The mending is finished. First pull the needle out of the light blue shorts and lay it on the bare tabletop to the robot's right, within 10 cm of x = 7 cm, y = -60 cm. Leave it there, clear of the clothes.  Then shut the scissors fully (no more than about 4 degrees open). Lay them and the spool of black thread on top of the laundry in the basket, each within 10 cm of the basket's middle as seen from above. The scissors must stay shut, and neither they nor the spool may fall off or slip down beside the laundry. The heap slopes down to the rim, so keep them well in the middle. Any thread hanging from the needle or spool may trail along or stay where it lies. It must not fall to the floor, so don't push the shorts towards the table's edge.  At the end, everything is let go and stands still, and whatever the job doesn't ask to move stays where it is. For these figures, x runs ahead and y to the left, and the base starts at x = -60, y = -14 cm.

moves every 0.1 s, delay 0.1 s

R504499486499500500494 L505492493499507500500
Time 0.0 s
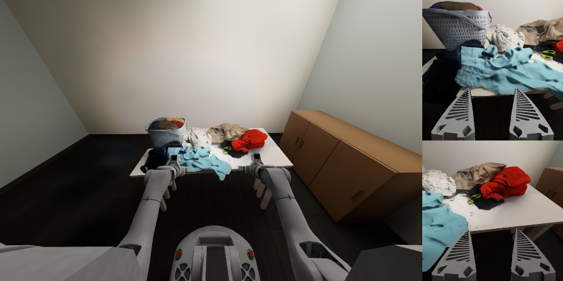C533 R563661410501565576600500499118e550600263 L445660408500565576600501499119e434600262 E500533

R509498471497500500493 L509484486499513500500
R508502475497500500500 L504489488499509501500
R507503475497500500488 L503493488499508501500
R508501468496501501488 L509490487499511500500
R511501461496501501495 L507487485499512501500
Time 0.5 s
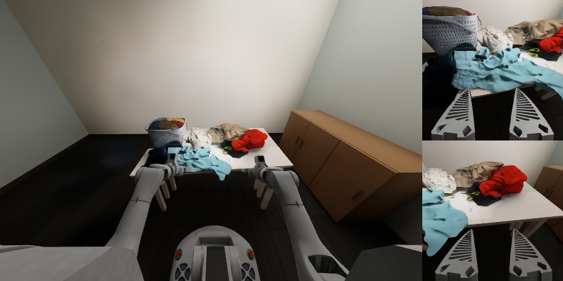C533 R566660400502567574600500498102e551602256 L448654404512566574599501483119e426599260 E500533

R506502474 L504492490499507501500
R506503473497500500489 L505493490499508501500
R508500467496500500489 L510490487499511500500
R511500461496500500494 L507487485499512501500
R506502474497500501500 L504492489499508501500
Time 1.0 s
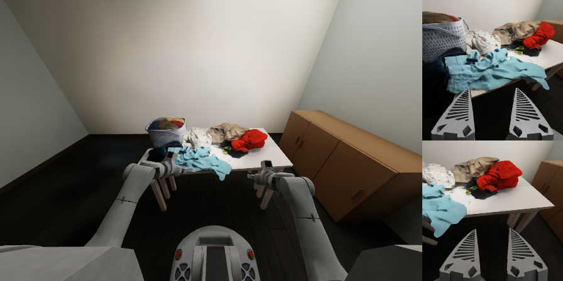C533 R571659385502570571600500497087e553603247 L452649398524567571594502466119e416595259 E500533

R505503473497500501489 L504492489499508501500
R505500467496500500489 L508490486498510500500
R507500460495500500494 L508487485498512501500
R504501473497500500500 L505491491499508501500
R503502472496500500490 L504490492500508501500
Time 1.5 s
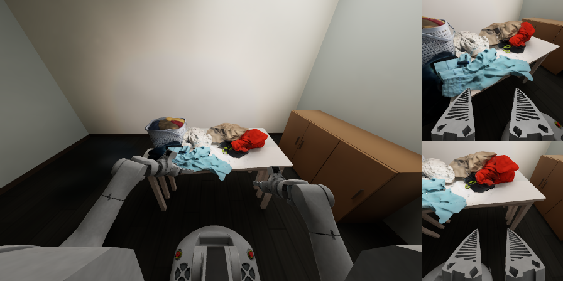C533 R574658371502574567600500497075e556603238 L454644393534568564587502451119e406589260 E500533

R503501466494500501490 L509488488499510500500
R504500460493501501495 L509484487500512500500
R502500473495501500500 L506488492500508500500
R503501471493501500490e557495491 L504489493500508501500
R506499465491501499490e563492492 L507486490500511501500
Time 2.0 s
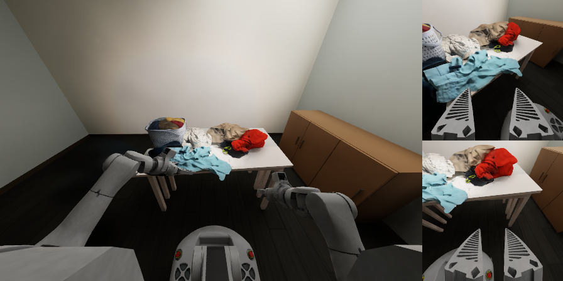C533 R574658358501577564600502496064e559602230 L457639388543569558580501440119e399584260 E500533

R509499454490501499494e558489487 L509483488500512501500
R509499459491500499500e547489487 L505488492500508500500
R508498457491500499489e536489485 L505490493500508500500
R507498459492501498489e525490484 L506489491500508500500
R505499467494501498495 L506489492500508501500
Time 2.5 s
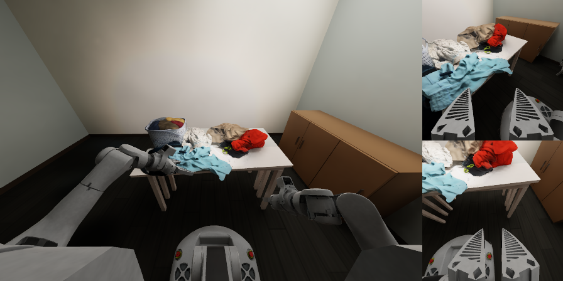C533 R575657342501585553600502495044e579599226 L461633382552570549568501427119e393577262 E500533

R503499476496501500500 L506491493499507500500e491486506
R501500484e514492489 L504493496500505500500
R500501486498500500494e520490489 L499497500
R501500486498500499494
R500500487497500499500 L502500499
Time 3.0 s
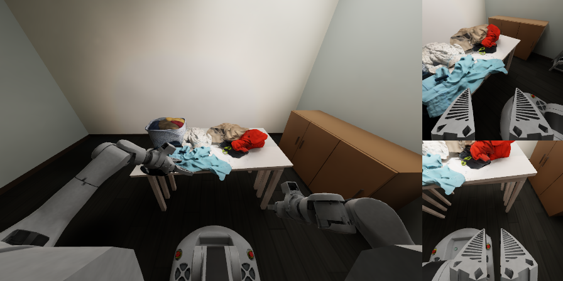C533 R576657332502587549600501494037e586594220 L462630380555571545562502422119e389573264 E500533

R500500490e540477491 L502499499
R502500492e551469493 L502499499
R504500492498500499500e542472497
R501500492
R501501493
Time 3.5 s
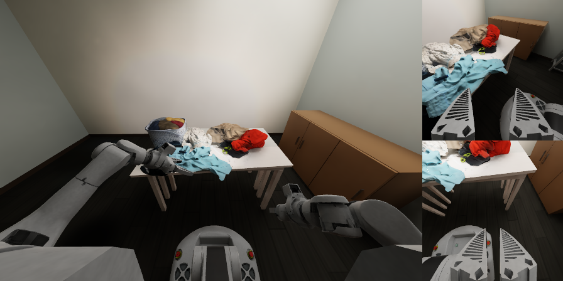C533 R576656328502589546600501494035e601585217 L462630380555570545562501422119e389572264 E500533

R500500494499500500500e515487499
R500500495e518485502
R500500496
R498501497
R498500499
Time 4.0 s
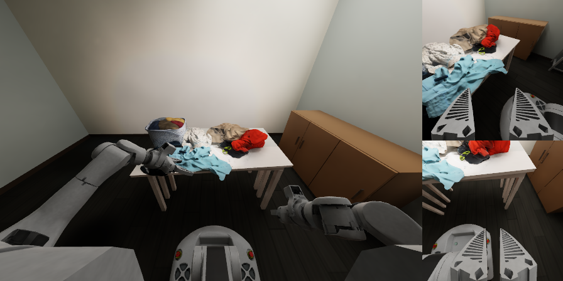C533 R577656326502589546600501494035e606580216 L462630380555570545562501422119e389572264 E500533

R498500499
R498500499
R498500500
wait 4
B504503502
B508505505
B513507507
B516510508
B518511508
B519511508
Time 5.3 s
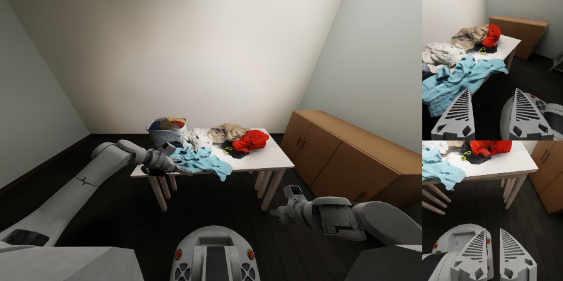C533 R580654329502589545600501495035e611578219 L465628382555570545563501422119e394570265 E500533

B519512509
B519512509
B519512509
B520512509
B520511509
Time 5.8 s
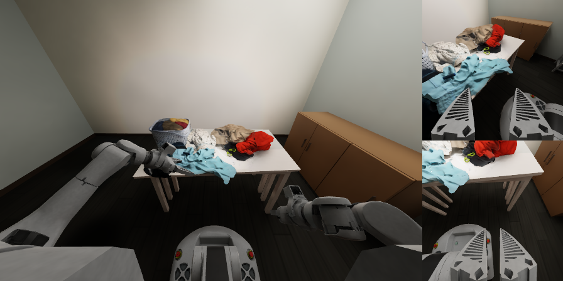C534 R583660324501589545600501495035e615584214 L469634376555570545563501422119e397576260 E500533

B520511509
B520511509
B519512509
B519512509
B519512509
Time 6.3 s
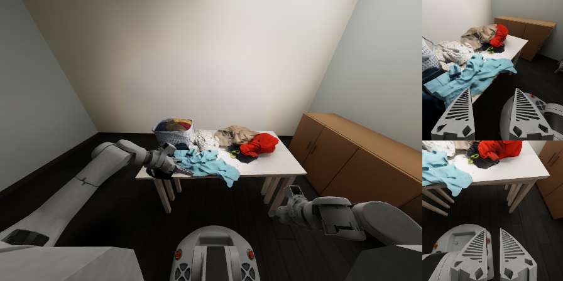C532 R577651330501589545600501495035e608575221 L462625383555570545563501422119e391567266 E500533

B519512509
B520512509
B520512509
B520512509
B520511509
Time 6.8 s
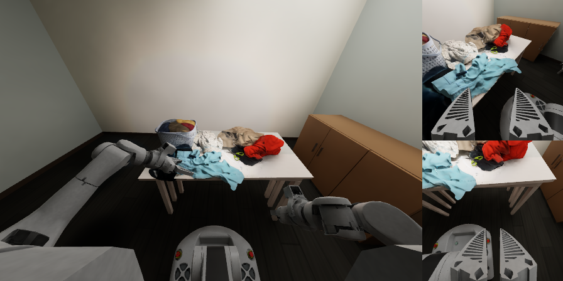C533 R577660327501589545600501495035e609584218 L462634379554570546563501423119e391576262 E500533

B519511509
B519511509
B519511509
B519512509
B520512509
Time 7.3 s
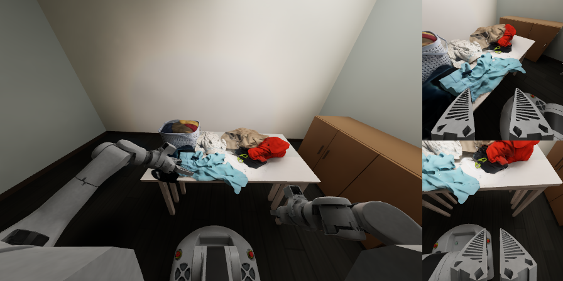C533 R581659326501589545600501495035e612583216 L466633378555570545563501422119e395576261 E500533

B520512509
B520512509
B520512509
B520511509
B519511509
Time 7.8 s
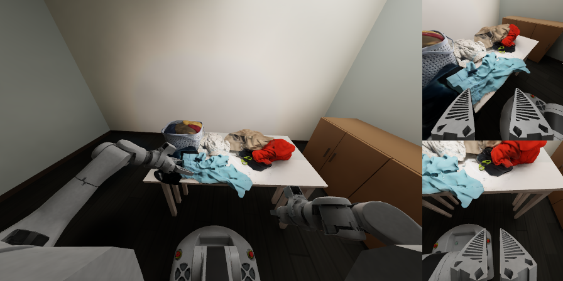C534 R579661325502589545600501494035e609585215 L465635379555570545562501422119e392577263 E500533

B519511509
B519512509
B519512509
B520512509
B520512509
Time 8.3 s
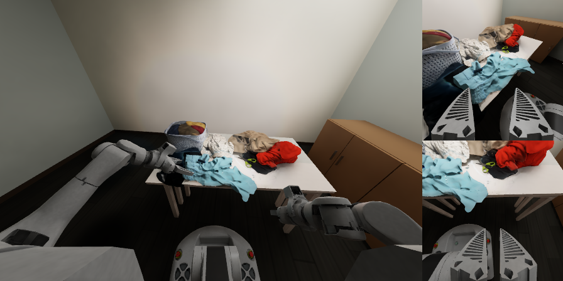C533 R581661331501589545600501496035e613584222 L466634383554570546564501423119e395577266 E500533

B520511509
B520511509
B520511509
B519511509
B519512509
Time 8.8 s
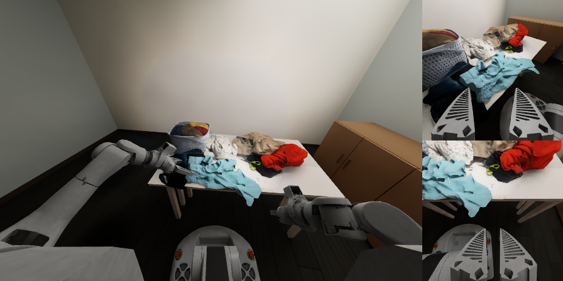C534 R578660322502589545600501494035e609584213 L464634375555570545563501422119e392577259 E500533

B519512509
B520512509
B520511509
B520511509
B520511509
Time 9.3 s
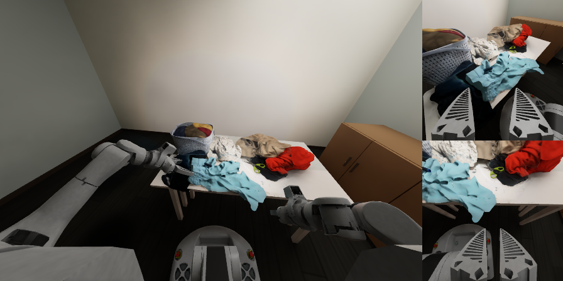C533 R578659328501589545600501496035e611583219 L463633379554570546564501423119e393575262 E500533

B520511509
B520512509
B520512509
B520512509
B520512509
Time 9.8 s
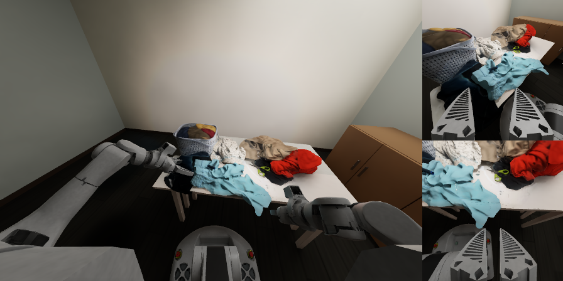C533 R579657328501589545600501496035e612581219 L464631380554570546564501423119e394573262 E500533

B519511509
B519511509
B519511509
B519511509
B520511509
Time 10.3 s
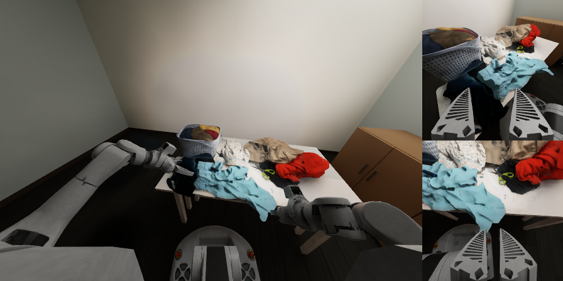C533 R576657327502589545600501494035e607581218 L462631380555570545563501422119e390573264 E500533

B520511509
B520511509
B520512509
B520512509
B520512509
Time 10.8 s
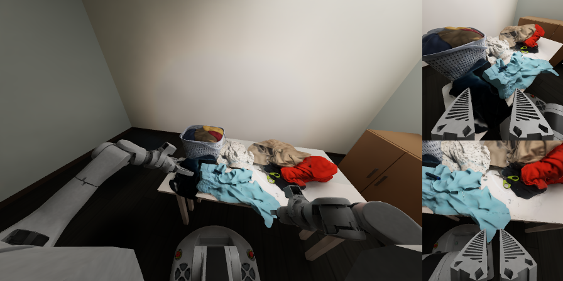C533 R578659323502589545600501494035e609583213 L464633376555570545562501422119e391575260 E500533

B520511509
B520511509
B519511509
B519511509
B519511509
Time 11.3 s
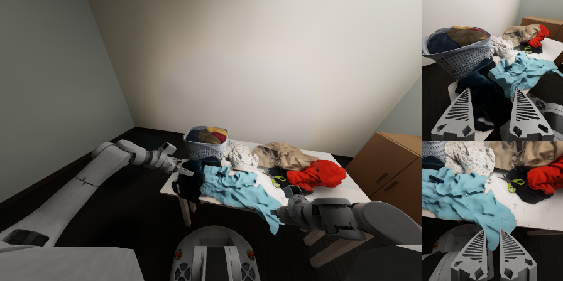C534 R577659327501589545600501495035e609583218 L463633379554570546563501423119e392575262 E500533

B520511509
B520511509
B520511509
B520511509
B520512509
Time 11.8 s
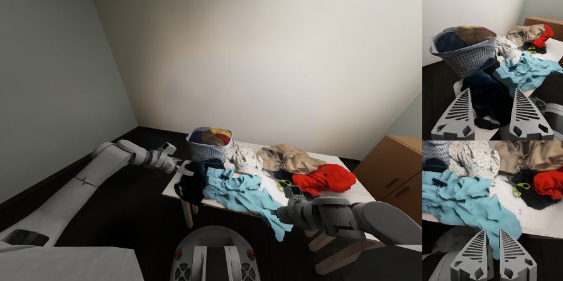C533 R580658326502589545600501494035e611582216 L466632379555570545563501422119e393574262 E500533

B520512509
B520512509
B520511509
B520511509
B520511509
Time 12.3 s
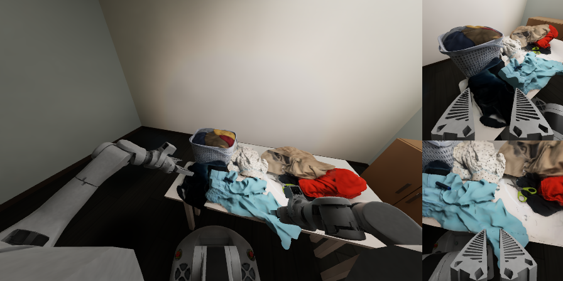C532 R583658325501589545600501496035e616582216 L468632377554570546564501423119e398574260 E500533

B520511509
B520511509
B520511509
B520511509
B519511509
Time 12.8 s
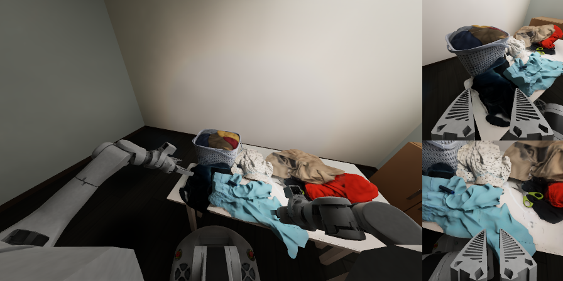C533 R578659325502589545600501493035e608582215 L465632380555570544562501421119e391575264 E500533

B519511509
B519511509
B520511509
B520511509
B520511509
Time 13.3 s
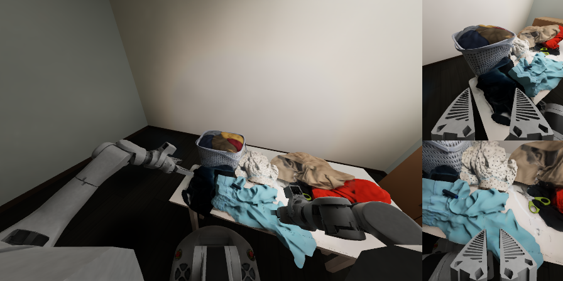C533 R579658328501589545600501495035e611582218 L465632380555570545563501422119e394574263 E500533

B520511509
B520511509
B520511509
B520511509
B520511509
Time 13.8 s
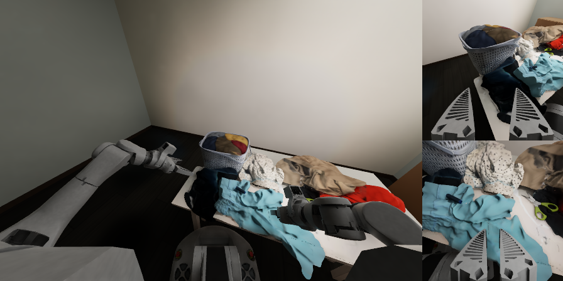C534 R576661325502589545600501494035e607584216 L462634379555570545562501422119e390577262 E500533

B516509506
B511506504
B507504502
hold
hold
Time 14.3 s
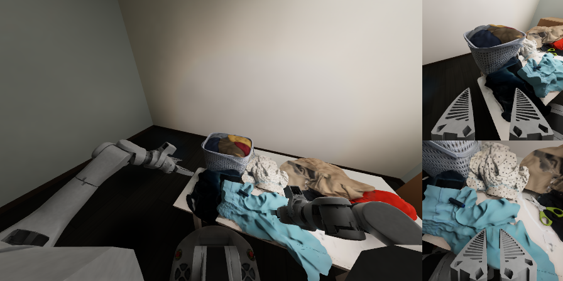C533 R582655323502589545600501494035e613578213 L468629376555570545562501422119e396571260 E500533

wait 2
R500507499499500500493
R499514499499500500493
R500517501500501500488
R500517501500502500492
R500514501500501500493e502499501
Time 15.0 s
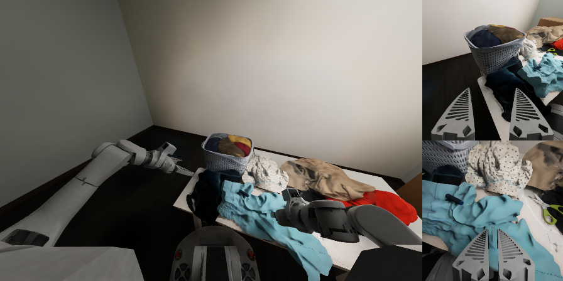C533 R579661323502590544600501494022e610580214 L466629378555570545562501422119e393572261 E500533

R500510503e504497502
R502508503
R501507503
R501506505
R501506505
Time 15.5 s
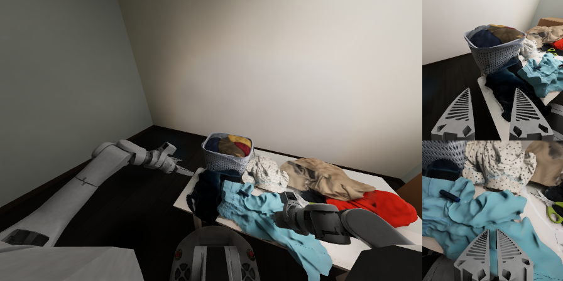C533 R579666324502590544600501493017e610580215 L466629378555570545562501422119e393572261 E500533

R501503504500501500483
R501501502500501500483
hold
hold
hold
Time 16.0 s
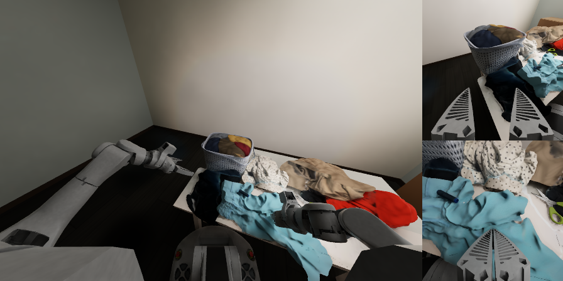C533 R579667325502590544600501493000e610581216 L466629378555570545562501422119e393572261 E500533

hold
R500497503
R501495507
R501488507
R501483504
R500475502
R500472500
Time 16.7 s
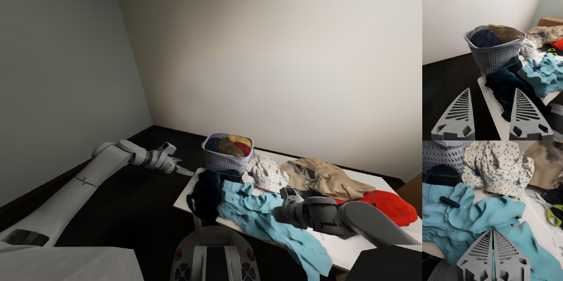C533 R580664327502590544600501491000e610581218 L466629378555570545562501422119e393572261 E500533

R501482499
R503495498
R501500498
hold
hold
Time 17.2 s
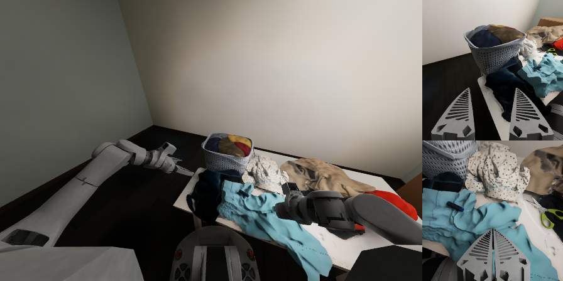C533 R580656328503590544600501492000e618574221 L466629378555570545562501422119e393572261 E500533

hold
hold
hold
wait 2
R514497495
R527494489
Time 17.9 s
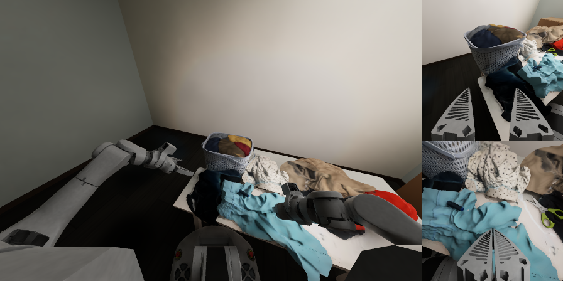C533 R581655328503589545600501492000e619573220 L466629378555570545562501422119e393572261 E500533

R518501485
R518505482497499500500e506483485
R528501485e507481484
R535503480496500499500
R524506481496500500500
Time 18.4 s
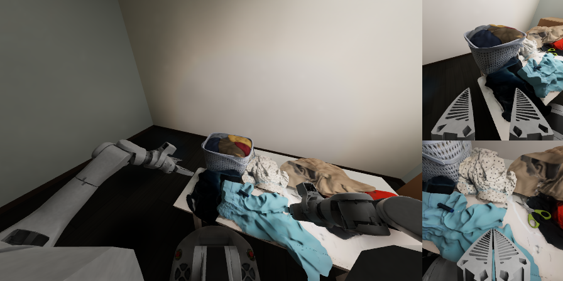C533 R594653324503589545600501492000e621566213 L466629378555570545562501422119e393572261 E500533

R524505484496501501500
R530505483496501501500
R535506481495501500500
R525506484496501500500
R525505485496501500500
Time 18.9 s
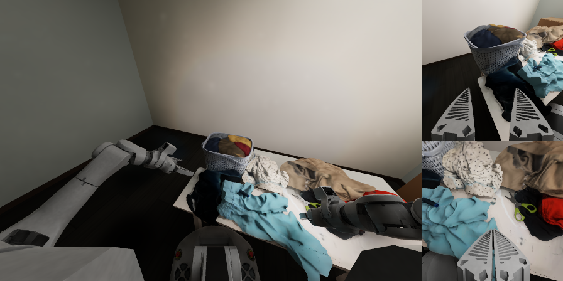C533 R608653318502592540600502490000e621562208 L466629378555570545562501422119e393572261 E500533

R530504485496501500500
R536505482496502500500
R525505485496501500500
R525505485496501501500
R531503486496501501500e507485499
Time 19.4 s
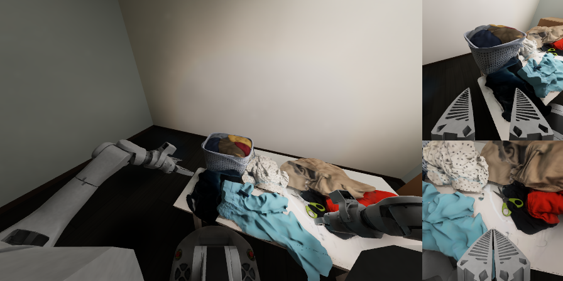C533 R621654312503593536599502488000e622559207 L466629378555570545562501422119e393572261 E500533

R537504482495502500500e509482499
R525505485496501500500
R525504487497501500500
R531504485496501500500
R536504482495501500500e508483503
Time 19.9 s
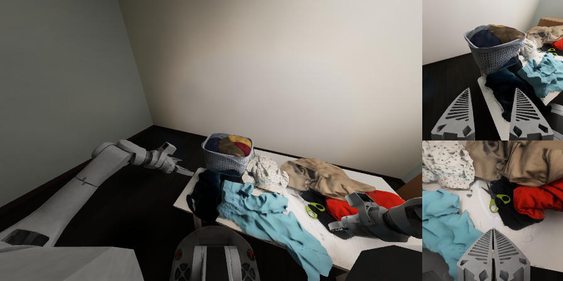C533 R636655307503595531599502486000e625554207 L466629378555570545562501422119e393572261 E500533

R525503486496501500500e508483502
R525504486497501500500
R530503486497501501500
R537503484496502500500
R526503488497502500500
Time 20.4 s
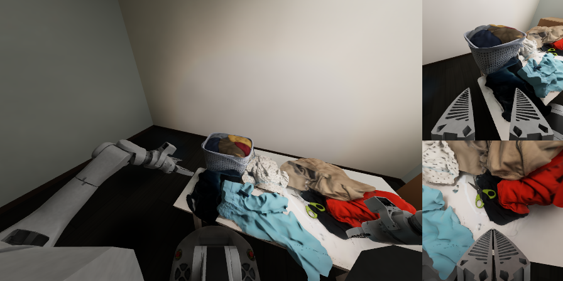C533 R650656301502597526599502484000e628548209 L466629378555570545562501422119e393572261 E500533

R525503488497501500500
R531502486496501500500e507486510
R537502485496502500500e508486513
R526503488497501500500
R526502489497501500500
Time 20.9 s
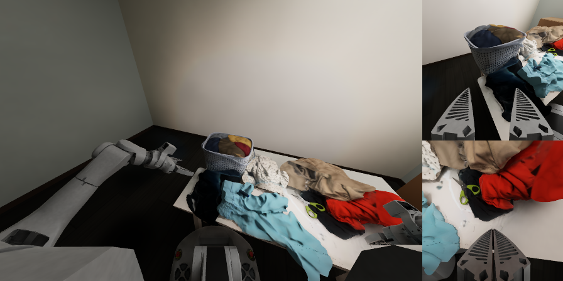C533 R663657295502598521598502482000e630544213 L466629378555570545562501422119e393572261 E500533

R531501488497501500500
R537501486496502500500
R526501490497501500500
R526505490497501500500
R530509488
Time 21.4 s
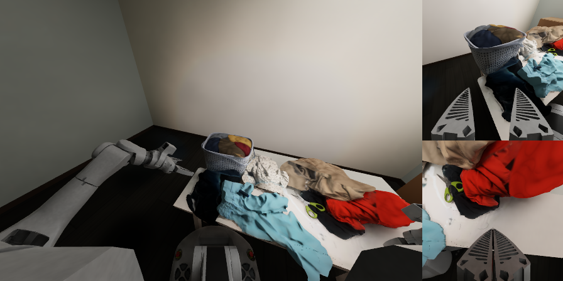C533 R678658290502599516598502480000e632541219 L466629378555570545562501422119e393572261 E500533

R536509488497501500500
R526506492e501508517
R526509497e500512517
R526514501
R531512504
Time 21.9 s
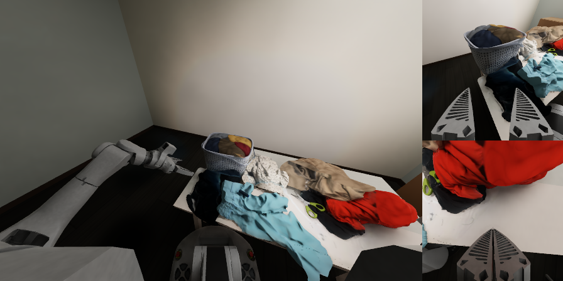C533 R689663282501599511598502478000e633543227 L466629378555570545562501422119e393572261 E500533

R526505509503500498500
R523501515503499498500e498520518
R516505512e495529516
R511507516504501501500e493531518
R508506519505502501500
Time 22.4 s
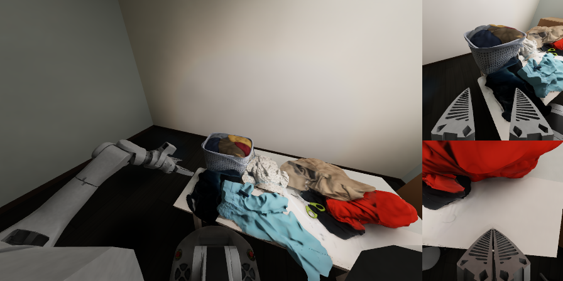C533 R701670277502600509598500480000e632551236 L466629378555570545562501422119e393572261 E500533

R506503520505501501500
R503503512503500500500
R500504511
R499505504e495511507
R500506501e495513508
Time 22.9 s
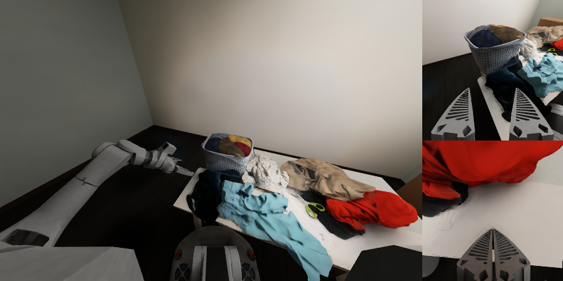C533 R703673282502599513598501479000e630558241 L466629378555570545562501422119e393572261 E500533

R496509497
R497507499
R499504501
R499502500500500501524
R499500501500500501524
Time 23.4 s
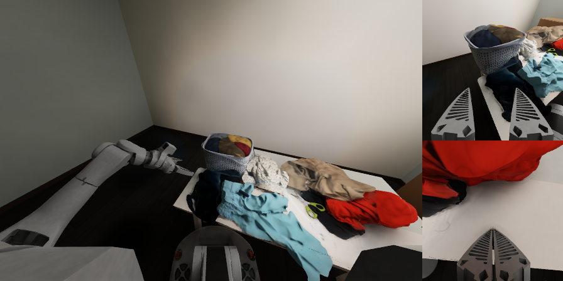C533 R704675282502599513598501479000e629562243 L466629378555570545562501422119e393572261 E500533

R500500503501501500518
hold
R499501497
R499500498
hold
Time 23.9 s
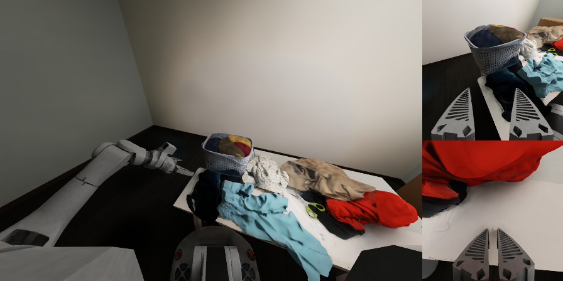C533 R703675282502599513598501479023e628562244 L466629378555570545562501422119e393572261 E500533

hold
hold
hold
hold
R496486502
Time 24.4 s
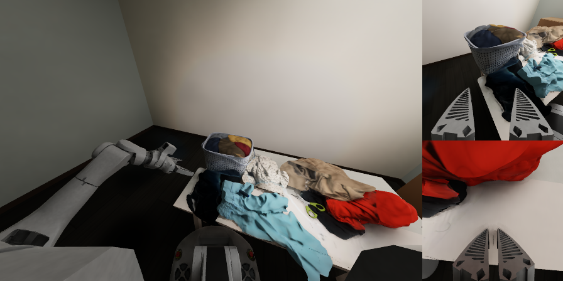C533 R703675282502599513598501478023e628562243 L466629378555570545562501422119e393572261 E500533

R491472504
R477468497496494499505
R465470495495491498505
R456481498496488497510e499484452
R454490497497487496508e495495454
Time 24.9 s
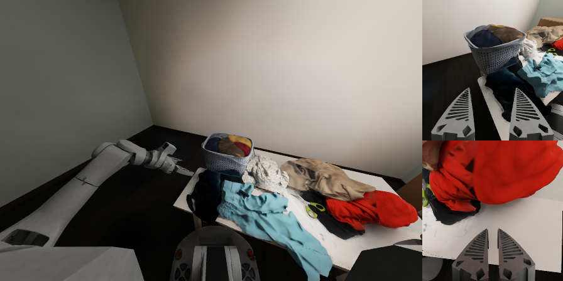C533 R696662292502598518599501483028e632550232 L466629378555570545562501422119e393572261 E500533

R458498498499488496505e494501462
R473502498499492498500
R476501505500493499509
R473498512502491497508
R468498515502489497505
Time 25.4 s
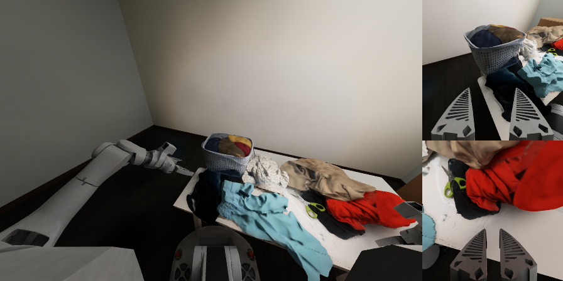C533 R679659295505598519600495501038e630549219 L466629378555570545562501422119e393572261 E500533

R477499508501493498500
R478498509501493498509
R473498513502491497509
R468497516502489497505
R478498510501492498500
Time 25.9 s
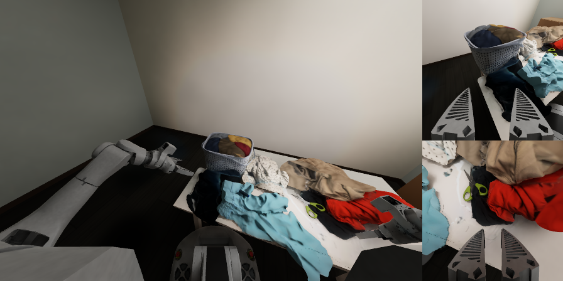C533 R667658301506597522599491514047e629549214 L466629378555570545562501422119e393572261 E500533

R478498511501492498508e497505497
R474498515502491497508e497505497
R467497520503490497506
R478498514502493498500
R483501519501493499500
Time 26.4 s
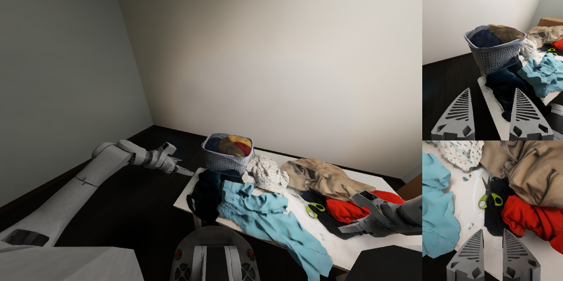C533 R653657309506596526594486530055e628550214 L466629378555570545562501422119e393572261 E500533

R484504528501493499500
R483502537502492499500
R488499529502494499500
R494503530502495499500
R496509532501495500500
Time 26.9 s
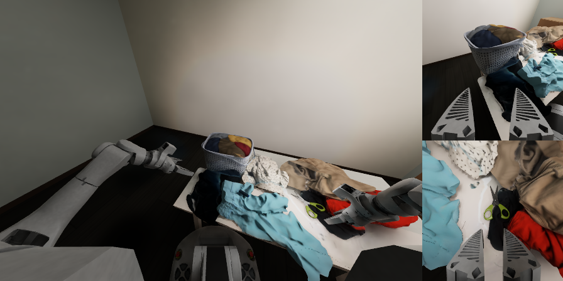C533 R646659318505596527590484540055e630550220 L466629378555570545562501422119e393572261 E500533

R498506535502495500500
R499502532502496500500e501508523
R499500522e498511514
R502498521
R504505512
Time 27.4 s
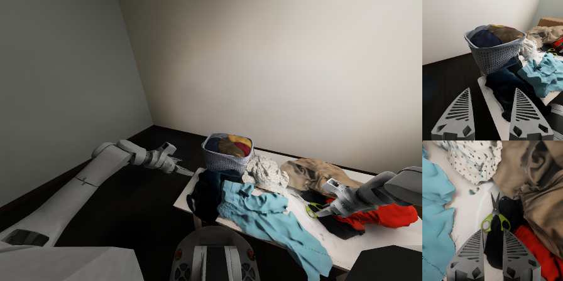C533 R644663329503596527588485545055e631552231 L466629378555570545562501422119e393572261 E500533

R504506511
R503503511e497512505
R502502510e495516502
R500501509
R501501508
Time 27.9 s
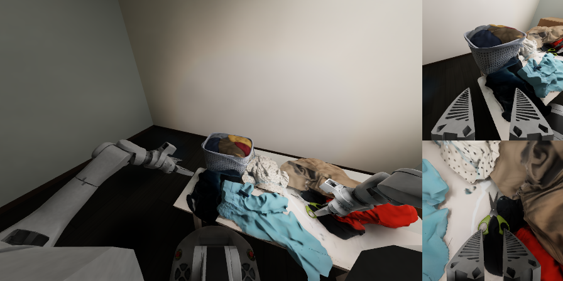C533 R646667332503596528588484545055e630556234 L466629378555570545562501422119e393572261 E500533

R503503505
R502503506e496511502
R500501507e495513501
R499500505
R499499503
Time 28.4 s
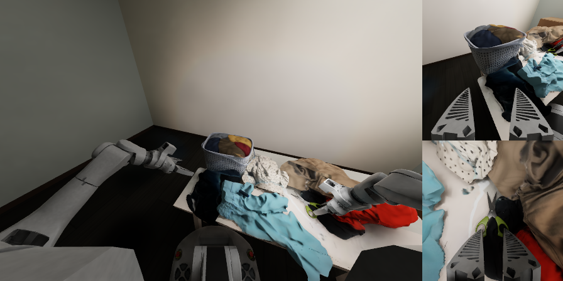C533 R647669334503596528588484545055e629559234 L466629378555570545562501422119e393572261 E500533

hold
hold
R499503501
R498506501500501500500
R500507503
R500507504e494512501
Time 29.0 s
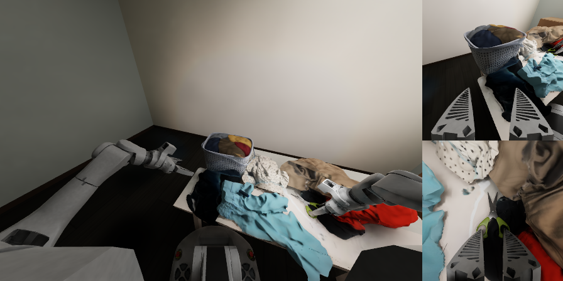C533 R646670334503596528588484545055e629561235 L466629378555570545562501422119e393572261 E500533

R500506505e494513501
R499506504
R501504502501501500490
R501503502501500500490
R501501501501500500473
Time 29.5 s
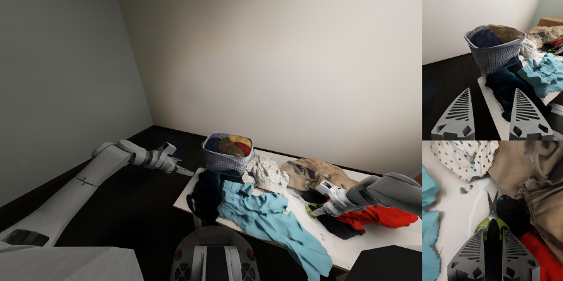C533 R646673335504596528588484544048e627565235 L466629378555570545562501422119e393572261 E500533

R500501499500500500479
R500500499500500500467
R500500499500499500479
R500501499500499500483e498504498
R500501500500500500483e497504499
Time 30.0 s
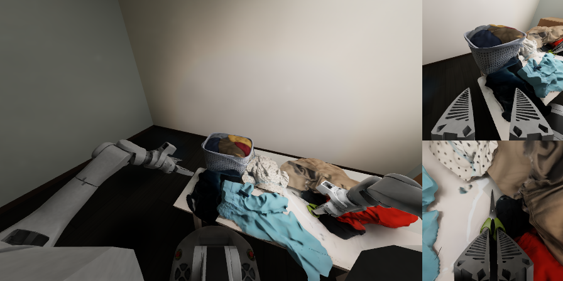C533 R647673335504596528588484544018e627565235 L466629378555570545562501422119e393572261 E500533

R499500500500500500483
R499492498498500499490
R499485496496500498490
R502480489496500498490
R504479483497500498490
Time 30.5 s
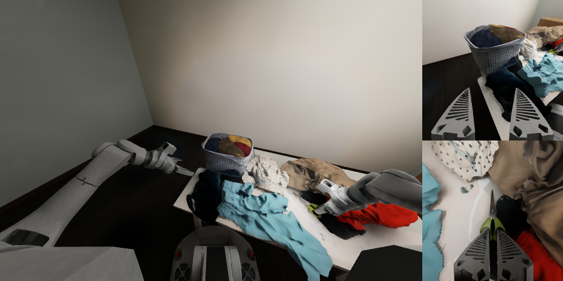C533 R647669334505596526588483544018e627563235 L466629378555570545562501422119e393572261 E500533

R502477478498500500490
R500472478500500501490
R498474482502500502490e497498474
R496479484502500503490e496501477
R497489490
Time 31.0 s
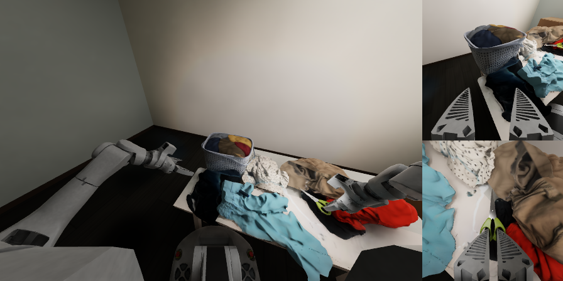C533 R647654329504596528588483544018e629559228 L466629378555570545562501422119e393572261 E500533

R499500493
R501502496
R502500498
R501500498
R501500499
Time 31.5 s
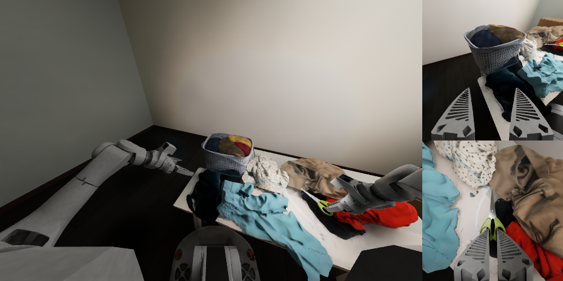C533 R647652327503596529588484544018e628559225 L466629378555570545562501422119e393572261 E500533

hold
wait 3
R499485500499499504490
R497470499498497509490
R491461503498496512490
R484457507499497513490
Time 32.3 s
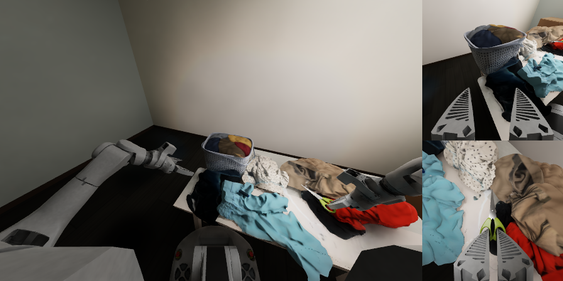C533 R645644327494596527589492546017e630556227 L466629378555570545562501422119e393572261 E500533

R478467516501499508490
R475479520502501503490
R474482523503502502490
R483487518503501501490
R483488518503501501490
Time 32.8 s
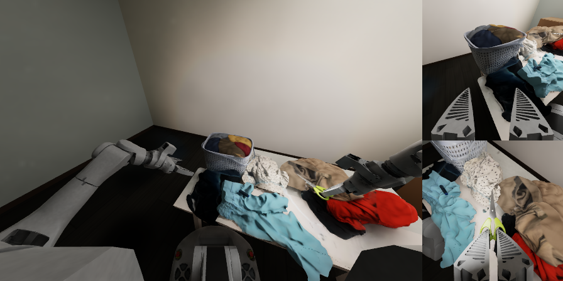C533 R635630334484594529589501545017e632552233 L466629378555570545562501422119e393572261 E500533

R477486521503502501490
R474482526504502501490
R483486519503501501490
R483485519503501501490
R478485522503502501490
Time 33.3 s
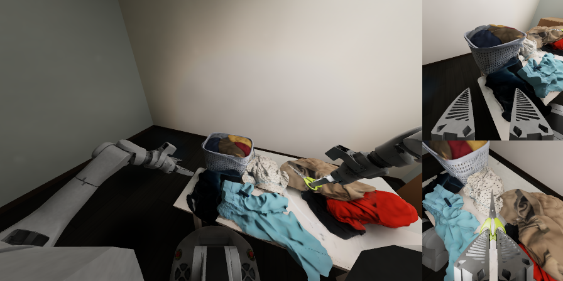C533 R625625343483593534590501543017e632553239 L466629378555570545562501422119e393572261 E500533

R475481527504502501490
R484483521504501500490
R484483521504501500490
R477486522503502501490
R475482527504503501490
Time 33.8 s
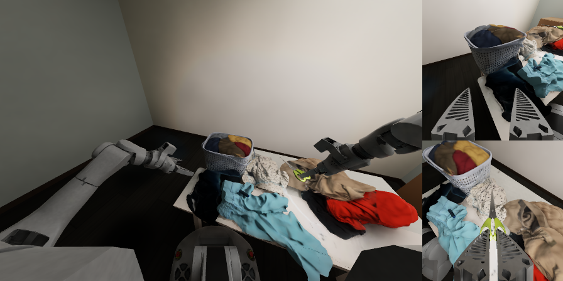C533 R616620351483591537592501540017e631554247 L466629378555570545562501422119e393572261 E500533

R487485520504502500490
R487485521
R478488522
R477479530e506464522
R488476529505501499490e505471514
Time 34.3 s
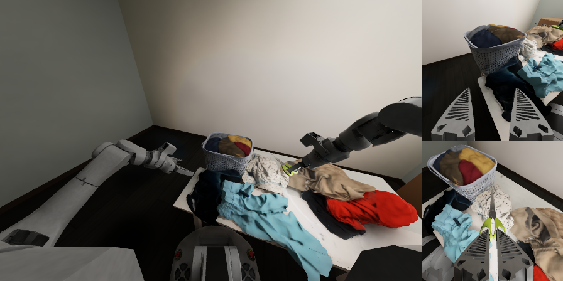C533 R603618358482591538592503538017e632549256 L466629378555570545562501422119e393572261 E500533

R491476530505502499490
R478486527
R471473539504500500490e488512544
R475471534505499500490e490507535
R474471534505499501490
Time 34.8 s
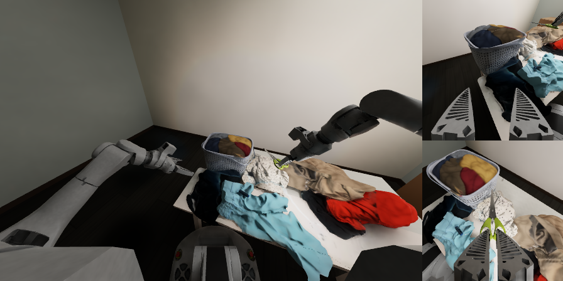C533 R595616367483591538593502537017e631545267 L466629378555570545562501422119e393572261 E500533

R474483529
R471481531
R480481525503500500490
R479484523
R475489523
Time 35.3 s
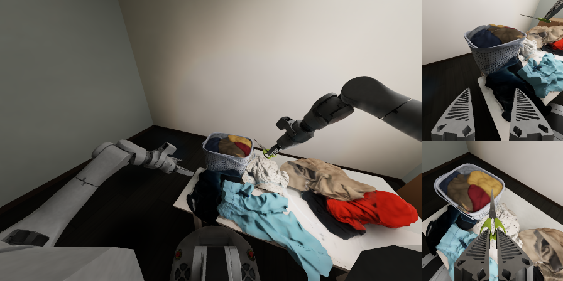C533 R582608380483590541593500537017e625545282 L466629378555570545562501422119e393572261 E500533

R470487527
R479488520
R478491519e492488517
R475494522e489486520
R470483532503501501490
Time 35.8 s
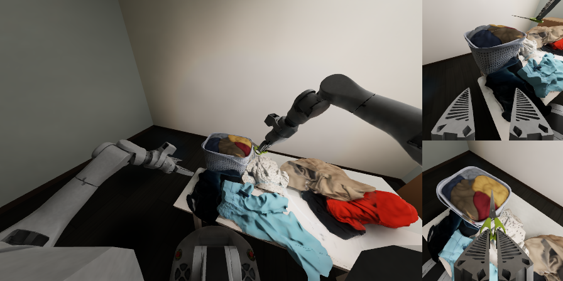C533 R571607388484590540592500538017e619544293 L466629378555570545562501422119e393572261 E500533

R478486524502501501490
R477494520501502501490
R474498523500503501490e483488520
R468498526500503501490e479485523
R478489523502503501490
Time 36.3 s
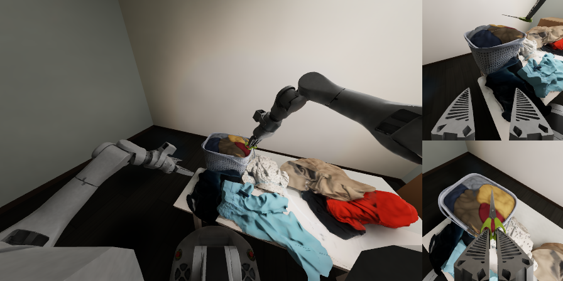C533 R560606399484590540593500536017e611540303 L466629378555570545562501422119e393572261 E500533

R479494521
R479501520500503500490
R478502520e481486516
R483500513e490484510
R490495514
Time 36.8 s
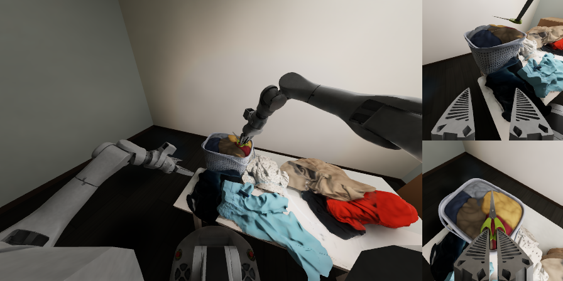C533 R550607407486591540595500533017e602537311 L466629378555570545562501422119e393572261 E500533

R492503511
R494509508
R496508504
R497507502e500495501
R498508502e501494500
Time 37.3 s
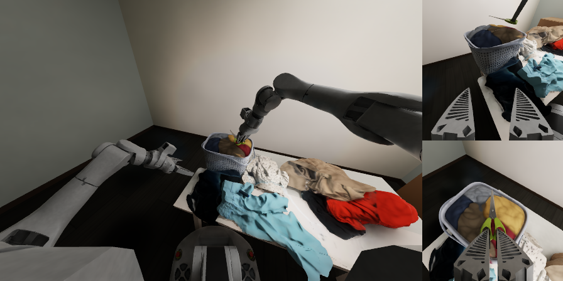C533 R547609410486590541595500533017e599535313 L466629378555570545562501422119e393572261 E500533

R497500506
R497500505
R499503504
R499505504
R499506503
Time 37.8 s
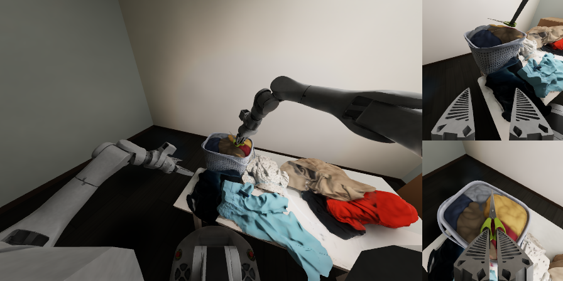C533 R546611411486590541595500533017e600534313 L466629378555570545562501422119e393572261 E500533

R499505502
R500503501500501500514
R501502501500501500514e501495500
R501501501500501501514e501495500
R498496503
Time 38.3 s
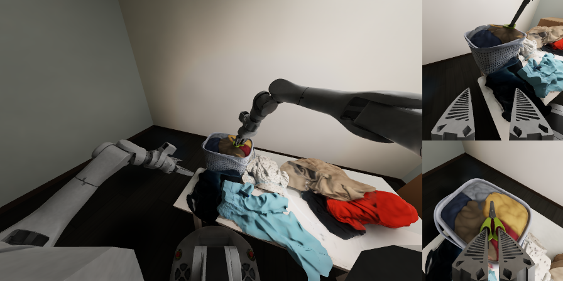C533 R546613411486590541595500532028e599534313 L466629378555570545562501422119e393572261 E500533

R499498502
hold
hold
hold
hold
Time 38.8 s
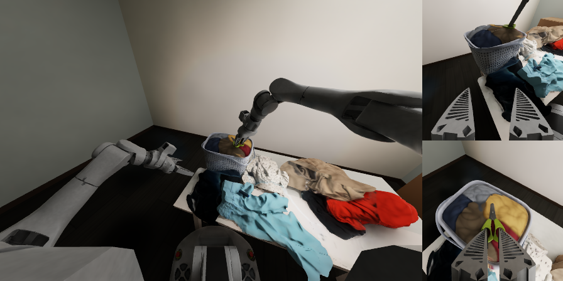C533 R545612412485590542595501532030e600534313 L466629378555570545562501422119e393572261 E500533

hold
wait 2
R500487498
R501476495
R505471487501498499500
R505471481501497498500
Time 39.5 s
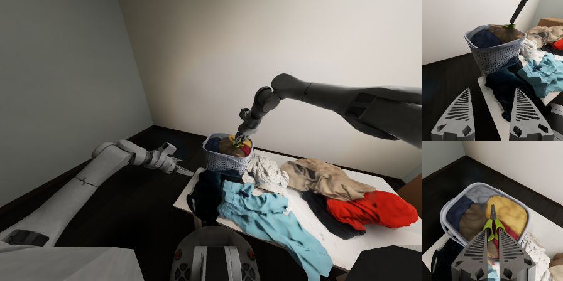C533 R545607410485590542595501532030e602532312 L466629378555570545562501422119e393572261 E500533

R506485472502495498500
R505497467503492499500
R506505463503492499500
R506505476502496499500e522498480
R506505476502496499500e520498479
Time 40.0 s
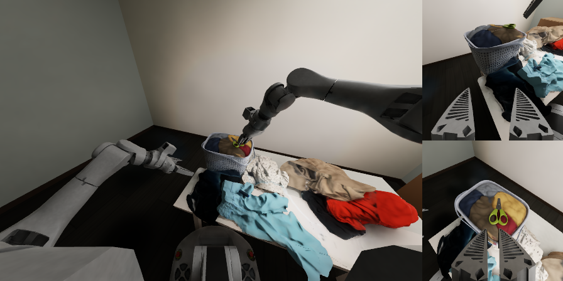C533 R546602396482588543591499541030e612530304 L466629378555570545562501422119e393572261 E500533

R504500473504493499500
R504502466504492499500
R505504475502495499500
R505506476502495500500
R504508471503493499500
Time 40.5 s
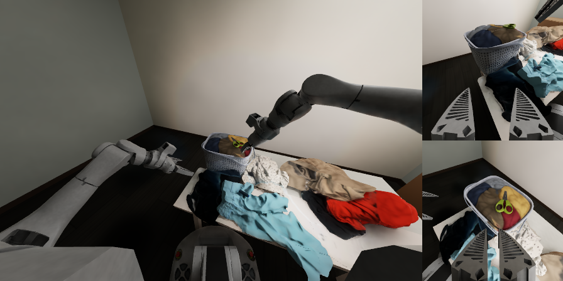C533 R547604382478587545586495551030e623531292 L466629378555570545562501422119e393572261 E500533

R505511463503492499500
R504508475502495499500
R504513478502495499500
R504519476503493499500
R504524469503491499500
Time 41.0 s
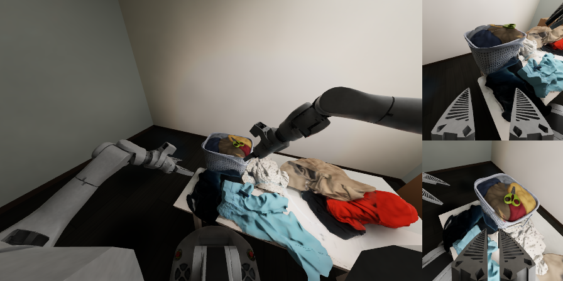C533 R548609369474585546579491561030e629533279 L466629378555570545562501422119e393572261 E500533

R504518479502495499500
R503523482501495500500
R503529484503493499500
R502536479500493497500
R501523486499496498500
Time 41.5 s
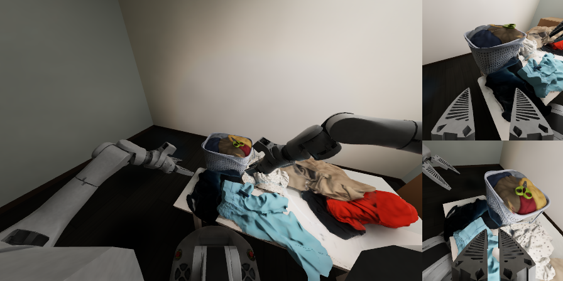C533 R549620359470583547570486570030e633536267 L466629378555570545562501422119e393572261 E500533

R501509494e500516494
R502501498502499502500e500522489
R503519483e500526480
R505540471497496501500e500527469
R507553467498493499500e500528461
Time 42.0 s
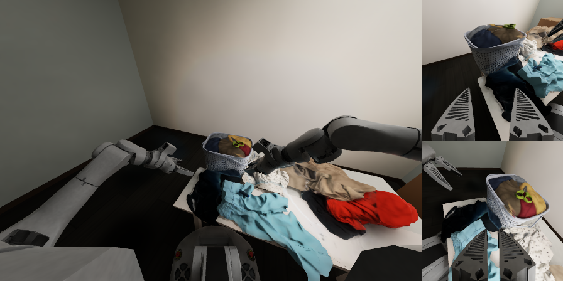C533 R548619361468580550568483571030e633541264 L466629378555570545562501422119e393572261 E500533

R507561464499491499500e500526456
R505555466498492499500e499522461
R504559466498492499500e498522463
R503560467498493499500e497522467
R501554470497494500500
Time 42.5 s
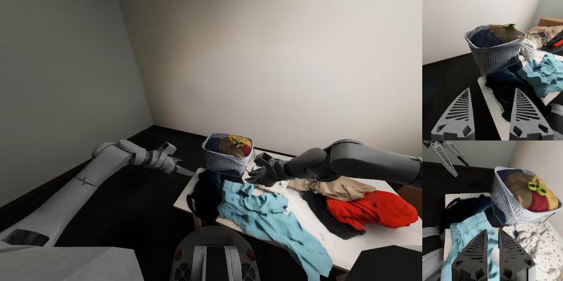C533 R550634356464579549560479577030e633549253 L466629378555570545562501422119e393572261 E500533

R499537481498496500500
R501519493e495518487
R500512499e492524488
R501517497
R501515498
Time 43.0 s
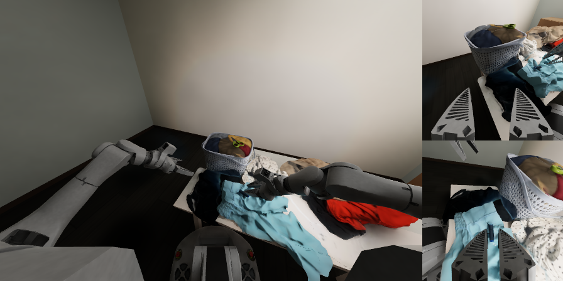C533 R550647349462580546556480581030e630558246 L466629378555570545562501422119e393572261 E500533

R502509503
R503507503e491519491
R503506503e490521490
R502510497
R502509498
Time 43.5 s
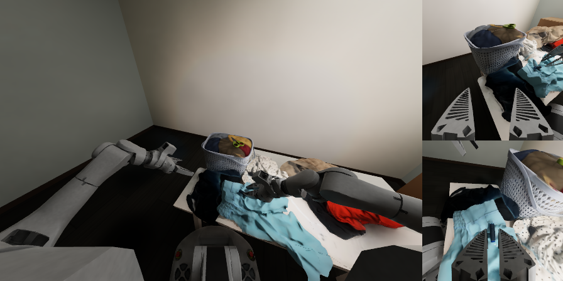C533 R549651350462580547556480581030e627566244 L466629378555570545562501422119e393572261 E500533

R503509499
R503505501e494510494
R503502502e495509494
R502503499
R503503499
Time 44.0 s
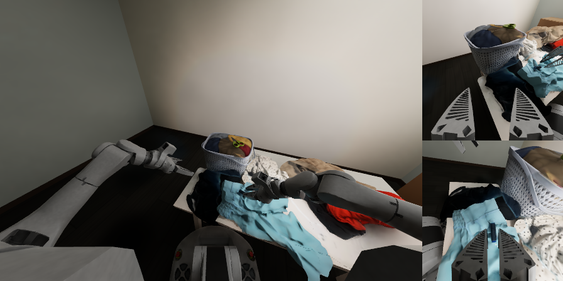C533 R549653350461580546556480581030e625569242 L466629378555570545562501422119e393572261 E500533

R504502500
R504502500
R503502500
R502501500
hold
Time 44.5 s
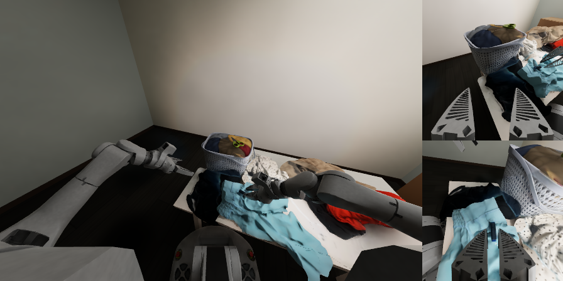C533 R549653350462580546556480580030e625569242 L466629378555570545562501422119e393572261 E500533

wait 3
R500505502500498500500
R500510504500496500500
R498508508501497501500
R497505510
R495504508e492511502
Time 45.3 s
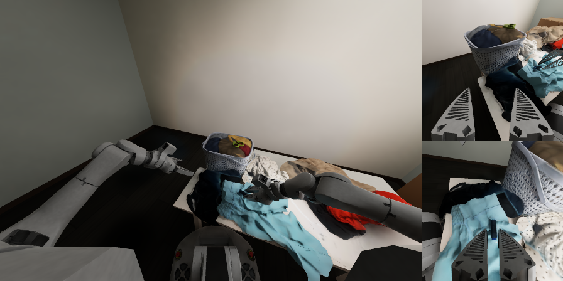C533 R550658351461581544553481582030e624570243 L466629378555570545562501422119e393572261 E500533

R494503508
R494505506
R496506506
R498502505500499500470
R499499503500499500470
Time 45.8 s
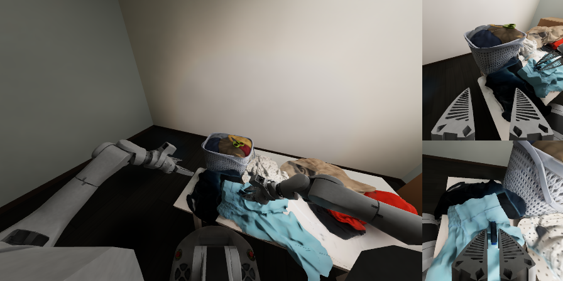C533 R548661353460580544553481582025e622574244 L466629378555570545562501422119e393572261 E500533

R499498502501500500481
R499499501501500500481
R499499501501500500481
R500491499
R501482498
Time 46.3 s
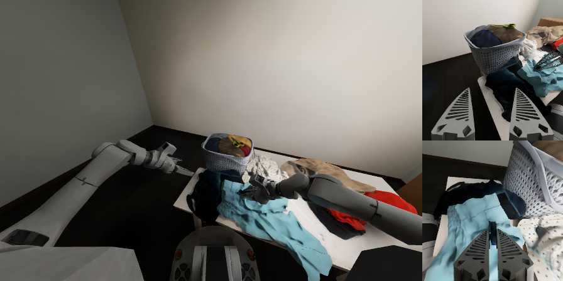C533 R548660353460580545553480582019e622574244 L466629378555570545562501422119e393572261 E500533

R502474496
R502469496499500499486
R501469496499499499487e503496502
R500500500500500500487
R500500500500500500490
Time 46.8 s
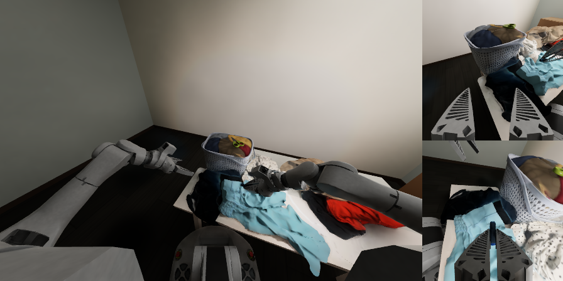C533 R549647354461580545553479583014e624570245 L466629378555570545562501422119e393572261 E500533

R499494500
R500493501
hold
hold
hold
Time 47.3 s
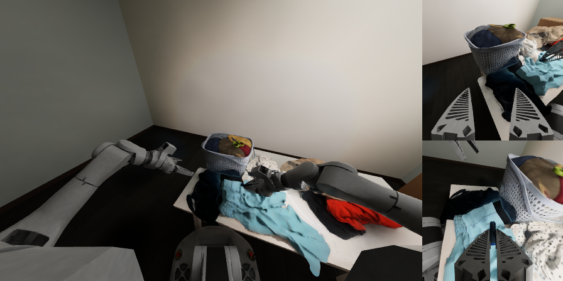C533 R549646354460580545552479583014e624571245 L466629378555570545562501422119e393572261 E500533

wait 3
R499485502499503501490
R498469505497506501490
R497453510497509501490
R497442514497511502490
R495438518497512503490
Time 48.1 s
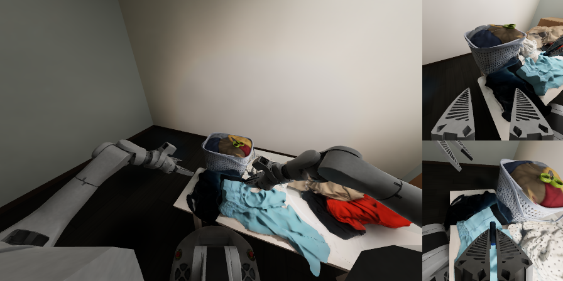C533 R549634354463582544561485578014e621572253 L466629378555570545562501422119e393572261 E500533

R494437521497512503490
R497437534497514501490e513441571
R497430547496517501490e502439581
R502438544498515500490e502447564
R501444552499514500490e494455560
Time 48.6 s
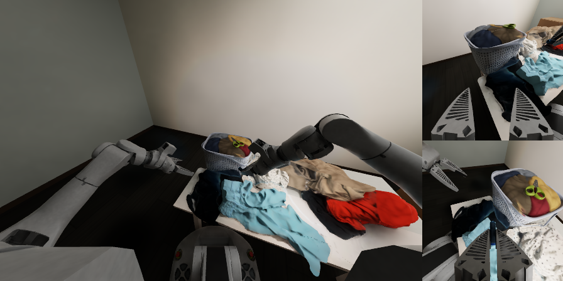C533 R543621358465584542569493572014e620567271 L466629378555570545562501422119e393572261 E500533

R499454558500512500490e487464554
R494462560503509501490e482475546
R492475539503504501490
R489487531501503501490
R488495533499504501490e484489524
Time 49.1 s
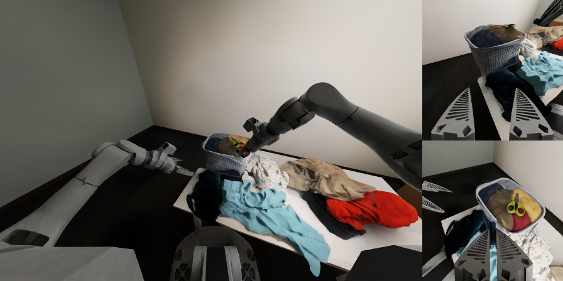C533 R541606377471585544579495561014e615554292 L466629378555570545562501422119e393572261 E500533

R486496537499504501490e482485526
R491489532502503502490
R489490531501503502490
R488496533499504501490
R486496537499504501490e478482524
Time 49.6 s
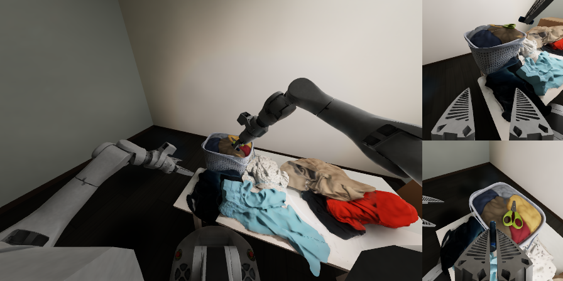C533 R536605393472585544583497556014e607549303 L466629378555570545562501422119e393572261 E500533

R488496525e490480515
R490488532502503501490
R489491536500504501490
R485495538499504501490
R489497525e483482513
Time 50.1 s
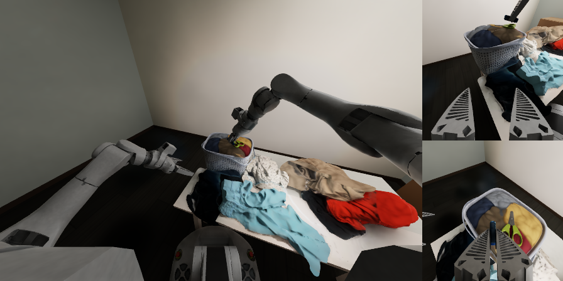C533 R531605406474586544585499552014e598543312 L466629378555570545562501422119e393572261 E500533

R489499523500502501490e484481511
R490493531501504502490
R490495530500504501490
R491498518
R493503513
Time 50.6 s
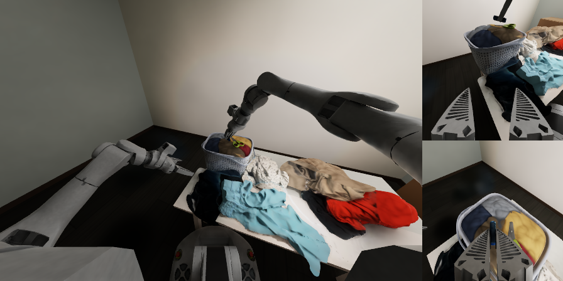C533 R527605419475587543588502548014e586536318 L466629378555570545562501422119e393572261 E500533

R496509510e497494502
R497509510e499494501
R497498511
R497500508
R499505505
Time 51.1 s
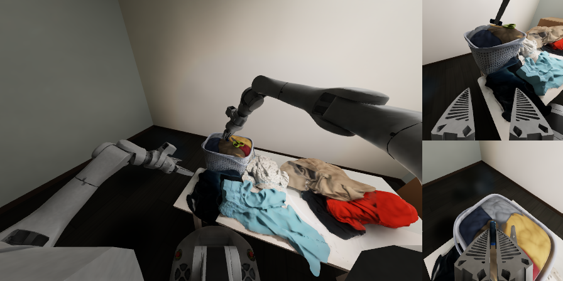C533 R525609422475587543588502548014e583534320 L466629378555570545562501422119e393572261 E500533

R499506505
R499507504
R499507504e501497500
R499507504e502497500
R498499507
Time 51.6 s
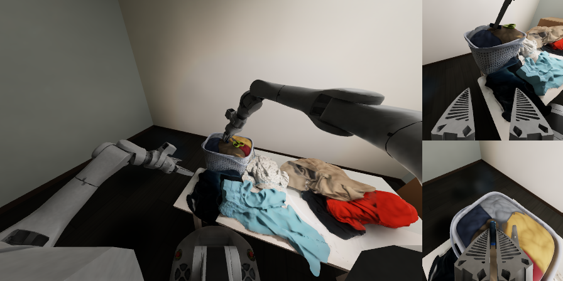C533 R525612423476587542588501548014e582534320 L466629378555570545562501422119e393572261 E500533

R498499505
R499500503501500500517
R500500503501500500517
R500500503501500500515
R500500503
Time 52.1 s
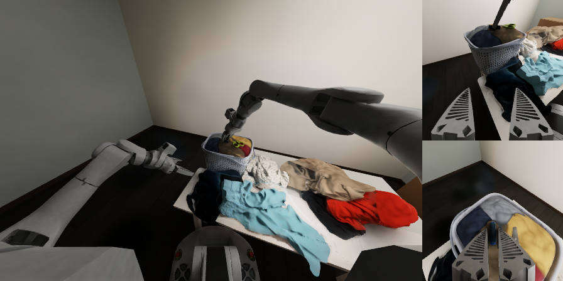C533 R524612424475587543588502548027e582534320 L466629378555570545562501422119e393572261 E500533

R500500502
hold
hold
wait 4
R502489497
R503478494
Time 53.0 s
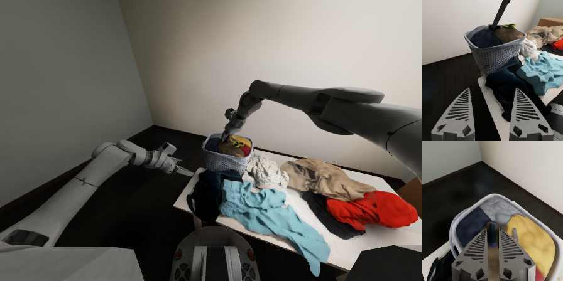C533 R524612424475587544588501548028e583533320 L466629378555570545562501422119e393572261 E500533

R509476483500500500505
R515480473500500500505
R516488476
R517494475499500500505
R515494473499500500505
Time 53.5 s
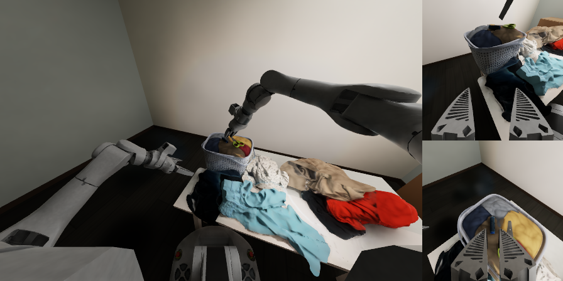C533 R529603416475586544588501548033e594531316 L466629378555570545562501422119e393572261 E500533

R515495474e528493486
R513496479e523491487
R509491490
R507492493
R505495491
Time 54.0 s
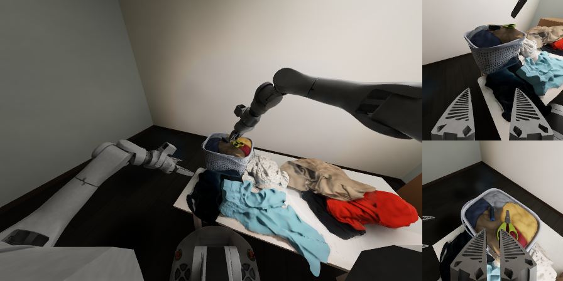C533 R534601405475587543588501548036e604530311 L466629378555570545562501422119e393572261 E500533

R504495492
R503495494
R503495496
R502495496
R501495496e506492496
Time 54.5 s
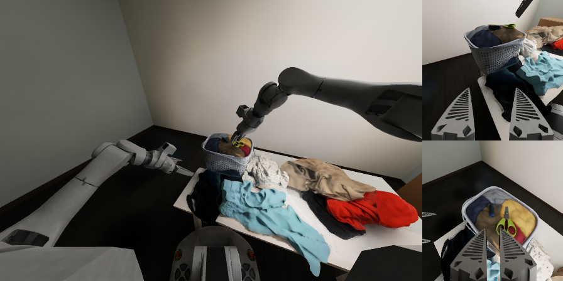C533 R537601402475587543588501548036e608530308 L466629378555570545562501422119e393572261 E500533

R501495497e506491496
R501492498
R500494498
R500497499
R499498500
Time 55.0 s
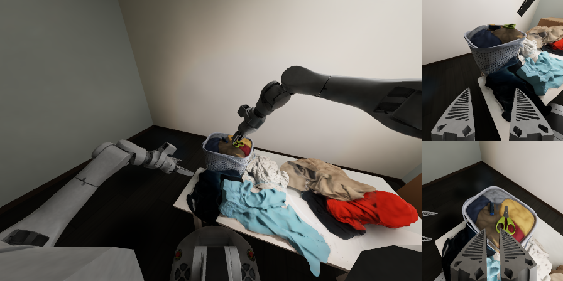C533 R538600400475587543588501548036e610528307 L466629378555570545562501422119e393572261 E500533

R499498500
R499498500
R499498500
hold
hold
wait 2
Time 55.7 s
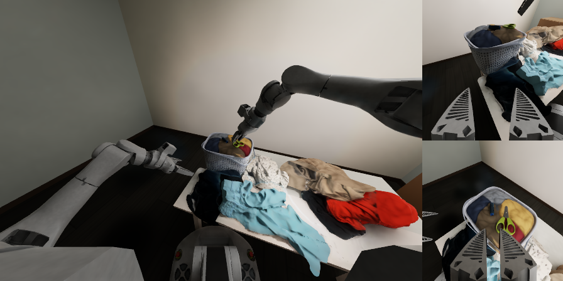C533 R537599400475587544588501548036e610527307 L466629378555570545562501422119e393572261 E500533

hold
hold
hold
hold
hold
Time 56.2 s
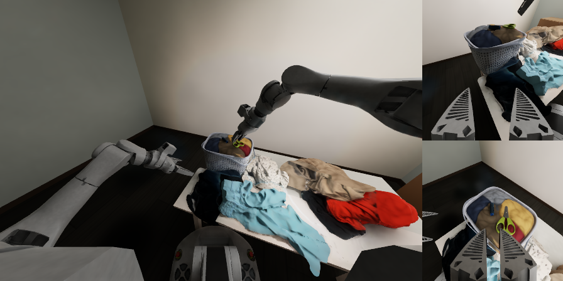C533 R537599400475587544588501548036e610527307 L466629378555570545562501422119e393572261 E500533

hold
hold
hold
hold
hold
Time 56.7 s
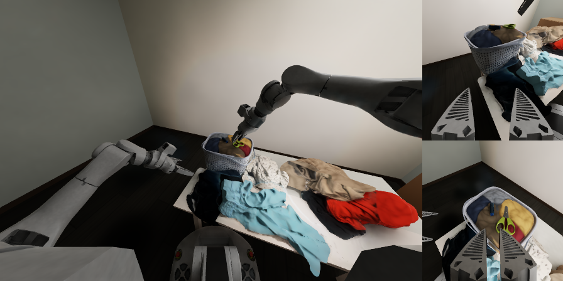C533 R537599400475587544588501548036e610527307 L466629378555570545562501422119e393572261 E500533

done
